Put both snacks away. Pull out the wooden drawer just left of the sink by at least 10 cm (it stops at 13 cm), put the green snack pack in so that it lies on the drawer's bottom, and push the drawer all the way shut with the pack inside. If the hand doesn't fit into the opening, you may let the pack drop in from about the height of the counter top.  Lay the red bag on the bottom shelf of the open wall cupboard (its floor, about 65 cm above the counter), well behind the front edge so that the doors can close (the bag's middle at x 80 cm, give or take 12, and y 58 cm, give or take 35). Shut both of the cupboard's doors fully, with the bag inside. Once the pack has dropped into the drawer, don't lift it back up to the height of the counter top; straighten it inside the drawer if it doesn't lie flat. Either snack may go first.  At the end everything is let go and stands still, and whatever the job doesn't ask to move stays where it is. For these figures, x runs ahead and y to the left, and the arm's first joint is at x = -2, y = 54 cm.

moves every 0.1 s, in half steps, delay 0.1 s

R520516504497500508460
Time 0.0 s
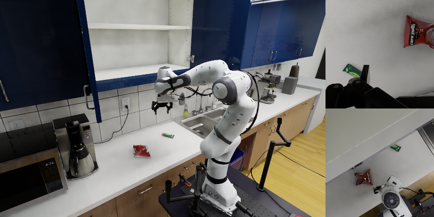C523 R496636540494599515404498472087e577553440

R540532507495500516460
R561546511492500525460
R575552510492500529469
R582552506493500534478
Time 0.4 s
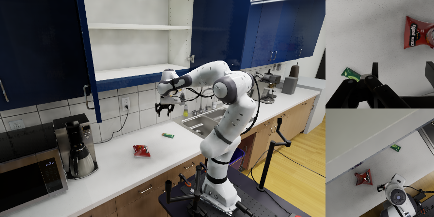C523 R502642543486598511404489473056e579553440

R562536499496500526488
R560536497496500528500
R558538497496500530500
R566544501494498532500
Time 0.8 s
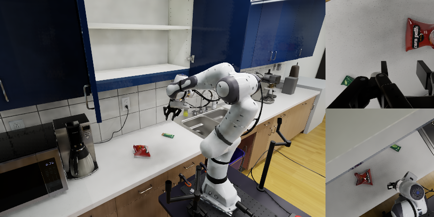C523 R512650544474596507406476475044e584553438

R554534500496498526500
R552536500496498528500
R552536502496500530500
R560544503496500532500
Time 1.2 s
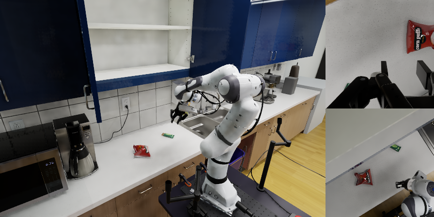C523 R522657545462592504410463476044e587554439

R548534504496500526500
R550538506496500526500
R549542510496500528500
R557550514494498532500
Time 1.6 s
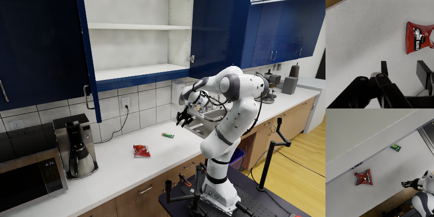C523 R531663546450586501415451479044e590554442

R547542512496498524500
R549544514494498524500
R549544514494498528500
R557548516492498531500
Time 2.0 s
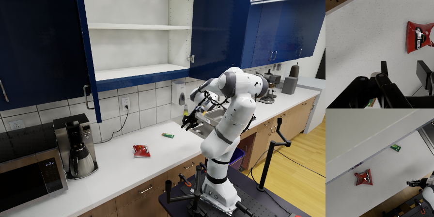C523 R540670546439579499422440481044e590554448

R550536522494498524500
R554538528494498524500
R554540530494498524500
R564550533492498527500
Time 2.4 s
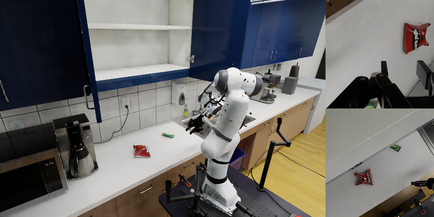C523 R548676547428570497432429484044e586554458

R556544532494498520500
R564552533494498520500
R566554533494498522500
R576558534492498527500
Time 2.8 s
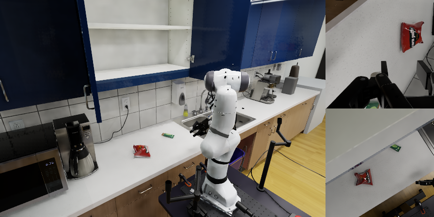C523 R556682548420560494441420487044e578558475

R566552531494498522500
R570558532494498522500
R566560531494498524500
R570562534492498527500
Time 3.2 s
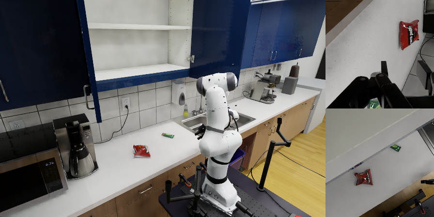C523 R566690550414550493450414490044e573567494

R558550529494498524500
R556558528494498524500
R554562528496498526500
R556566530496500530500
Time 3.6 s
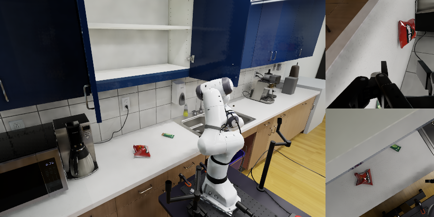C523 R575698552409540492460408494044e578581509

R558578529496500532500
R556586526496502532500
R550588524498502530500
R540590521498502528500
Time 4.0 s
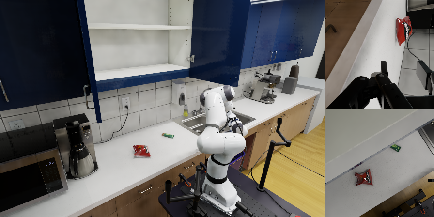C523 R582709553404528493472404499044e587597519

R533592521500502526500
R528592522500502526500
R523594520502502526500
R517594519502502524500
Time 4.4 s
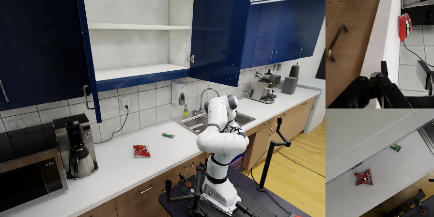C523 R585724554402517494483402501044e597614524

R515596517504504522500
R513570517505502518500
R507568515505502518500
R503572516505502516500
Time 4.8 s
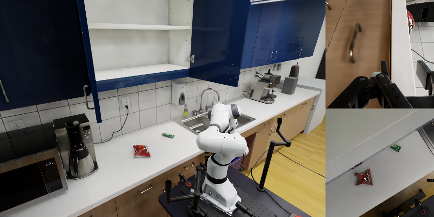C523 R586737553401510496490400502044e604629524

R501578516505504516500
R495580516503504516500
R491576513503504514500
R491564513501502512500
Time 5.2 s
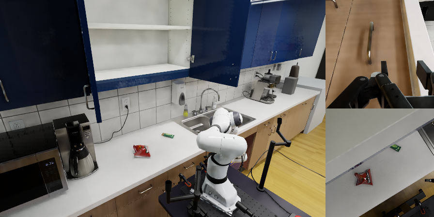C523 R584749553400504497496400501044e607641523

R493552515501502508500
R497538518502502506500
R498530520e526540480
R498524520e526532480
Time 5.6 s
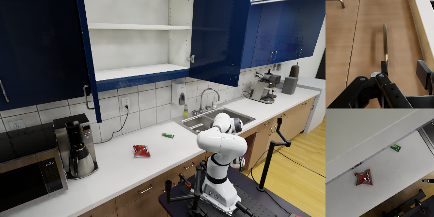C523 R581756553400501498499400500044e609650521

R501522518
R503518510
R503520508
R500520506
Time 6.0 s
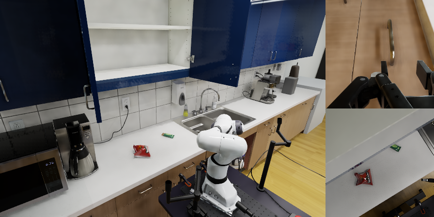C523 R580758554400500500500400500044e610652520

R500518506
R504514506e519518485
R506508506e521514486
R510504507
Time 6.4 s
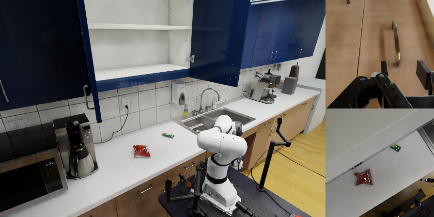C523 R578761554400500499500400500044e611654519

R511502507
R511500507
R508502507
R504502504
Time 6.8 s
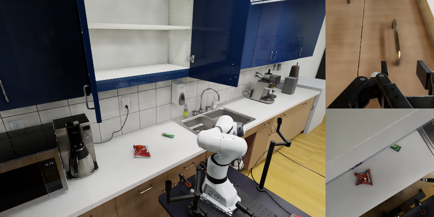C523 R580760555400500499500400500044e612654518

hold
R498504498
hold
hold
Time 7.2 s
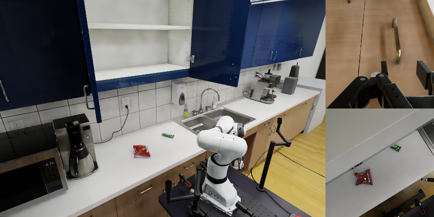C523 R580761555400500499500400500044e613655518

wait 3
R490496499
R478496498
R460494497
R442494492
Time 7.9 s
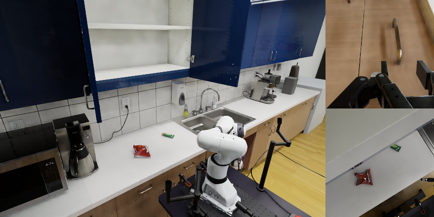C523 R578761555400500498500400500044e612655518

R431492489
R429488488e478454522
R446484492e486454519
R456480493
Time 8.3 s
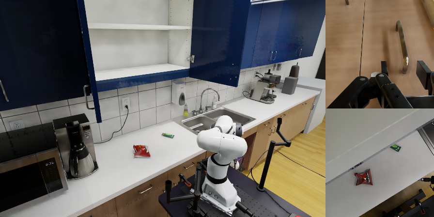C523 R569762555400499498501400501044e610654519

R465478487
R467480485
R467482483
R471484486
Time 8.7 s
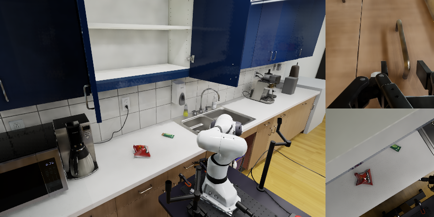C523 R565761555400499498501400502044e609652521

R473484486
R473484488
R473484488
R475486490
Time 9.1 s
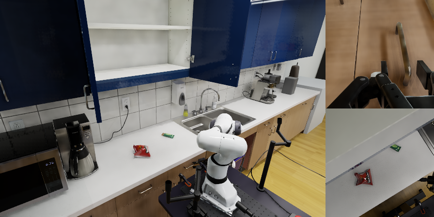C523 R562761554400499498501400502044e608650521

R481486490e495468508
R485486493e498470506
R491486491
R493484491
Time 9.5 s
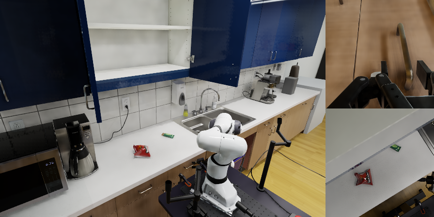C523 R560761554400500498500400501044e607649522

R497486490
R497486490
R497486490
R495490490
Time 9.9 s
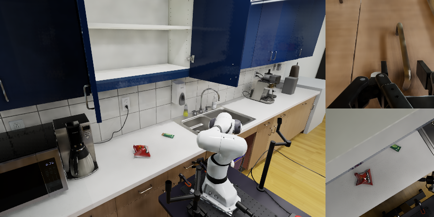C523 R560760554400500498500400500044e607648522

R495494492
R496500494
R498502498
hold
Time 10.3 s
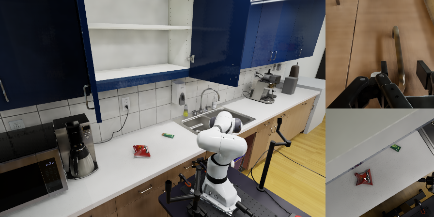C523 R560759553400500499500400500044e607646522

hold
hold
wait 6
R500504502500500500460
R500504502500500500460
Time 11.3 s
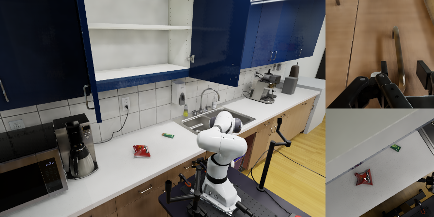C523 R560759553400500499500400500040e607646522

R500504500500500502460
R500504500500500502468
R498504500500500502478
R498502498500500502487
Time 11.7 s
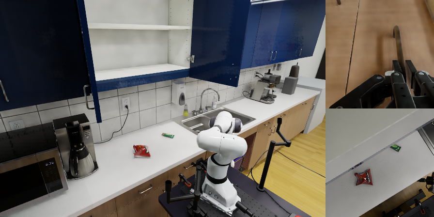C523 R560759553400501499499400500009e607646522

R498498498500500502490
R498498498500500502490
R498498498500500502490
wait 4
R507498489
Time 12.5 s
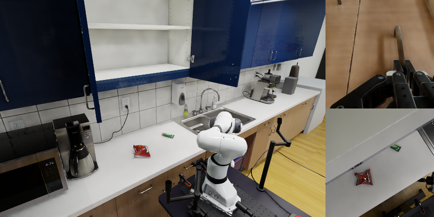C523 R560759553400500499500400500009e607647522

R514498477498498502490
R527498458498496502490
R543498437500494500490
R554498422500492500490
R561498410500490500490
R566500405500490498490
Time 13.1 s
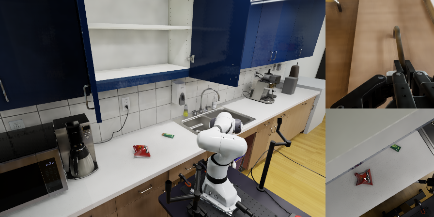C523 R564759547400499497501400500009e609647521

R563500409500490496490e539486483
R550500428500492496490e535484485
R545500435500492496490
R538500445500494494490
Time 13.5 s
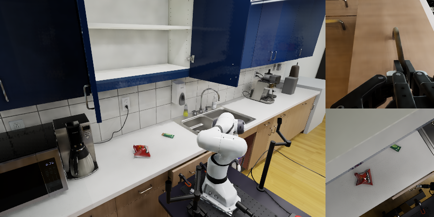C523 R571759538400497494503400501009e613648519

R534500450500494494490
R532500452502494494490
R529500456502494494490
R529500458502494494490
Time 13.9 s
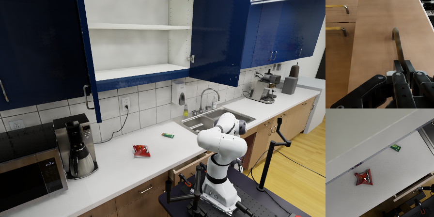C523 R573759534400497493503400501009e615648518

R529500458502492494490
R529500458502492494490
R529500458500494494490e521484490
R527500460500494494490e523484490
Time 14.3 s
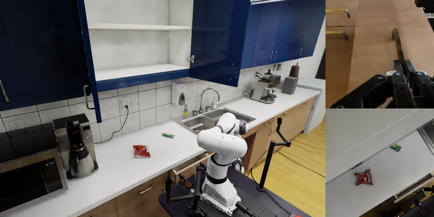C523 R575759532400497492503400501009e615648518

R525500464500494494490
R520500471502496494490
R516500479502496494490
R511500483502496494490
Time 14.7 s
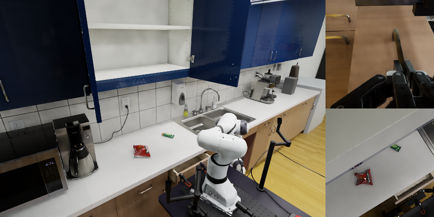C523 R576759530400497491503400501009e617647517

R511500483502498494490
R511500483502498494490
R511500485502498494490
R509500489502498494490
R505500492
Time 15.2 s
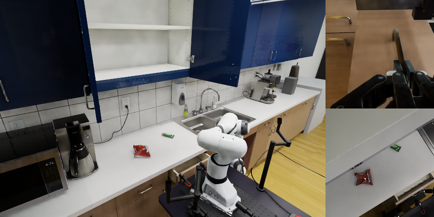C523 R578759528400498490502400500009e618647517

hold
hold
R498500504
R498500504
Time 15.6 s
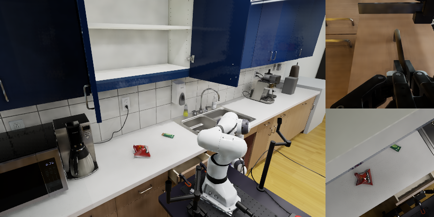C523 R578759527401500490500400500009e618645517

R498500504
R498500504
R498500504
R498500504
R498500504
R498500504
R502500504500500502540
R504500506500500502540
R531502520500500502540
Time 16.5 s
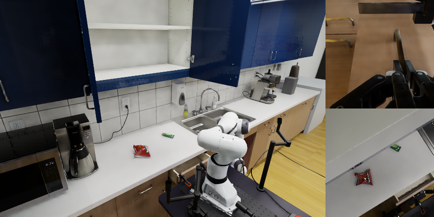C523 R578759527401500490500400500019e618645517

R555506536500498502540
R559506537498498502540
R573508540496498504534
R581510540496498506526
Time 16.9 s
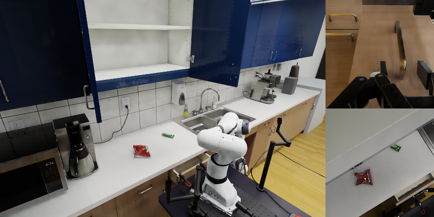C523 R584759532401503489497400498054e620647515

R589514545496496506517e542586447
R574514534495496508508e538580449
R573502538496498506500
R573492542496498506500
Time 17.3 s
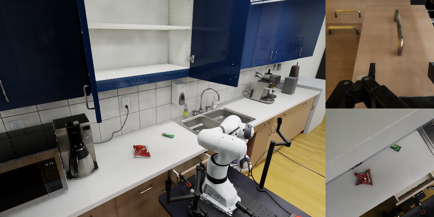C523 R595760538401503488497400498071e624652511

R561488535496496504500
R550456530496494500500
R538428523496494494500
R521388512499492490500
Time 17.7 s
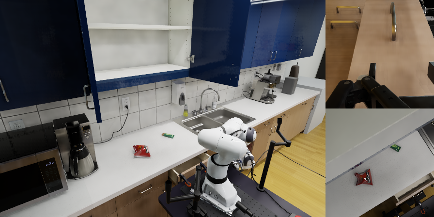C523 R603757543401505487495400497071e626651510

R510352503497492484500e492314529
R490334499500492480500e474280528
R474328498502492476500
R452338504506490474500
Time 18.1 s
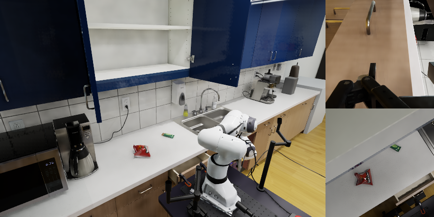C523 R606737547403514483487401496071e623631513

R437350507510488473500
R420368518514486471500
R412382525518484469500
R403394539521482467500
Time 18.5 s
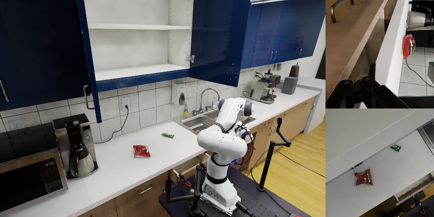C523 R596718553407528477474404487071e612605514

R396404546523480466500
R393408554525478464500
R393412560523478464500
R407422555521482467500
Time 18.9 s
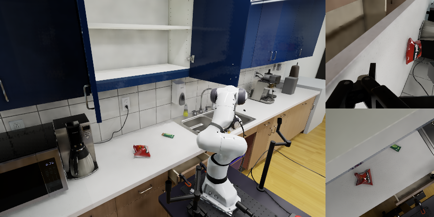C523 R580705563417548471461413469071e597587510

R422434548518486473500
R435446541516488475500
R462464525509494483500
R462470529509494483500
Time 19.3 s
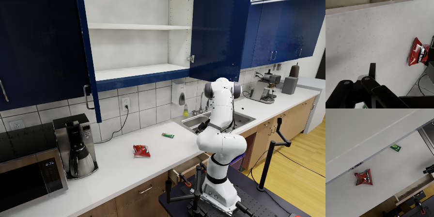C523 R567696571427561469454423456071e587578506

R455472535510492481500
R447470542512490479500
R436470549514488475500
R431470557516486473500
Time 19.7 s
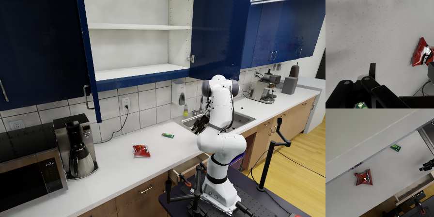C523 R559693577435570470450431447071e582574503

R437472557514486475500
R437480561516486475500
R439486565516486475500
R443492562516488477500
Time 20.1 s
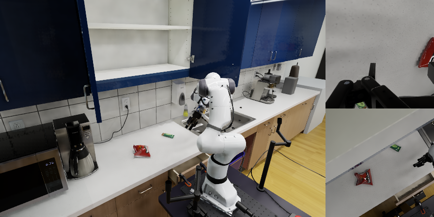C523 R548689584447580472448444436071e575572501

R441498564516488475500
R439504567516488473500
R443510564514488475500
R441518568516488475500
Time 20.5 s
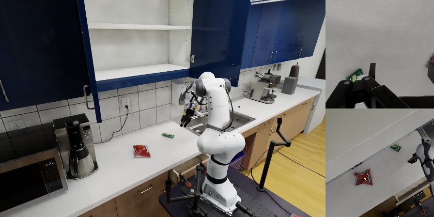C523 R538688591461589477448457426071e569573501

R438528571516488475500
R444532570514488477500
R440540572516488475500
R440546576516488475500
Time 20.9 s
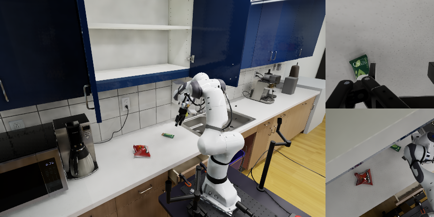C523 R529691599473595483451471417071e563576503

R442548574516488475500e456560545
R442550572516490475500
R448548570516492477500
R455544565514494481500
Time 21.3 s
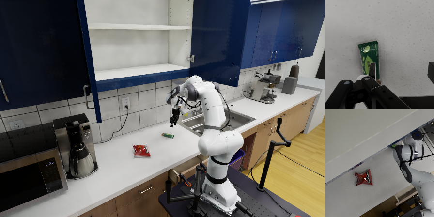C523 R519697606487599491457486411071e556581507

R463540557511494483500
R476532550507498487500
R484528545507500489500
R489524541507502490500
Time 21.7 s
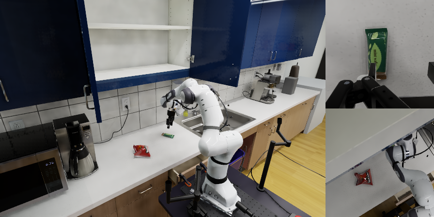C523 R513701611493600495461493408071e552586509

R491522537505502490500
R491520533505502490500
R491520533505502490500
R492520531505502490500
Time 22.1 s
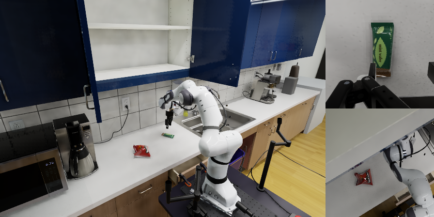C523 R511702613496600498463497407071e549589510

R492522531505502490500
R496518528503504492500
R500516524502506494500
R504514522500506496500
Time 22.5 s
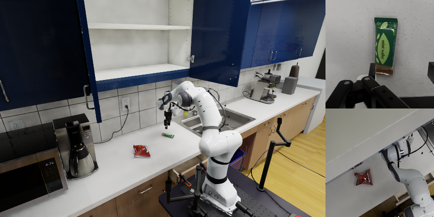C523 R509703615499600499465499406071e548591511

R508512521500508496500
R509510519500508496500
R507510517500506498500
R505510512
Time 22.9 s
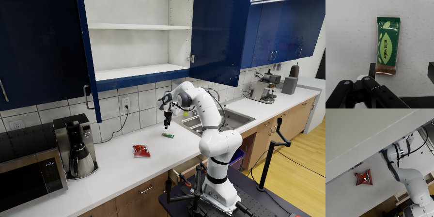C523 R510704616499600500463500407071e547592512

R501508508
R502504502
hold
R500496496
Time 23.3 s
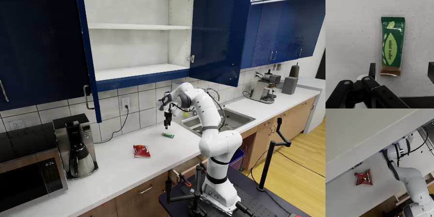C523 R510705618500600500462500407071e547594513

R500496496
R500496496
R500498496
hold
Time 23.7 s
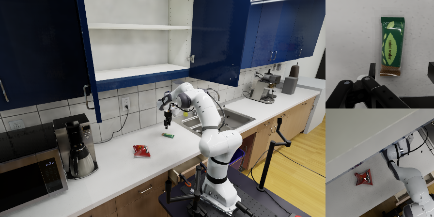C523 R510705618500600500462500407071e547595513

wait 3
R502516498500502500500
R502532500
R504560504500504500500
R503580508500506500500
R501568512502506500500
R499566518504504502500
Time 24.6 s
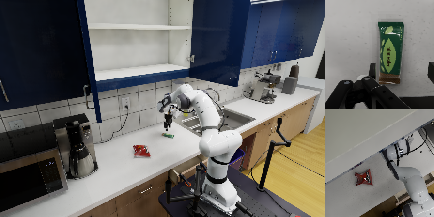C523 R511713616501600498460498408071e546597514

R494558520504504502500
R494546520506504502500
R494544520506502504500
R492540519504502504500
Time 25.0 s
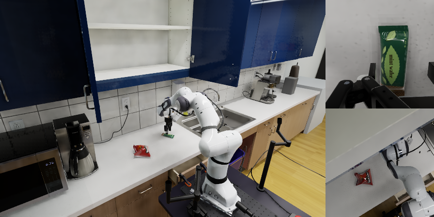C523 R511720616502600498460499408071e545601516

R493536517
R493534517504502504500
R493528517504502504500
R493526517504502504500
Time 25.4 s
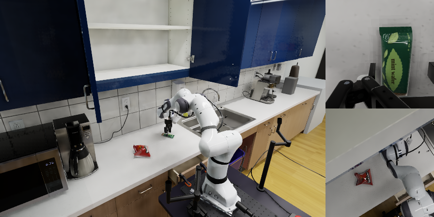C523 R511724616502600498460499408071e545604517

R493526517506502504500
R493526517506502504500
R493524515504502504500
R493520513504502504500
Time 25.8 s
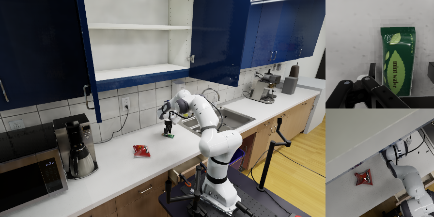C523 R511727617502600498460499408071e545606518

R493514515504502504500
R493510515504502506500
R493508515504502506500
R493508513504502506500
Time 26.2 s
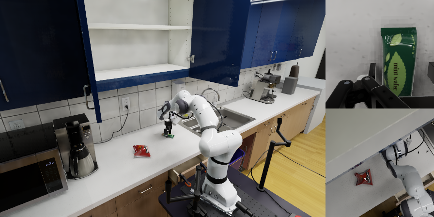C523 R511727617502600498460499408071e545606518

R493508513504502506500
R493508511504502504500
R495506508
R496504504
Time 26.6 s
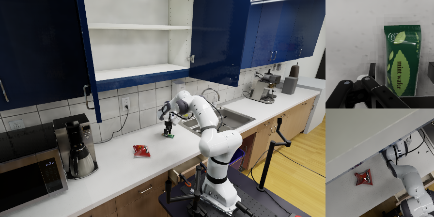C523 R511728618501600500459501409071e545607518

hold
hold
hold
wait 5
R500498498498500500460
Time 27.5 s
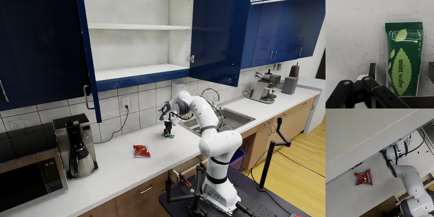C523 R510729619500600500459500409071e545608518

R500498498498500500460
R500498498498500500460
R500500498498500500460
R500500498498500500460
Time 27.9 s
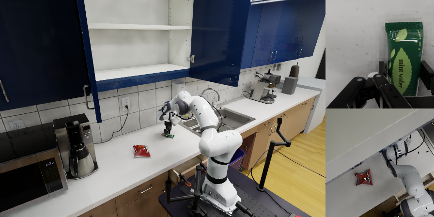C523 R510728619500600500459500409042e545608518

R502500498498500500460
R502500498498500500460
R500500498500500500460
hold
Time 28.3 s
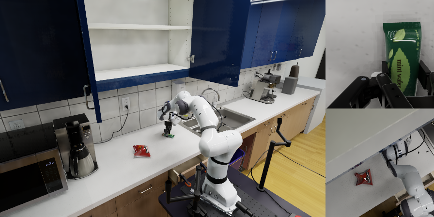C523 R511728619500600500459500409042e545607518

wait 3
R500480498
R502458498500502500490
R509428491498510500490
R515402483496518500490
R526392470496534500490
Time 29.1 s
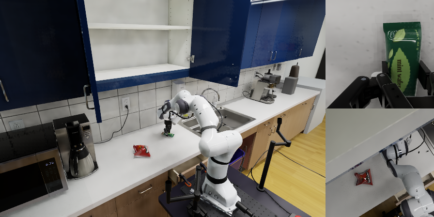C523 R510723619499600499457499410042e546604517

R539396459494546500490
R546406445492554497490
R551412436490558497490
R551420432490558497490
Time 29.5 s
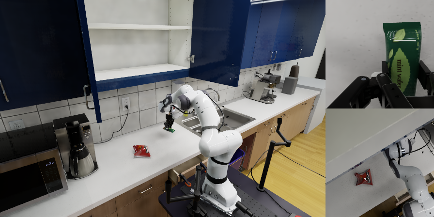C523 R514709617497600497438496422042e548595514

R552424428492560497490
R556434424492560495490
R558442420492560495490
R561452416490562497490
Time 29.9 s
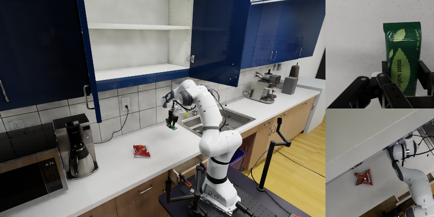C523 R520700611496600494419493442042e550586508

R563462413492562497490
R567474409492562499490
R569482407492562499490
R571490407494562500490
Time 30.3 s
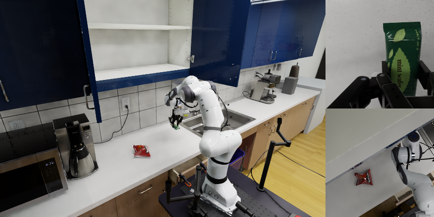C523 R528696602494599490406491468042e553578502

R571496407494562498490
R569498407496562498490
R567498407496562498490
R567498407496562500490
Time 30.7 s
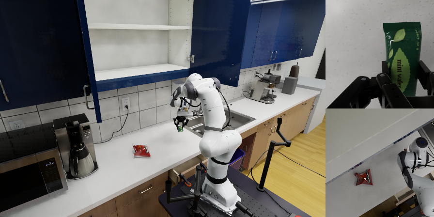C523 R538697592491599488400491497042e556572497

R567498407496562500490
R567498407496562500490
R567498407496560500490
R565498407496560500490
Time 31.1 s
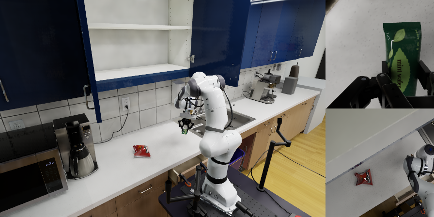C523 R548698582488598487404491526042e560567491

R563498407496562500490
R561498406496562500490
R561500406496562500490
R559500406496562502490
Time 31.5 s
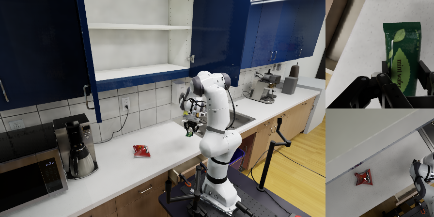C523 R558699572485598488415493552042e565562485

R559500406496562502490
R557510408496556502490
R555520410498550502490
R549540418500538502490
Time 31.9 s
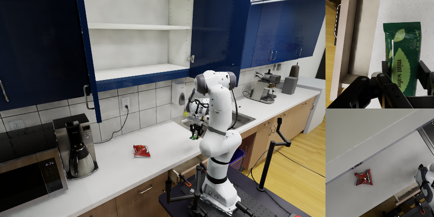C523 R567701562482598490432495573042e569560480

R544558425500528500490
R535554439500518500490
R532564448500510500490
R529570458
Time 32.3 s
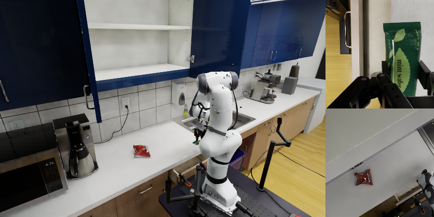C523 R572708554479597491440494580042e570560481

R529570464
R524570470
R518562475
R514552479
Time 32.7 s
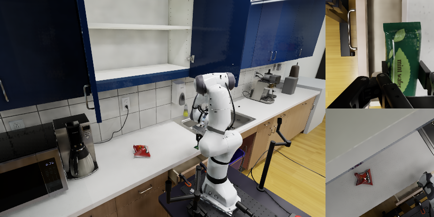C523 R574718551478597491441494581042e568562486

R513542485
R513534489
R513528493
R512526495
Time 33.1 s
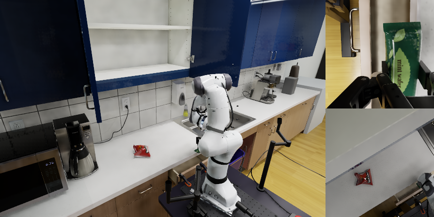C523 R575723549479597491441495581042e567565490

R512526495
R512526495
R512522495
R512516495
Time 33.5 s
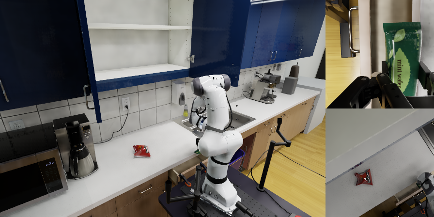C523 R575726549479597491441494581042e566567493

R510510497
R510506497
R510504495e512498501
R510504495e512498499
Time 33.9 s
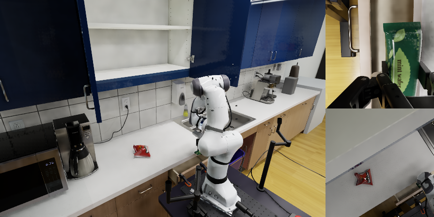C523 R575727550479597492441494581042e566567494

R509502493
R507500490
R503500490
R499498492
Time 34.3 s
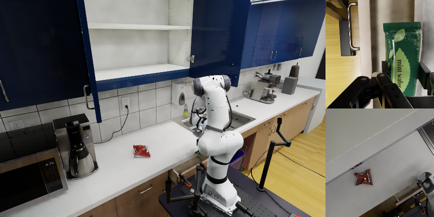C523 R576727549479598492442494581042e567568494

R498498494
R500496496
R500496498
R500494500
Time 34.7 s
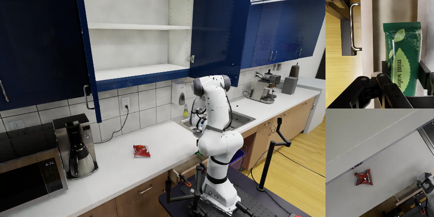C523 R576728549480598492441495580042e567568494

R500494500
R498494500
R498494500
R498496500
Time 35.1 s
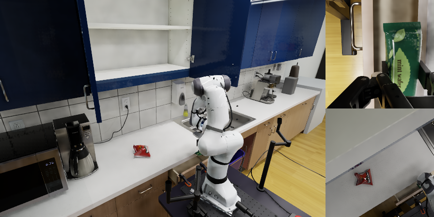C523 R576727549480598492441495580042e567567494

hold
hold
hold
hold
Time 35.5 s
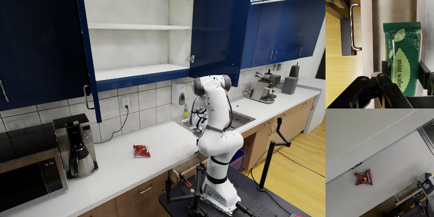C523 R576727549480598492441495581042e567567494

R500500500500500500540
R500500500500500500540
R500500500500500500540
R500500500500500500538
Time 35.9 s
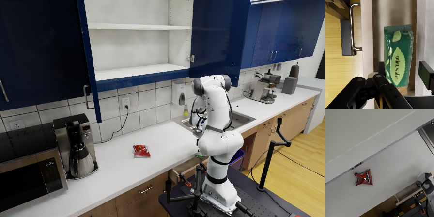C523 R576727549480598492441495581058e567567494

R500500500500500500529
R500500500500500500520
R500500500500500500512
hold
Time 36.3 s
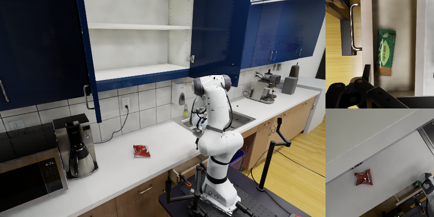C523 R576727549480598492441495581086e567567494

hold
hold
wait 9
R522500500503498508460
R544500499505498516460
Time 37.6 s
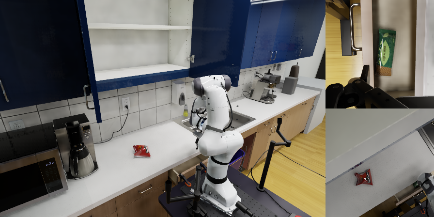C523 R577727549480598492441495581083e569567494

R570500499508496527460
R586500503511494535460
R585500511515494537460
R585502519517494537460
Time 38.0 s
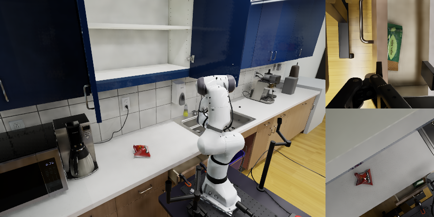C523 R589726546468595494441485580046e576567495

R584508523517492539460
R578516524515492535462
R582528524517492537471
R584540523519490540480
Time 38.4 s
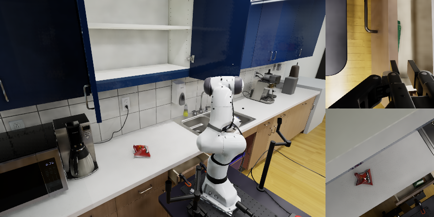C523 R601724546451587500444469577010e587570497

R566542523517492533490
R564556523519490534500
R558568525523490538500
R550584524529488542500
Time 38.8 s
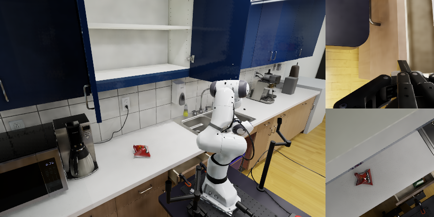C523 R611727545437577504447454571000e599579502

R546602524533488545500
R533618521535488545500
R522626522537488543500
R510606527530492532500
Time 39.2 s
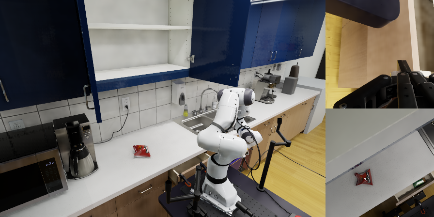C523 R617738544422562509455434561000e613594507

R504604528532492533500
R500604530534492533500
R500582530528494526500
R492588527528496526500
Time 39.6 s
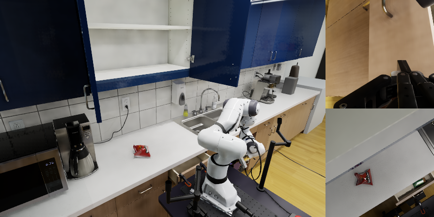C523 R617750544413549512463422551000e624611509

R480590525532498527500
R466588527532498525500
R458588529532500523500
R457570533527502518500
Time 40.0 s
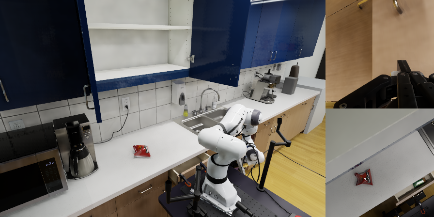C523 R613760544409538515471413541000e629625509

R461554537523504514500
R469534540519504512500
R475522540515504509500
R475516542513504507500
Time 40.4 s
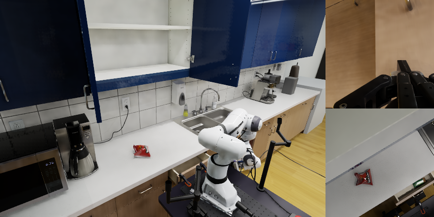C523 R607764547407532516475410535000e631633508

R475516542513504507500
R466516550513504509500
R461518557515504509500
R453520569515504509500
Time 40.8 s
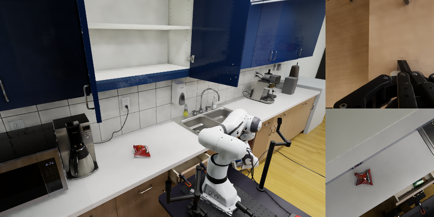C523 R605764551406530517476408532000e630634509

R446518580517506511500
R439518586517506511500
R439518588517506511500
R439518588517504511500
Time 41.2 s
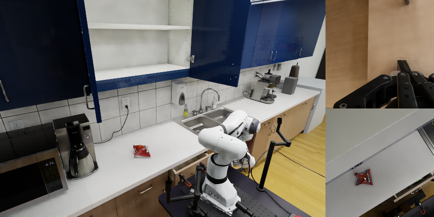C523 R599764559405526519480406528000e629637510

R443518582515504511500
R455518567513504509500
R461518559509506509500
R466518552508506507500
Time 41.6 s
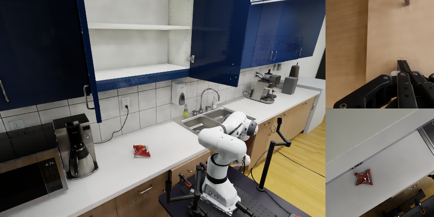C523 R593764567405523520482404523000e627640511

R471518544506506506500
R473518544504506506500
R473518542504506506500
R473518542504506504500
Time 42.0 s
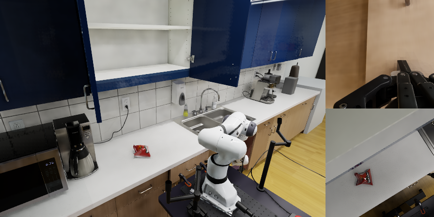C523 R592764569404522520483404522000e626642512

R471518544502506504500
R471518544502506504500
R473518542502506504500
R475518540502506504500
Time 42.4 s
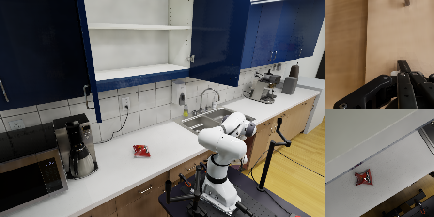C523 R590764572404522520483404522000e625642512

R475518538502506504500
R479518534502506504500
R479518533502506504500
R482518529502508504500
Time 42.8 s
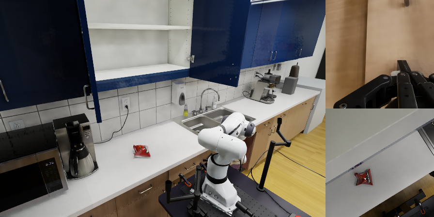C523 R589764573404521519483404522000e625643513

R482518529504508504500
R484518527504508504500
R484518527504506504500
R486518523502506502500
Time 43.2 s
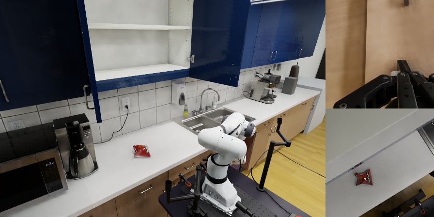C523 R588764574404520521484404522000e624644513

R491516517
R495512508
R498506506
R498502506
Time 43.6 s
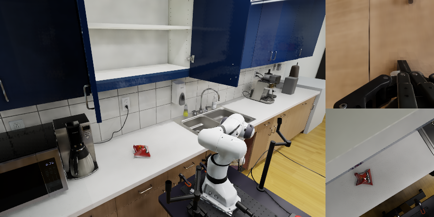C523 R587766575405519523486403522000e624646513

R498500506
R498500506
R498500506
R498500506
R498500506
R498500506
R498500506
R498500506
R498500506
R519496487500500498540
R543494467498500496540
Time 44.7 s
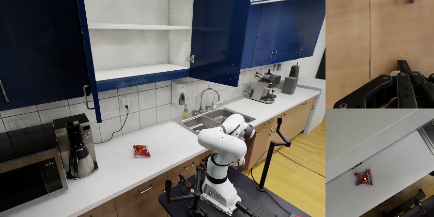C523 R587766575405519523485403522003e624647513

R562490453496500496540
R577480436494500496540
R588468423494498496540
R580460420494496496540
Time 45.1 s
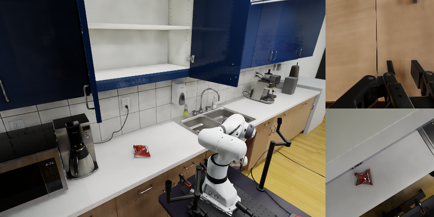C523 R595767572406522524484404524037e626645511

R571432417489498491540
R559408416485500487540
R538370423477502480532
R523340432472504474524
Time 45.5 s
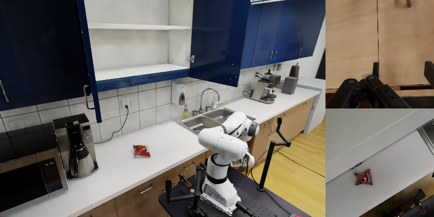C523 R605761567407527526481406528071e628635510

R509368440476504476515
R497358440474504474507
R491352437470508472500
R483348434472508470500
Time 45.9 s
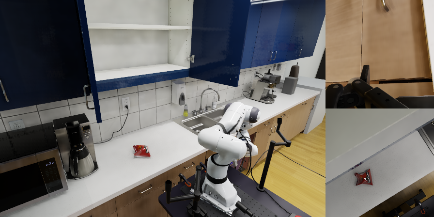C523 R608743566412540525471412538087e623611509

R477342436476506468500
R461352437486498471500
R449368434494490473500
R433394429504480478500
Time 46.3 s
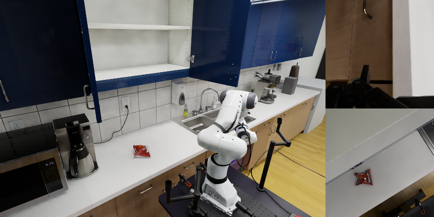C523 R604723566418552523460419544087e612590505

R426416426511470483500
R417434427519462485500
R415444429525458486500
R441462435519466487500
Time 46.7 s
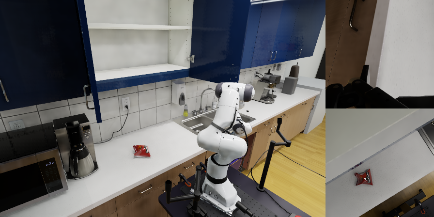C523 R592713564418555515450419530087e603578500

R441462437521466488500
R439460439523462488500
R454466440519468489500
R446462442521466490500
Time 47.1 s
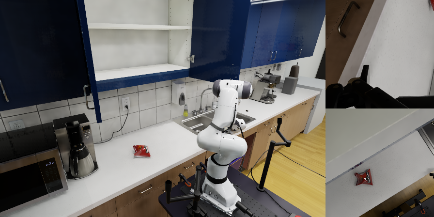C523 R581708563418557509445418514087e598573498

R440460441525462488500
R456466442519468489500
R450464442521466488500
R444460442525462488500
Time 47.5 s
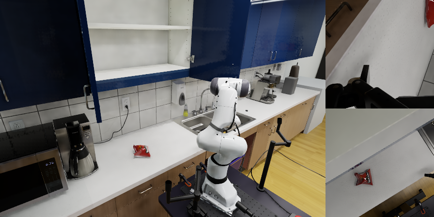C523 R572704562419558503442419497087e593570495

R460468443521468488500
R454466442523464488500
R448464442525462486500
R464472443521468488500
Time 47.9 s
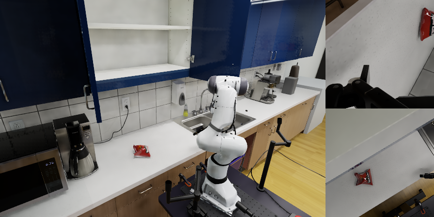C523 R562699562420560497442421479087e589567492

R458470445523466488500
R452468444525462488500
R470476446521468488500
R462474445523464486500
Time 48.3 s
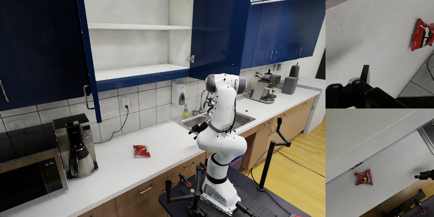C523 R552694561422563492444426462087e584564488

R454474444527462486500
R470480448521468488500
R462482447523466488500
R458484447527462486500
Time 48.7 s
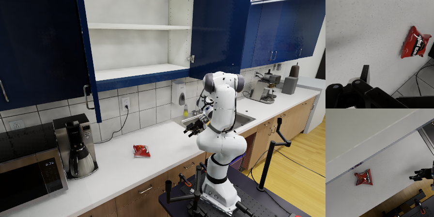C523 R542690560425566488449432447087e580561485

R472490450523468488500
R464492449523466486500
R460494451525462486500
R472498454523466488500
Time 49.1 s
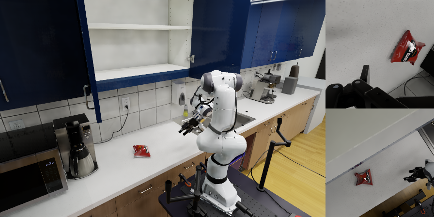C523 R531688558429569484456440433087e576560482

R466500453525464486500
R461502457527462486500
R473504460523468488500
R465508461525466486500
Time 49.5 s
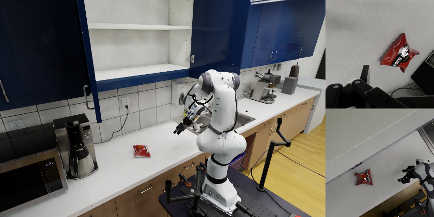C523 R519687556434572482466449421087e573559480

R461510465527464486500
R468510467525466488500
R462512469525464488500
R460514475527462488500
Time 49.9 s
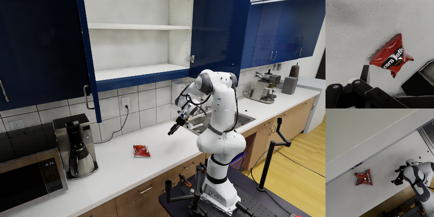C523 R507688554438576480476458412087e569559480

R466516479525466488500
R459522483525464488500
R455530486527464488500
R457532491525464488500
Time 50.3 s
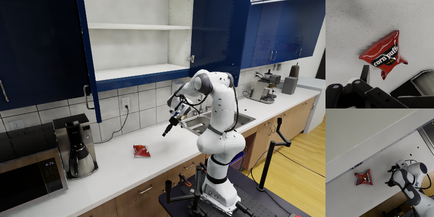C523 R495688552444580481489469406087e565560480

R453538490525464490500
R450538494525464490500
R450540496525464490500
R448542498525462490500
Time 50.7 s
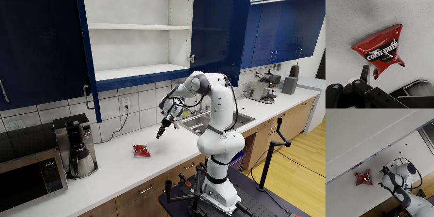C523 R482691550449584482502480402087e561562483

R446542498525462490500
R448540500525464490500
R470534504521472492500
R479530506519476491500
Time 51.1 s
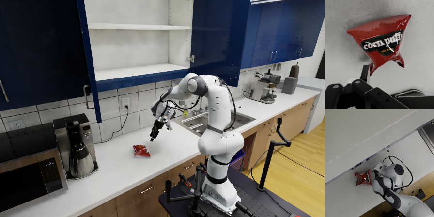C523 R470695548453587483516489402087e556565487

R489526507517478493500
R493524508515480493500
R496522506515480493500
R500520506513482493500
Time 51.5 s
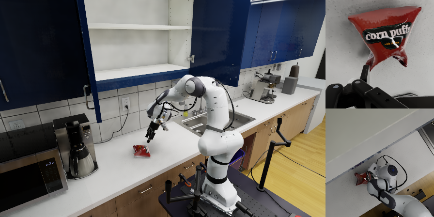C523 R464698548455588484523494403087e553568489

R506518506513484493500
R510516507511486493500
R511516507511488493500
R513516507511488493500
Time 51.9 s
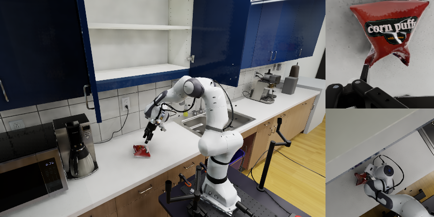C523 R460699548456589484527497404087e551569491

R513516507511488493500
R519514508509490493500
R525512510509492493500
R529510510507494492500
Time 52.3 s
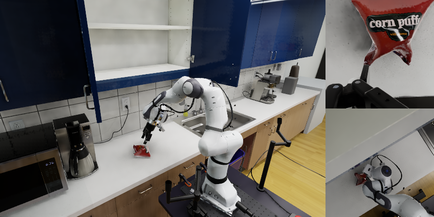C523 R458700548457589485530498404087e550570491

R533510511507494492500
R533510509507494492500
R533510509507494492500
R530508504504496494500
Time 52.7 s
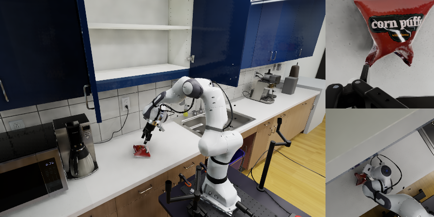C523 R459700549458590486531499405087e550571492

R524506500502498494500
R516502495
R510500495
R504496494
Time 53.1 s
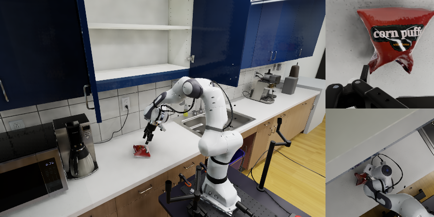C523 R461702550460591486532499405087e550571492

R502494496
R502494496
R502494498
R502494498
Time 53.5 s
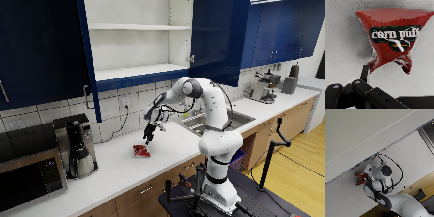C523 R461701549460591486532499405087e550570491

hold
hold
hold
hold
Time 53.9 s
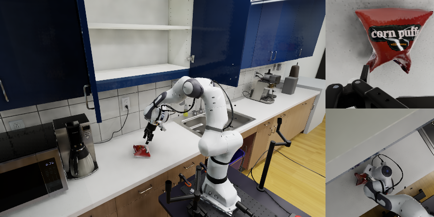C523 R462701549461591486532500405087e550570491

hold
R496512502
R490524503
R484542503
R476558504
R472566504
R467568505
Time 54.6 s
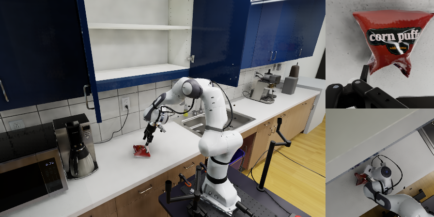C523 R461706548461591487532500405087e549572493

R465562509
R463556511
R467542513
R469538514
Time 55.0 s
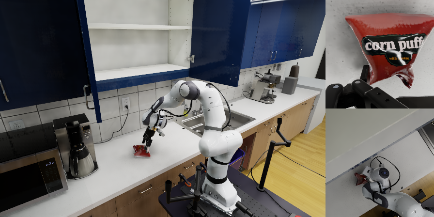C523 R459713547462591487532499405087e546576496

R473534514
R473532512
R475530512
R477526512
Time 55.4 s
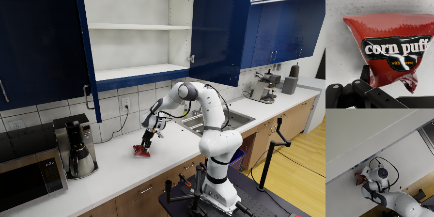C523 R457716546461591487532499405087e544578498

R477526512
R477528512
R477528510
R479524510
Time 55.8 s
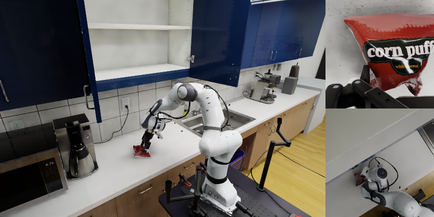C523 R456718546461591487532500405087e543579499

R481520513
R483516513
R485514513
R485514513
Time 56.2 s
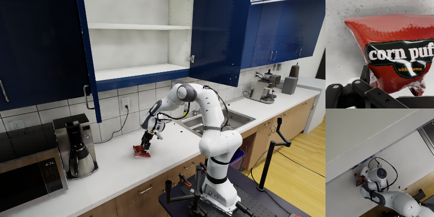C523 R456719546461591486532499405087e543580500

R485512513
R485512511
R489510509
R494506506
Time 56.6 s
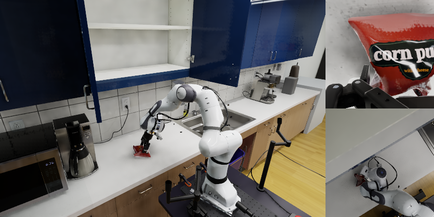C523 R454720548461591486532499405087e542582501

hold
hold
R500496498
R502496496
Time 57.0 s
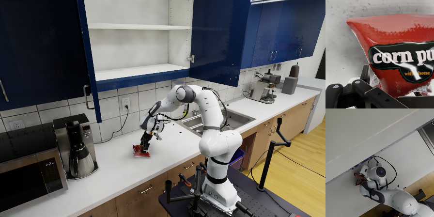C523 R453720548460591486532500405087e542582501

R502496496
R502496496
R502496498
R502496498
R502496498
R502496498
R508484499
R514472501
R524450504
R536434503
R544420501498496500500
R550412498496494500500
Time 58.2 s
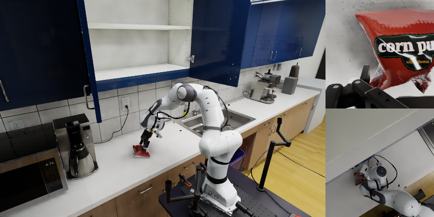C523 R455713551460591488532501405087e544579499

R545418493496490500500
R537426487496488498500
R527452484496490498500
R519474481496492498500
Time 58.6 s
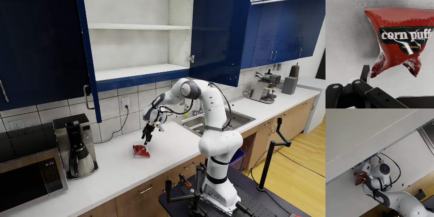C523 R458702552460591486535501407087e548573494

R516492481
R515500483
R513502487
R513500487
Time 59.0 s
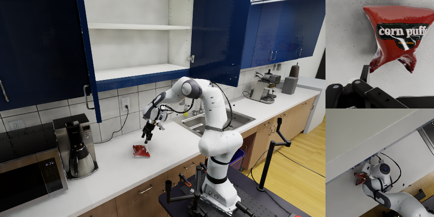C523 R459701551461591485537501407087e549572493

R511498491
R508496495
R504496496
R500496498
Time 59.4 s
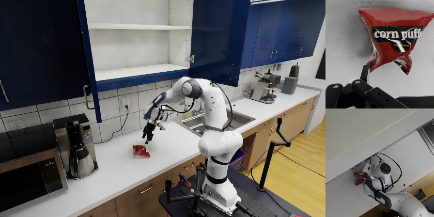C523 R461701550461591484538499407087e550571493

hold
hold
hold
hold
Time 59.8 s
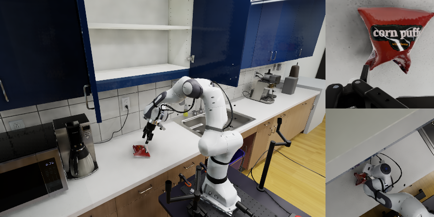C523 R460701550461591484538499407087e550571493

hold
R496514502500502500500
R492524501500504500500
R486542501500506500500
R478558502502510500500
R470566502502510502500
R466568501502508502500
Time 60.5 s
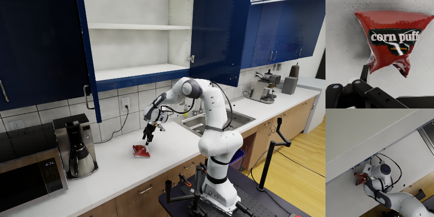C523 R460705549462591484537499407087e549573494

R464564501500508502500
R463558505502508502500
R465542509502506502500
R465538511502506502500
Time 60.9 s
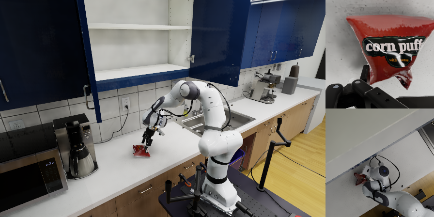C523 R458713547462591484537499407087e547576497

R465532513502506502500
R467532515502506502500
R469532516502506502500
R473530516500506502500
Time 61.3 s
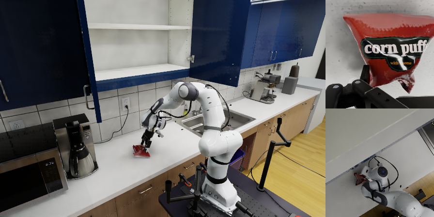C523 R457715546462591484537499407087e545578499

R473530514500506502500
R473532514502506502500
R473532512502506502500
R475528512502506502500
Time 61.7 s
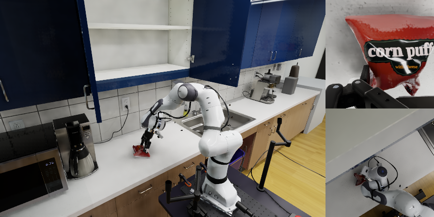C523 R456717546461591484536499407087e544580500

R475522512502506502500
R477518514502506502500
R477514514
R479514514
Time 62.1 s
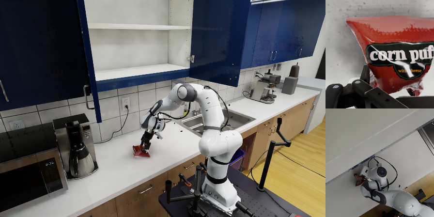C523 R455718546461591484536499407087e544581501

R479514514
R481514511
R487512507
R494508506
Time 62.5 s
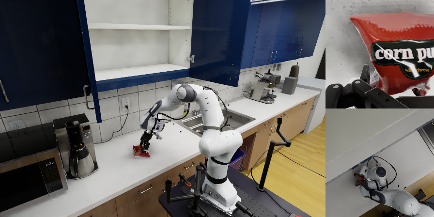C523 R453720547460591485534500406087e543582502

R500502504
R504498504
R504496502
R504496500
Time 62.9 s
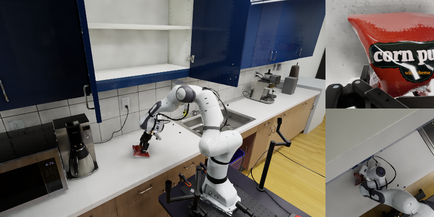C523 R452721548460590486534500406087e542583502

R502496498
R502496496
R502496496
R502496496
R502496498
R504496498
R508484499
R514472501
R524450504
R534434503
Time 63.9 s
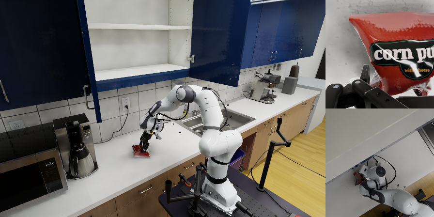C523 R452718550459590487533501406087e543582501

R544420499496496498500
R548414498496496498500
R547420494496492498500
R541428491498490498500
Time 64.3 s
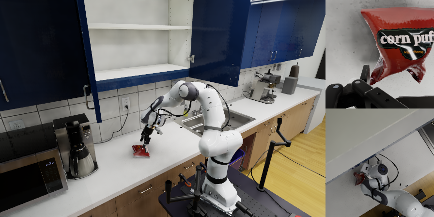C523 R456706552459590486534501406087e546576497

R531456486498492498500
R525480484498492498500
R521498484498494498500
R519506485498494498500
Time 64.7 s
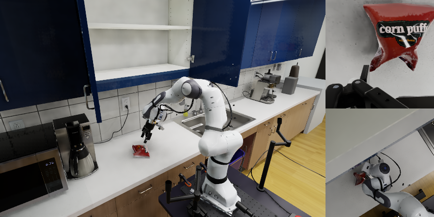C523 R458700552460590485536501407087e549572494

R517506489
R517504491
R515502493
R510498495
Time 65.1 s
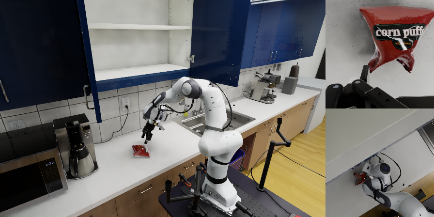C523 R459701551460590484536500407087e549572493

R504496496
R500496496
hold
hold
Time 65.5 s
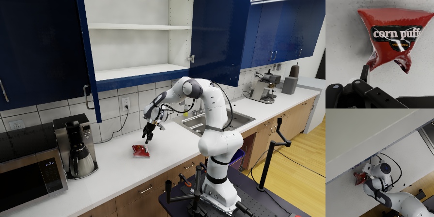C523 R460701550460590484538500407087e550571493

hold
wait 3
R496514502
R492524501500504500500
R484542501
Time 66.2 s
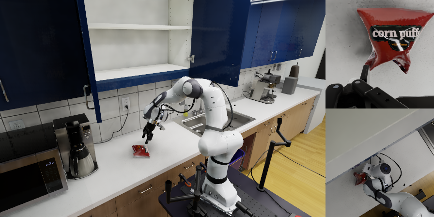C523 R460701550461590483538500408087e550572494

R476558502500506500500
R470566504502508500500
R464568503502506500500
R461564505
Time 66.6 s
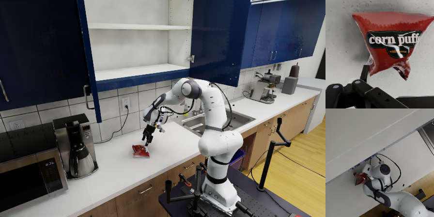C523 R459707548461591483537499407087e548574496

R461558507
R465544513
R467540515
R469536516
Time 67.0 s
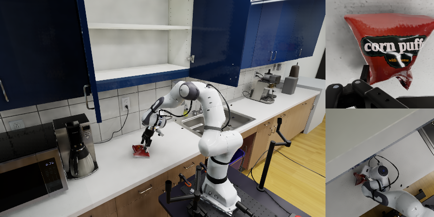C523 R457713547461591483538499407087e546578499

R469534516
R471534514
R473530514
R473530514
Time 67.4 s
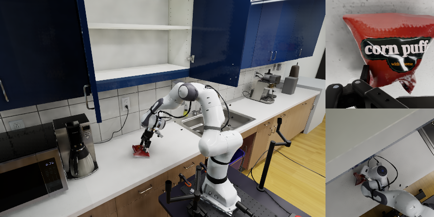C523 R455716547461591483537499407087e545580500

R473530514
R473532512
R477528514
R479524514
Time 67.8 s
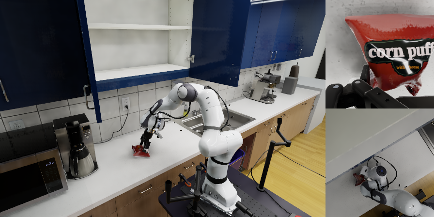C523 R454718546461591483537499407087e544581501

R481520515
R481518517
R483516515
R485516513
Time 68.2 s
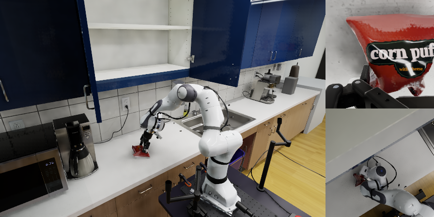C523 R453719547461591484537499407087e543582502

R491512509
R495508508
R500502504
hold
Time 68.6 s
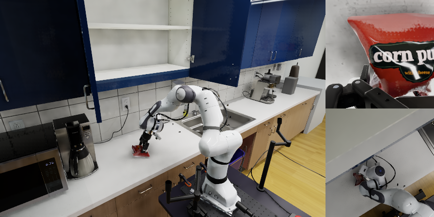C523 R452721548461591485536500407087e542584502

R502496500
R502496498
R502496498
R502496498
R502496498
R502496498
R502496498
R502496498
R502496498500500500460
R502496498500500500460
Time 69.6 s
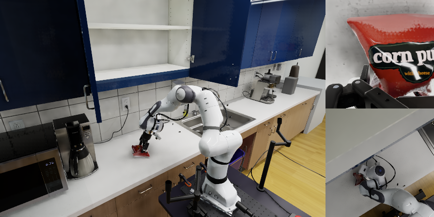C523 R452721549461591485536500407083e542584502

R502496498500500500460
R502500496500500500460
R504502494500500500460
R504502494500500500460
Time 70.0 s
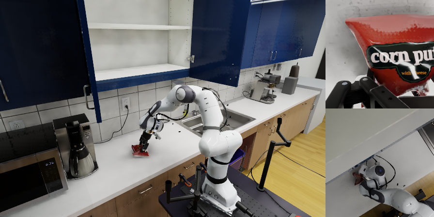C523 R452720549460591485536500407074e542584502

R502500496
R502500496
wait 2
R504478494
R504456494
R509418493500506500490
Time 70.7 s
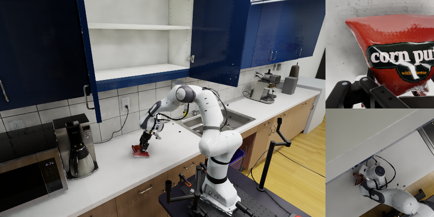C523 R452719548461591486536501407074e543582501

R513384489498510502490
R523360482496518502490
R534346479496524502490
R544340477496532502490
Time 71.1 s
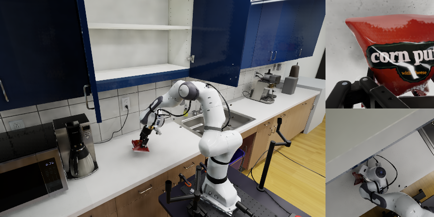C523 R453703549459591490528502404074e547573492

R550340474496538504490
R554340472496544504490
R558340472496548504490
R560340473496548504490
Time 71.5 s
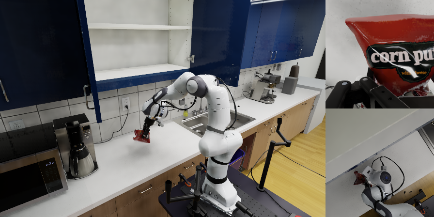C523 R459680547457590499508502400074e555561476

R560340475496550504490
R558342476496548506490
R556342478498548506490
R554342482498546506490
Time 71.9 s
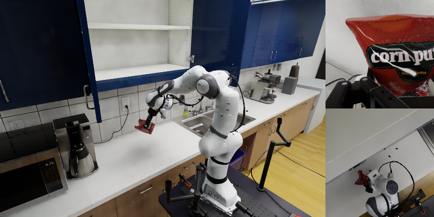C523 R466656545455589510482502402074e564554456

R553344484500544506490
R551344488502540506490
R547344492504540506490
R543344493503536508490
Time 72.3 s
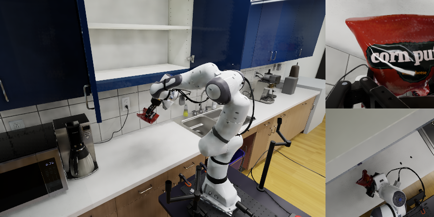C523 R472633544454586521461502408074e571554438

R539344495505536508490
R532340498505532510490
R526336502507530511490
R520334506507528511490
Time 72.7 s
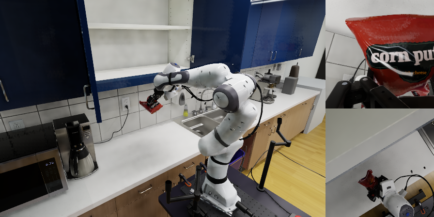C523 R477610543454582533445502417074e576556425

R517334507509526513490
R513334511509526513490
R511334511509524513490
R511334513509524513490
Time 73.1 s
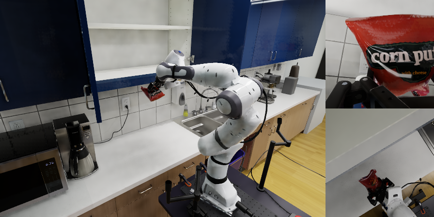C523 R480587543453576545433503426074e577559417

R509334515509522513490
R500344524509522511490
R494354532507520511490
R478376548505518508490
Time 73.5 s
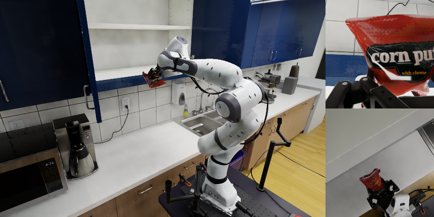C523 R482564544453568556424501435074e575559415

R465392561504514506490
R452416580502510504490
R441434592500508504490
R445450586
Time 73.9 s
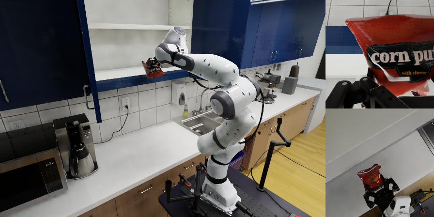C523 R478551550455564562420501441074e571558420

R441462590
R437468593
R432470599
R428474605
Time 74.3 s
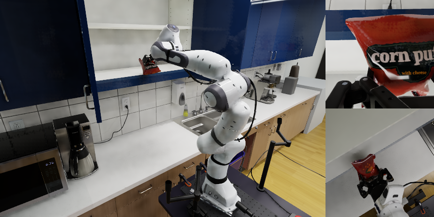C523 R472549560457565563418502442074e566555432

R427474609
R427476609
R443476590500498506490
R443476590499498508490
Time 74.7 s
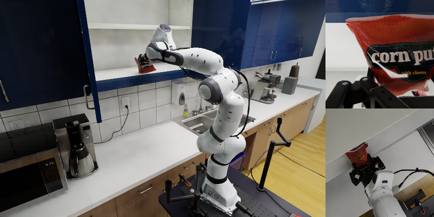C523 R463550572458565563418503442074e563554447

R443474592500498506490
R436476597498496506490
R447480584495496508490
R449488584493496508490
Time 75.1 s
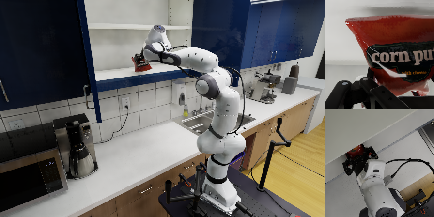C523 R455549581458564565418504443074e561555462

R455494583493496508490
R456498577494496506490
R465498561494498506490
R472506554494498506490
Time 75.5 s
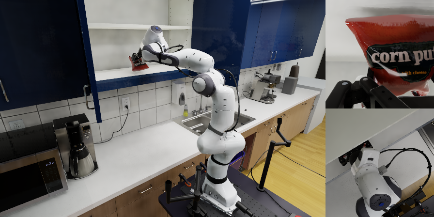C523 R449549590457563564419503442074e558559474

R480510547494498504490
R485512543494500502490
R489512539
R491510535
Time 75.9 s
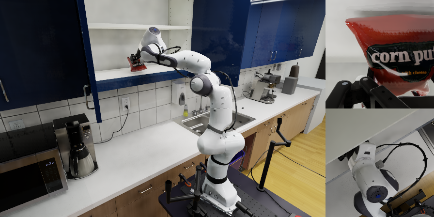C523 R446552593456564563419502441074e556562480

R495512534
R498512532
R500514530
R500512528
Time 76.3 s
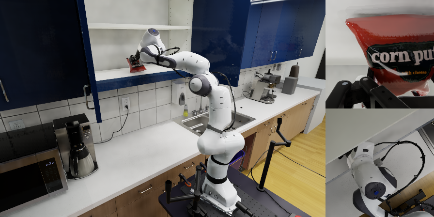C523 R445554595456564563419501441074e555563482

R500508526
R500508526
R500508526
R500508526
R500508526
R500508522
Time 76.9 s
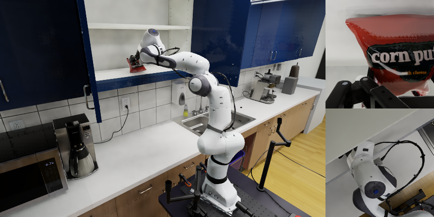C523 R445554596456564563419501442074e555564483

R501508516
R501508510
R502506502
R504506498
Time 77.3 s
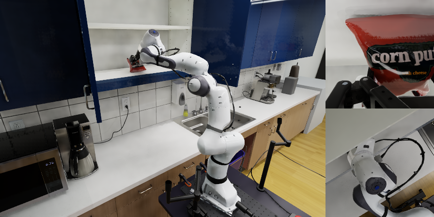C523 R444554599455564562419499442074e554565485

R504506496
R504504496
R504504496
R504504496
R502504496
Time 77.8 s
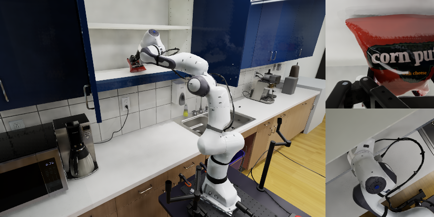C523 R445554599455564562418499442074e554565485

R502504496
R502504496
R502504496
R502504496500498498514
R502504496500500498513
R502504498500500500513
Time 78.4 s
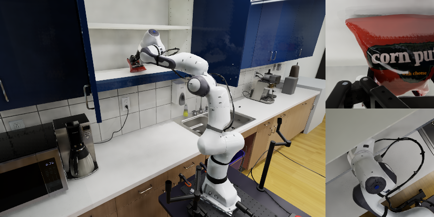C523 R445555598456565562419501442079e554565485

R500496498502500502508
R498484498
R498480498504500506500
R498480498504500506500
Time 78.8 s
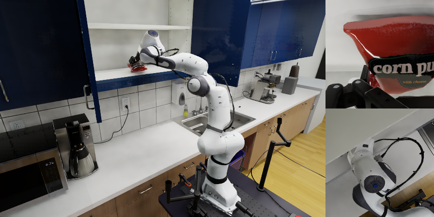C523 R445557598457566561419501441086e554565485

R500486500
R502494500
hold
hold
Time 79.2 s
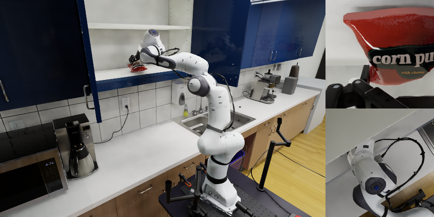C523 R445554599456564563419501441086e554565485

R503490492500500504500
R505476488504500504500
R514456477510500507500
R523442468513500509500
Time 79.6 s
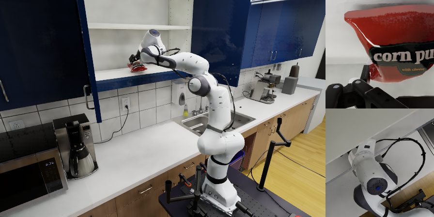C523 R445552598454561564419500441086e556563482

R542446453513500509500
R557454440513500507500
R554472446510500501500
R561486439510502499500
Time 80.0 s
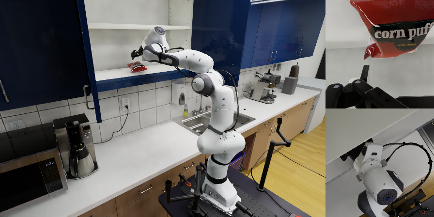C523 R451542592449554567419497441086e560558472

R563494433510502499500
R572496429510502499500
R560498445508502497500
R565498443508502497500
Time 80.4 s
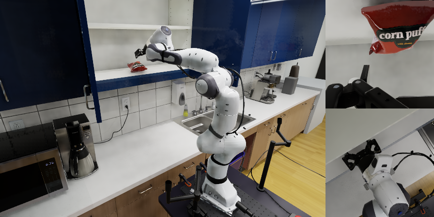C523 R460540584448550569419497441086e563554456

R565496441510500499500
R569494435510500499500
R551498444508500499500
R551498442506498498500
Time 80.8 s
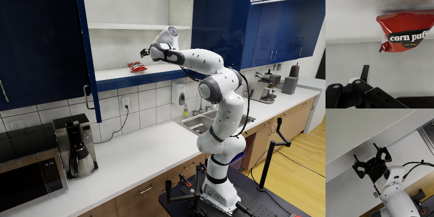C523 R471538577449547572418498443086e565554442

R553500440506498498500
R561498439506498498500
R542500451506496498500
R544500451506496496500
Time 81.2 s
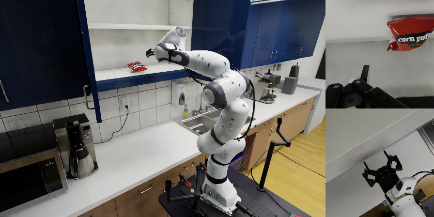C523 R481537571450545574416498445086e569555430

R548502452504496496500
R558502450504498496500
R539502459
R541504457
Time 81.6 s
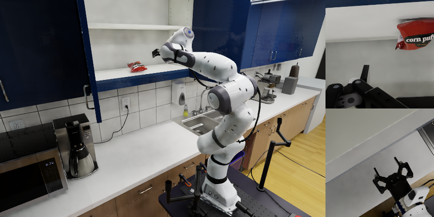C523 R492536566452543577415498447086e572557421

R547508458502496496500
R560508456500496496500
R541508463500496494500
R543506461500496494500
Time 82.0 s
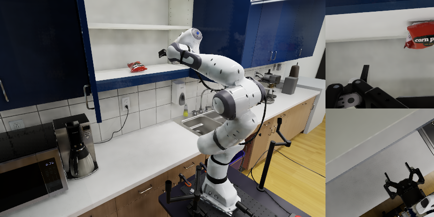C523 R504536562453541578414498450086e576560414

R545508459498496494500
R555508458498496494500
R539506463498496494500
R541506461498496494500
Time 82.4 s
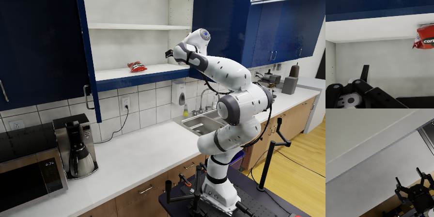C523 R515536558456540580412498452086e579563407

R545506461499496492500
R557506460499496492500
R541504467499494492500
R543504465499496492500
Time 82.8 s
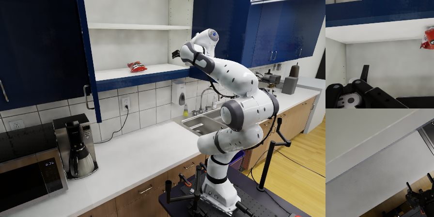C523 R526536554457540581411498454086e582567401

R545504465501496492500
R557504464501498492500
R543504469499496492500
R547502468499496492500
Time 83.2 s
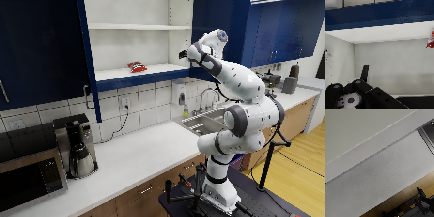C523 R536537549458539582410497456086e584571396

R553502468499498490500
R563502467499500490500
R548502474499500490500
R554502474499500488500
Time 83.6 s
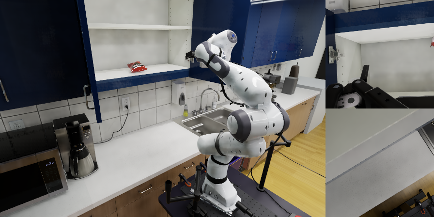C523 R546536545459538583410495457086e586576392

R560502475499502486500
R574502472499504486500
R558502478499502488500
R560502475499502488500e511516487
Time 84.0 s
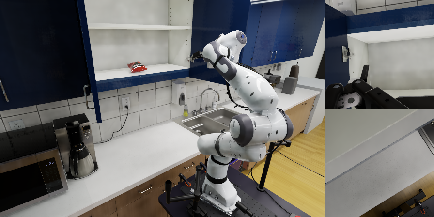C523 R557536541460537584409495459086e588580388

R564502475499504488500
R576502472499504486500
R558500478499502486500
R562500477499502488500
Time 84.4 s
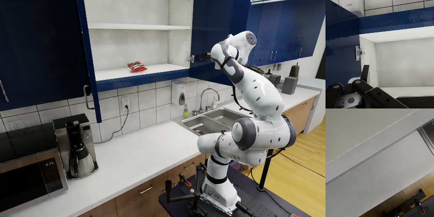C523 R568537537462537585408495461086e589583385

R566500475497504488500
R580502474497506488500
R562500479497504486500
R566498477497504486500
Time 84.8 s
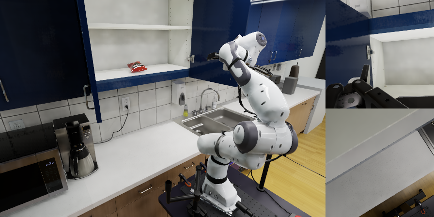C523 R579537533464536586407495463086e590587383

R570496475497504486500
R582496474497506488500
R566492479497504488500
R570490479497504488500
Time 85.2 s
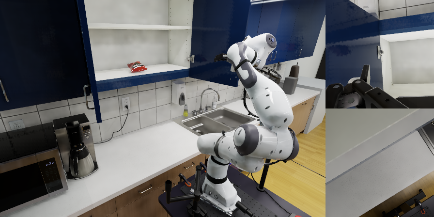C523 R589538530466535587406495466086e590590381

R576488482497504486500
R590488481495504486500e519490512
R597488486495502488500e529484516
R599486492495498488500
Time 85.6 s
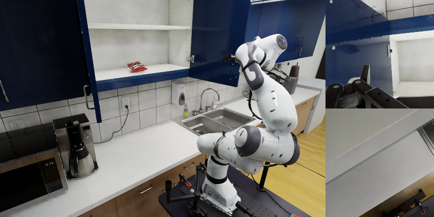C523 R601538526469535589405496468086e592591380

R591484497495496488500
R590482509495494488500
R591480521495492488500
R586480529495492488500
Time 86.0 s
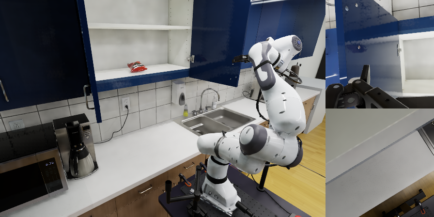C523 R615539524467533589406496467086e597591381

R587480541493490487500
R588478549493488485500
R586478551493486485500
R586476561493484485500
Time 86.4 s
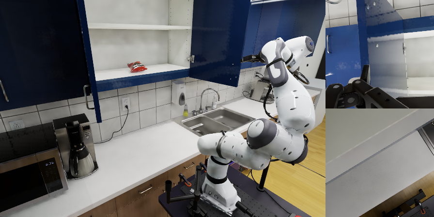C523 R627538528462532587408495462086e605589387

R583474567493482485500
R583474571493482483500
R580472576493482483500
R572472576493482483500
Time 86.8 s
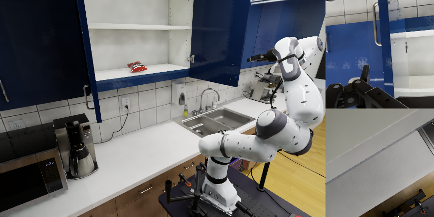C523 R639538536454532583412495453086e616585397

R563472569493484483500
R551470560493486481500
R540470547493490481500
R533470539495492482500
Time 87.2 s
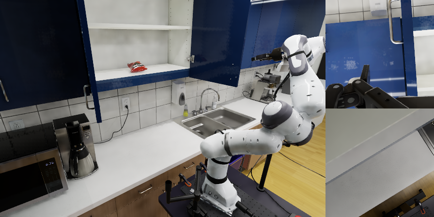C523 R647538544447532579416495446086e624582408

R528474532495494482500
R524476530495496482500
R520478528495496484500
R516478525495496484500
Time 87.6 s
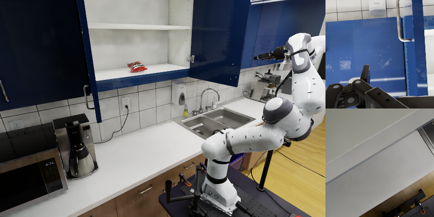C523 R651537547445532577418495443086e628581414

R514478525495496484500
R514476525495496482500
R510476523495498482500
R507478519495500482500
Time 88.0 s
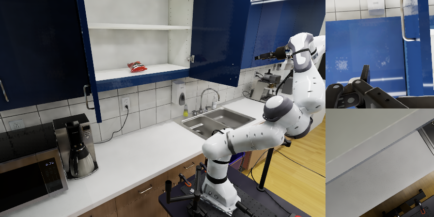C523 R653537549443531576419495441086e630581417

R503478514495500482500
R501480510493502481500
R501482510495502482500
R499482510495502484500
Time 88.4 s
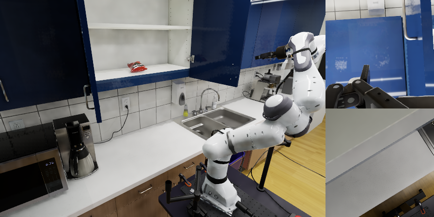C523 R653537549443533575420496441086e630580420

R501480510495502486500
R506480506497504490500
R512482501500504494500
R514488497
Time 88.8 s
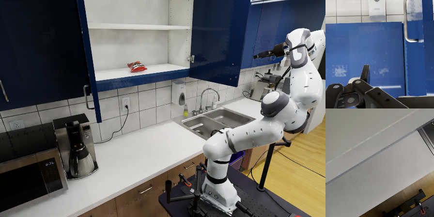C523 R652535552446538575419500441086e629578422

R511496493
R506502494
R500504496
R496502498
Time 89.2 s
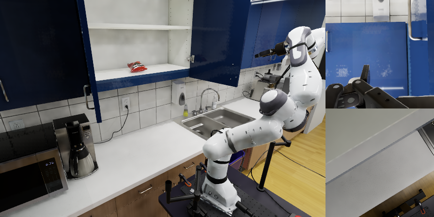C523 R654534551447538576418500442086e628577423

R494500498
R494500498
R494500498
R492500497
R492500497
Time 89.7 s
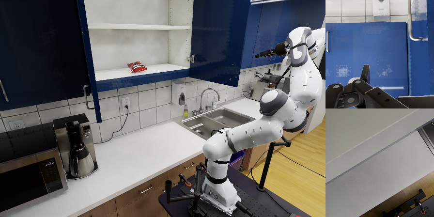C523 R655534551447538576418500442086e629577423

R492500499
R494498500
R496498500
hold
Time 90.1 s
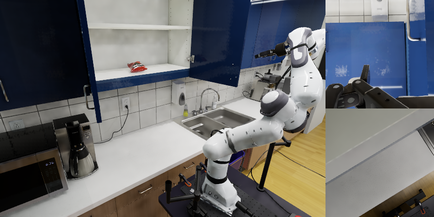C523 R654535551446537575419500441086e629578423

hold
hold
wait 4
R488500519500496500460
R475500536500490500460
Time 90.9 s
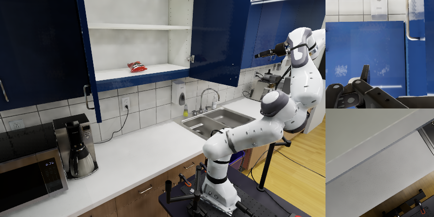C523 R653534551445537575419500441083e630578423

R457500559500484500460
R448498574500480500460
R456496573500482500460
R456494571500486498460
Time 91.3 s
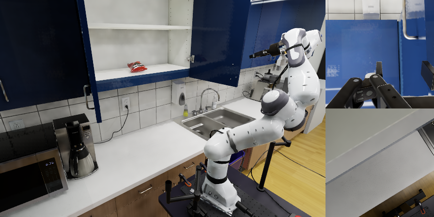C523 R644535559438537569425499434046e632578428

R453492567500492496460
R462490553500496496462
R461492539498500496472
R458496529498502496481
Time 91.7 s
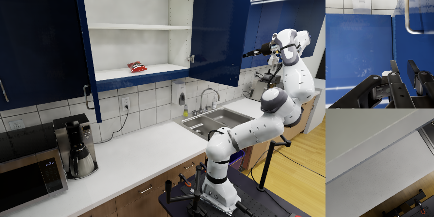C523 R636535567434536566429500430010e633577434

R455498507498504498490
R453498488
R456502471
R459504463
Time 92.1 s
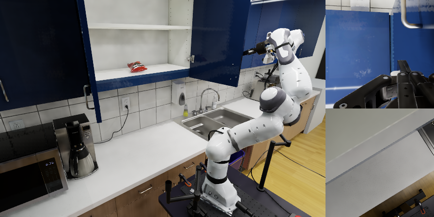C523 R630534567435537567429501430000e631576432

R443504457496498502500
R431504455498492502500
R417504453498482504500
R409506453498478506500
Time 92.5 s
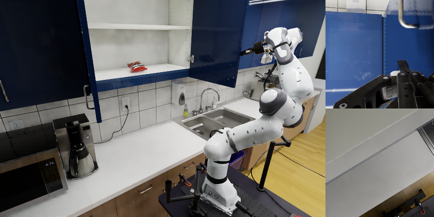C523 R622533561435538565430503429000e629576426

R423506460498478506500
R421508458498478506500
R419506456496478504500
R431506459496482504500
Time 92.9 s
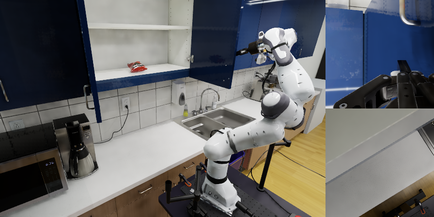C523 R610533557428537559438502422000e629577423

R425506460496482504500
R419506460496484504500
R431508465496488504500
R424508466496490504500
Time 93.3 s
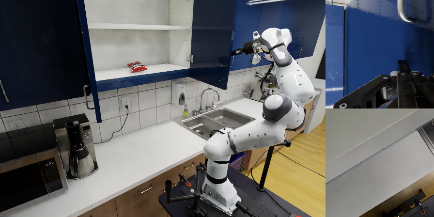C523 R599533552423537552444502417000e630579421

R418506470496494504500e496510474
R430506476496496504500
R421506480498498506500
R417506484
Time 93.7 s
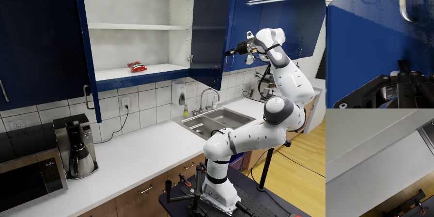C523 R588533549422537550447502415000e629579419

R431506487
R425506488
R418506492496502504500
R432506495496502504500
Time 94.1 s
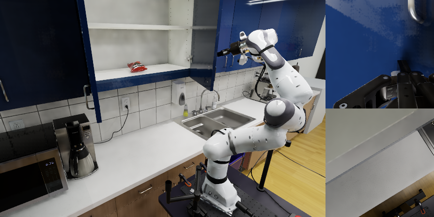C523 R576533547421536550447503415000e628580417

R424506500496502504500
R419506504496502504500
R423506508496502504500
R417506516496504504500
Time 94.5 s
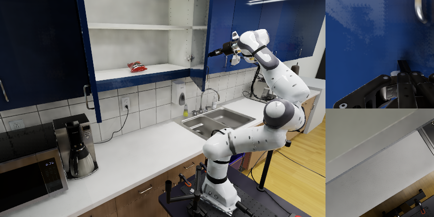C523 R564533546421536550448503415000e627579416

R414506523496504504500
R412506527494506504500
R409506535494510504500
R407506541494512502500
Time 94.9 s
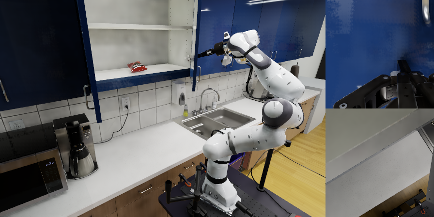C523 R551533548421535551446502416000e624576416

R408506543494514502500
R412506551494516502500
R415508558496520502500
R421508560496520502500
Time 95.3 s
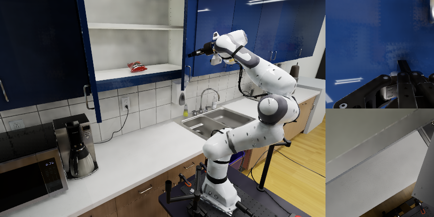C523 R537533552424534556441502419000e619571419

R423508566494522502500
R426508572494522502500
R430508575494522502500
R432506581496522502500
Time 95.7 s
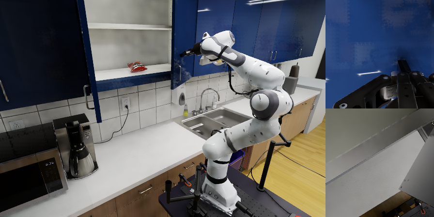C523 R525534559429534562435502424000e611565422

R433504587496524502500
R437500589496524502500
R440498596494524502500
R446496598496522502500
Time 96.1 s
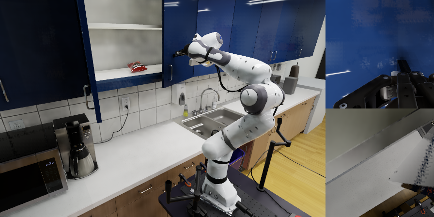C523 R514535567435533568428501431000e602560426

R455494595496522500500
R474494576496516500500
R481494569496516500500
R489492561498514500500
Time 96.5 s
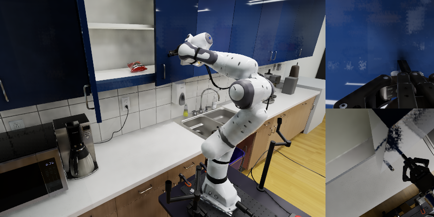C523 R507535576439534572424500435000e594556432

R492490556498514500500
R492492552498512500500
R494494546498510498500
R497494544498510498500
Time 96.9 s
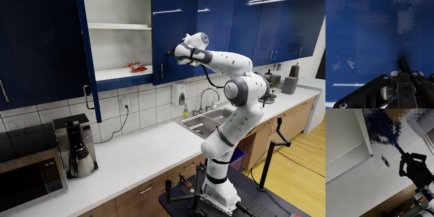C523 R505535580442533574421500438000e590555435

R497496542498508500500
R497496542498508500500
R499496540498508500500
R499496540498508500500
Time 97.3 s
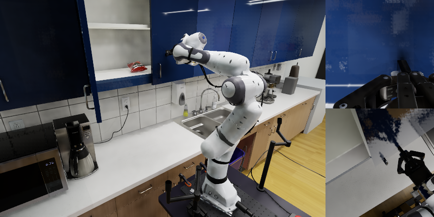C523 R503535582443533575421500439000e588554436

R499496538498506500500
R501496536498506498500
R503496532498506498500
R506496529498506498500
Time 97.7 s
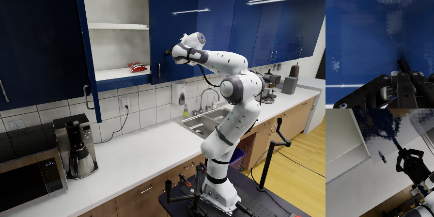C523 R502535584443533575420500440000e587554438

R506496527498506500500
R508498525498506500500
R508498525
R506498523
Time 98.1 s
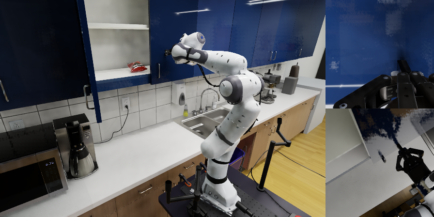C523 R503534585444533576420500441000e586554438

R503500516
R500500500500500500500
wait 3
R506500476
R512500451502498502500
R516500421
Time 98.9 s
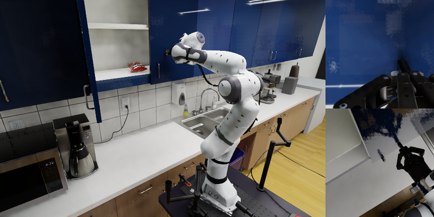C523 R503533585445533576419500441000e587554437

R520506397502496502500
R523512381502494502500
R523518406
R518524403500496502500
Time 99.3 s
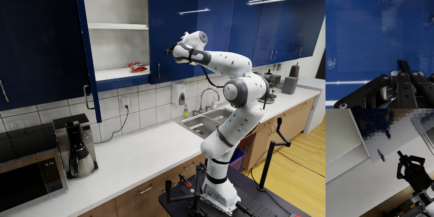C523 R504531573442530576421500439000e590556430

R512528401500496502500
R504528392
R507526412
R507524410502498500500
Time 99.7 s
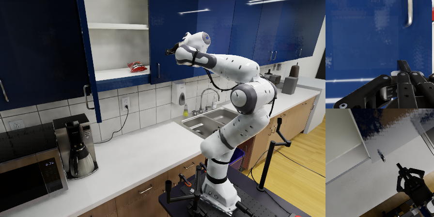C523 R503531561440529575422500438000e595559422

R505526408502498502500
R500526398
R503526416
R503526414502498500500
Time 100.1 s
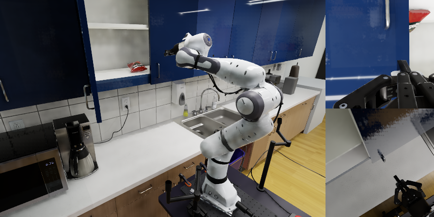C523 R500531549439527574423500436000e597563414

R503526412500498500500
R500526402500496502500
R504526420
R505528416
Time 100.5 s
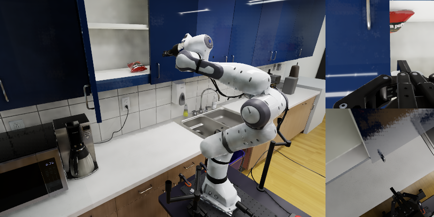C523 R498531538437525573424500435000e600567407

R505528412500498500500
R500528402
R504526420
R506528418500498502500
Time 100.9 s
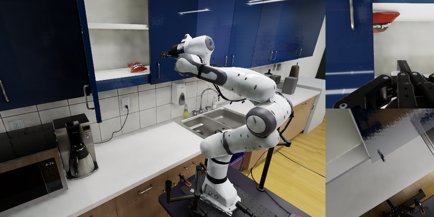C523 R495531526435524573425500433000e602573401

R507526416
R501528408500498502500
R504528424
R504526420498498502500
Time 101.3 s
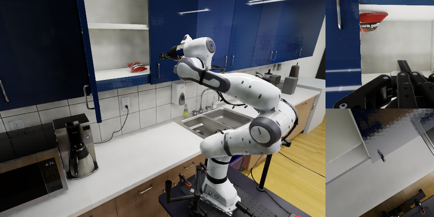C523 R493531514434522572426501433000e604578396

R504526418498498502500
R501526408498496504500
R504526426
R504526422
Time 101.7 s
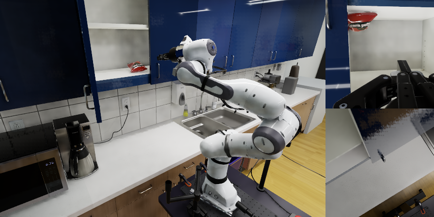C523 R491532503433520572427501432000e605584391

R502526418498496504500
R497526408498494504500e529560468
R502526426498496504500
R502526422498494504500
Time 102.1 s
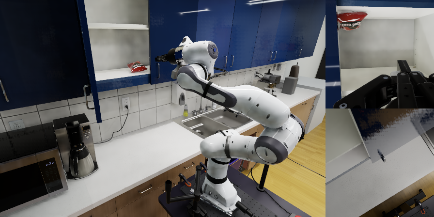C523 R488532491432518571428501431000e607589387

R500526418498494504500
R497526408498494504500
R502526426496496502500
R502524424496496502500
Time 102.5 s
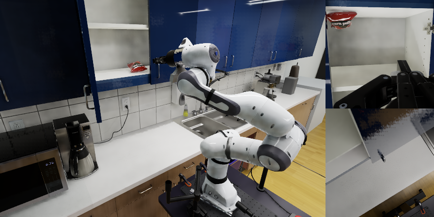C523 R486533480431517570429501430000e608594384

R500520420498494504500
R497518408498494504500
R500516426498494504500
R500514422496494504500
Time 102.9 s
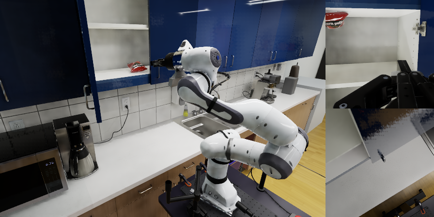C523 R484534468429515569430502429000e609600382

R498514420496494504500
R495514407496494502500
R498512426498494502500e518530495
R498512424498494502500e520530498
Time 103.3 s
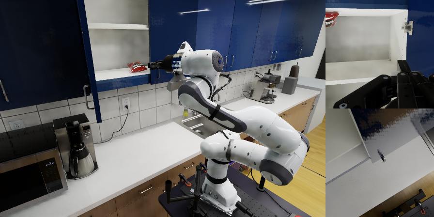C523 R481534457428513568431501427000e610604380

R498512422498494502500
R497512411
R501510430
R499508430498498502500
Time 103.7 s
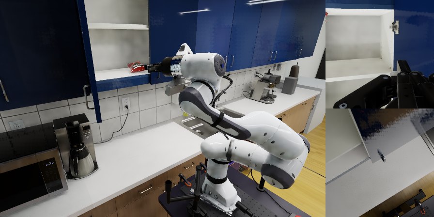C523 R478535444426512566434501425000e611606380

R496508427e510518499
R490508417500498504500e508514499
R483508410
R479506410
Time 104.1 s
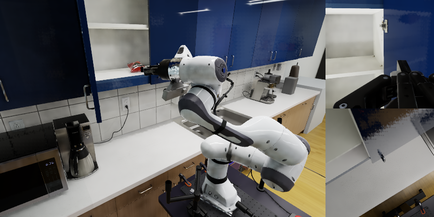C523 R475535432425510565435500424000e611608379

R476504418
R470500425500504502500
R461496431500506502500
R457496438500508502500e459486487
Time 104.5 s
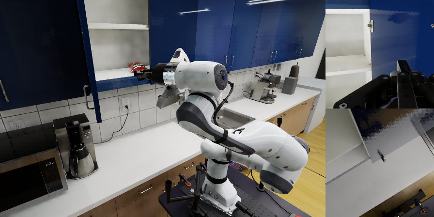C523 R470536419424509564436500424000e608609377

R446494442500508500500e451478488
R440492441498508500500
R438490445498508498500
R432488449498508498500
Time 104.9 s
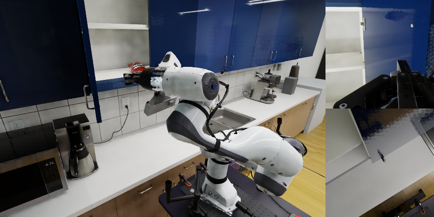C523 R461536409426507567433501426000e600608375

R428486450498510498500
R424486452496510498500
R421486454496512498500
R423486458496512498500
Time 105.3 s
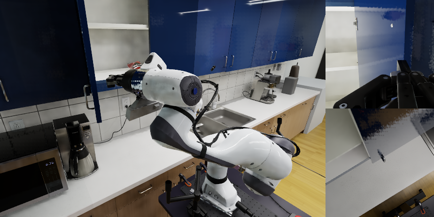C523 R449536402429507570430501429000e589605373

R433486465498510498500
R444486470498508498500
R460488475498506498500
R470490478496504498500
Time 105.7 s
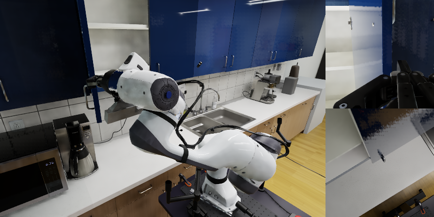C523 R439535397432507573427500432000e577603372

R477492480
R481494482498504498500
R483496485
R483498487
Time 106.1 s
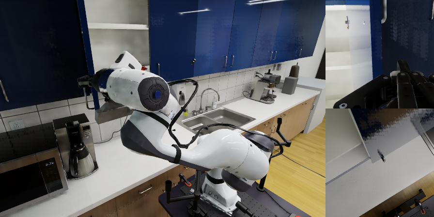C523 R435534395433507574426500433000e572602373

R483498487498504496500
R483498487498504496500
R487498489
R493498491
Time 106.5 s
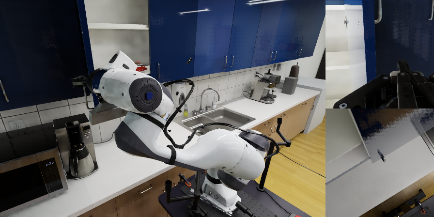C523 R433534394434507575425500434000e568601374

R498500494
R502502494
R502502496
R502502496
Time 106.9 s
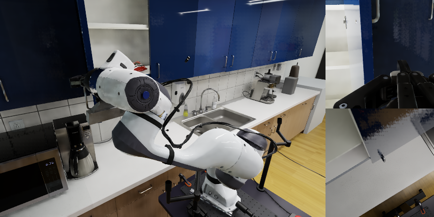C523 R432533393434508575425500434000e567600374

hold
hold
hold
hold
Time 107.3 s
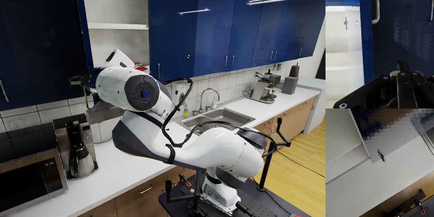C523 R432533393435509575425500434000e567600374

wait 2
R477500518500504500500
R453502536
R440500546500506500500
R429498557500506502500
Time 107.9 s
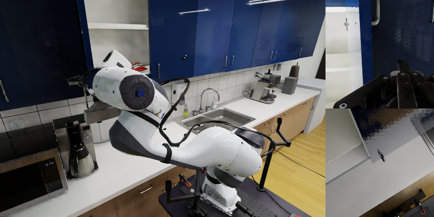C523 R428535397437510577423501436000e563599375

R425494558500506502500
R434492547
R444492554
R453492561
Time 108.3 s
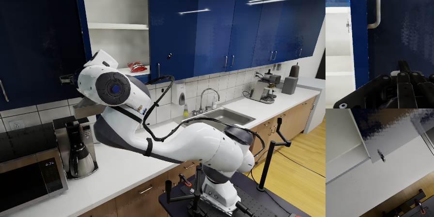C523 R419535407440510580420501440000e555597378

R468494550
R486498549
R502502548
R523506540
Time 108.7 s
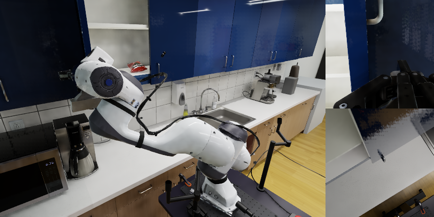C523 R416533415440509580420499440000e553596380

R539508535
R556506532
R565506537
R575504548504506498500
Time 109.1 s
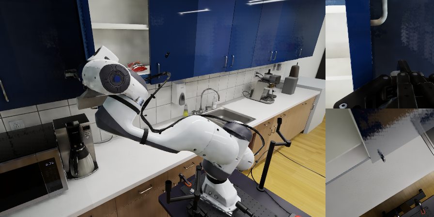C523 R420533418439511578421499438000e558595378

R582504557504512498500
R589504569504520498500
R596504576502526498500
R583504567502524498500
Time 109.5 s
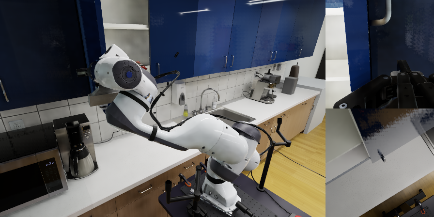C523 R429533425444513582418499443000e563595377

R585504567502524498500
R587504567502524498500
R578502554504520498500
R582502559502520498500
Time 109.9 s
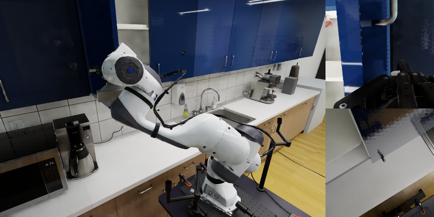C523 R438534434453515587412499453000e564596376

R585504565502520498500
R576504556502518498500
R579504564502518498500
R581504570500520498500
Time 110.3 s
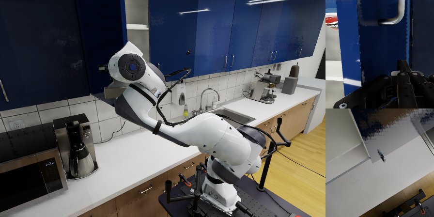C523 R445534442461516591408499461000e565597376

R574504560502518498500
R573502566500518498500
R575502572500518498500e511516491
R565502561502516498500
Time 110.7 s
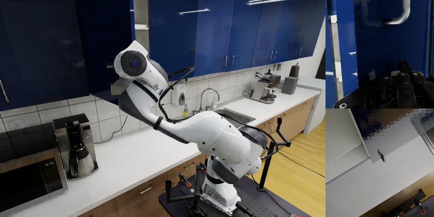C523 R453534451469518593405500469000e566597376

R565502569502514498500
R566502577500512498500
R557500569500508498500
R556498579
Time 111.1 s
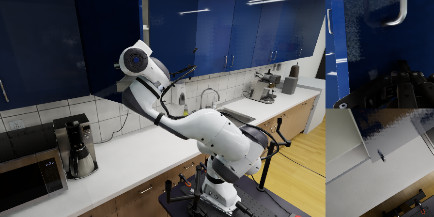C523 R459534461475520595403500475000e566597376

R551498586500502498500
R544498578
R543498586
R539498591500498500500
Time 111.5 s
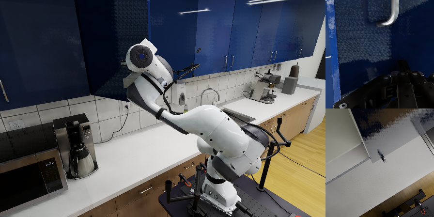C523 R464534471478521595403500477000e567595377

R537498591
R535498597498496498500
R532498603498494498500
R528498602498492498500
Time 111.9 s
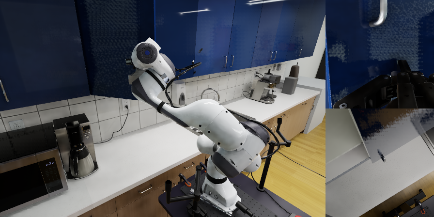C523 R467534484477523595403500477000e567592379

R522498604498490500500
R518500606498488500500
R514500601498486498500
R510500603496484498500e519446542
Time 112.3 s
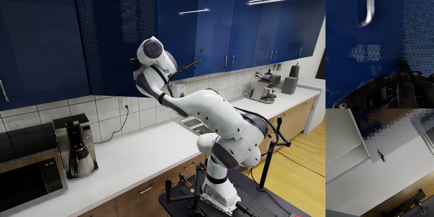C523 R468534498474525593404500473000e567586383

R504500603496482498500
R500500598496480500500
R490502598496478500500
R485504595496476498500
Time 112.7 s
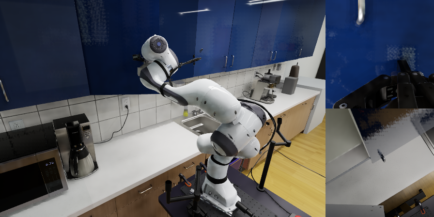C523 R467533513468528591406500466000e567577390

R481506589496476498500
R475506588496476498500
R467502586496476500500
R464498581496476500500
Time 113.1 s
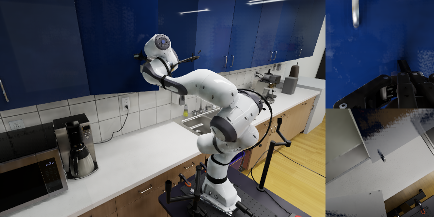C523 R464535527460530587409501458000e567569400

R458496581496476500500
R456494575496476498500
R457494565498478500500
R469492542498482500500
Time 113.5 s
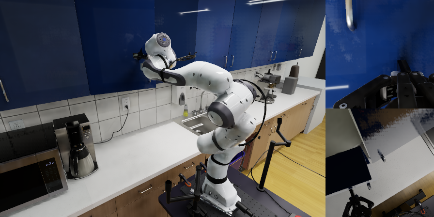C523 R458535539453533582413500450000e566562412

R473492532500484500500
R476490522500486500500
R478490520502486500500
R482490519502488500500
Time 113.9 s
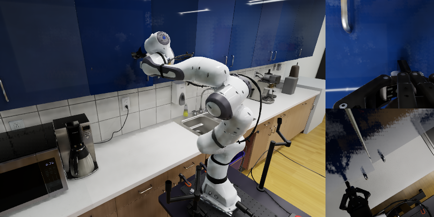C523 R454535544449535578416499446000e566558420

R489492511504490500500
R489492509504492500500
R491492507504494500500
R492492505504494500500
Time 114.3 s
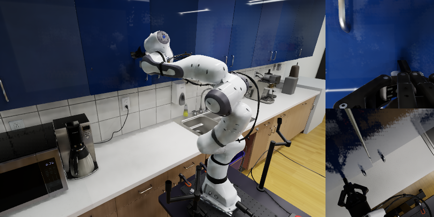C523 R452535547447536577418499443000e566557424

R489492507504494500500
R489494509504496500500
R490494505504496500500
R494494502504496500500
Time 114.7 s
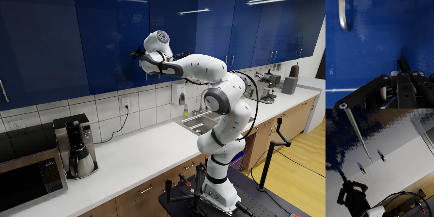C523 R451535549446536576418499443000e565556426

R500500500500500500500
hold
hold
hold
hold
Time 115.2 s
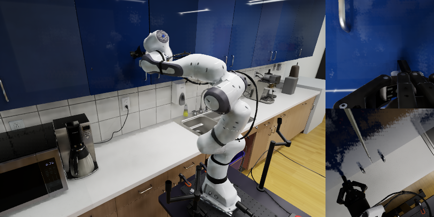C523 R451535549446537576418499443000e565556427

R513502485500500500540
R528506470500500500540
R550516452500500500540
R571526435500500500540
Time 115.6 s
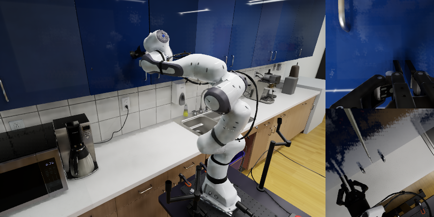C523 R451535548446536576418499442020e567556425

R582532432500500500540
R593544433500502500540
R601554438502502500540
R605562442502502500540
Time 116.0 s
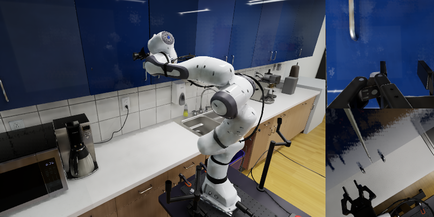C523 R459539540447537576418499443055e573559417

R607566446502500502532
R602564452502500504523
R593558459502500504515
R583552464502498504506
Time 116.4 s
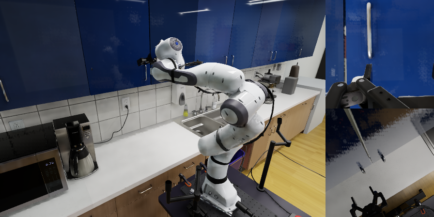C523 R470546535448538576418500443087e580563408

R568540471
R560534475
R552528478504498506500
R548526480502498506500
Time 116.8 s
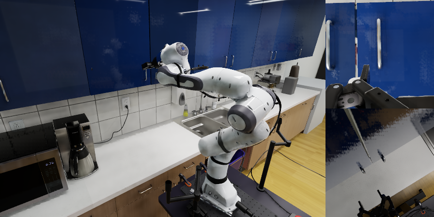C523 R476551532448538576418500443087e585566403

R544524481
R543520483
R541518483502498504500
R541518485502498504500
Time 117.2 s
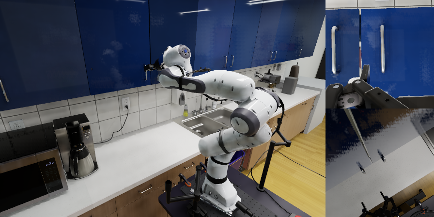C523 R479553531448538577417501444087e587568401

R537518485502498506500
R533514487502496506500
R529512488502496506500
R525510490502496506500
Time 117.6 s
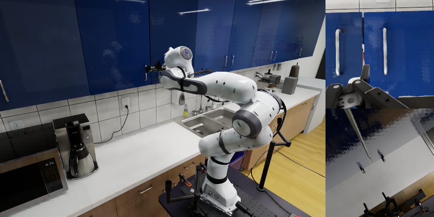C523 R480554530448538577417501444087e588569400

R523508492502496506500
R523508492502496506500
R523506492502498506500
R521506492
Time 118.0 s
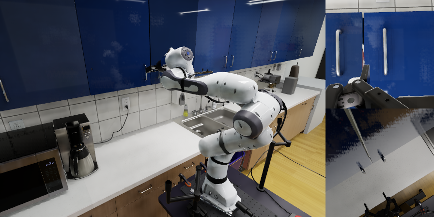C523 R481555530447537576418500443086e589570399

R515506493
R508504495
hold
hold
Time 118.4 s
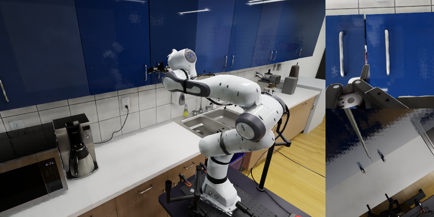C523 R484555529446536577418499443086e591571398

R498498504
R496498504
R496498504
R496498504
R496498504
R496498504
R496498504
R496496504
R498496502
R498496502
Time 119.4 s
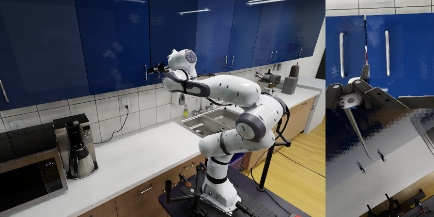C523 R484556529446536576418499443086e591571398

R498496502
R498496500
hold
hold
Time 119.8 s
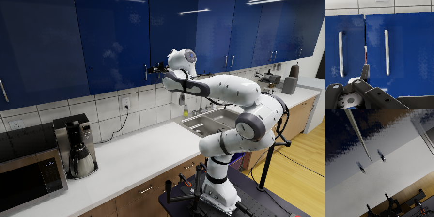C523 R483555529446536576418499443086e590571398

hold
hold
hold
hold
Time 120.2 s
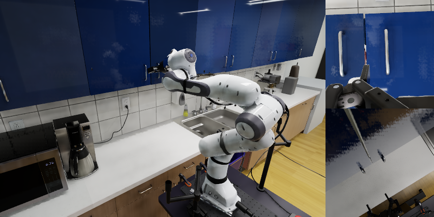C523 R483555529446536576418499443086e590571398

hold
hold
hold
hold
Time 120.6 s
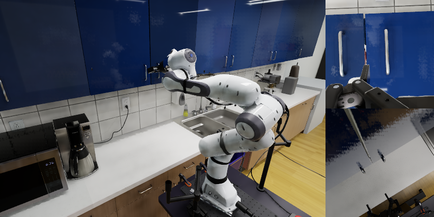C523 R483555529446536576418499443086e590571398

hold
hold
hold
hold
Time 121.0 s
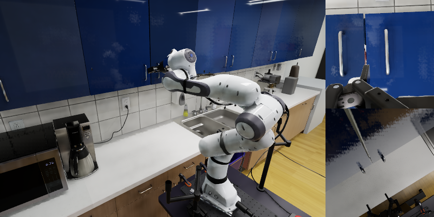C523 R483555529446536576418499443086e590571398

done
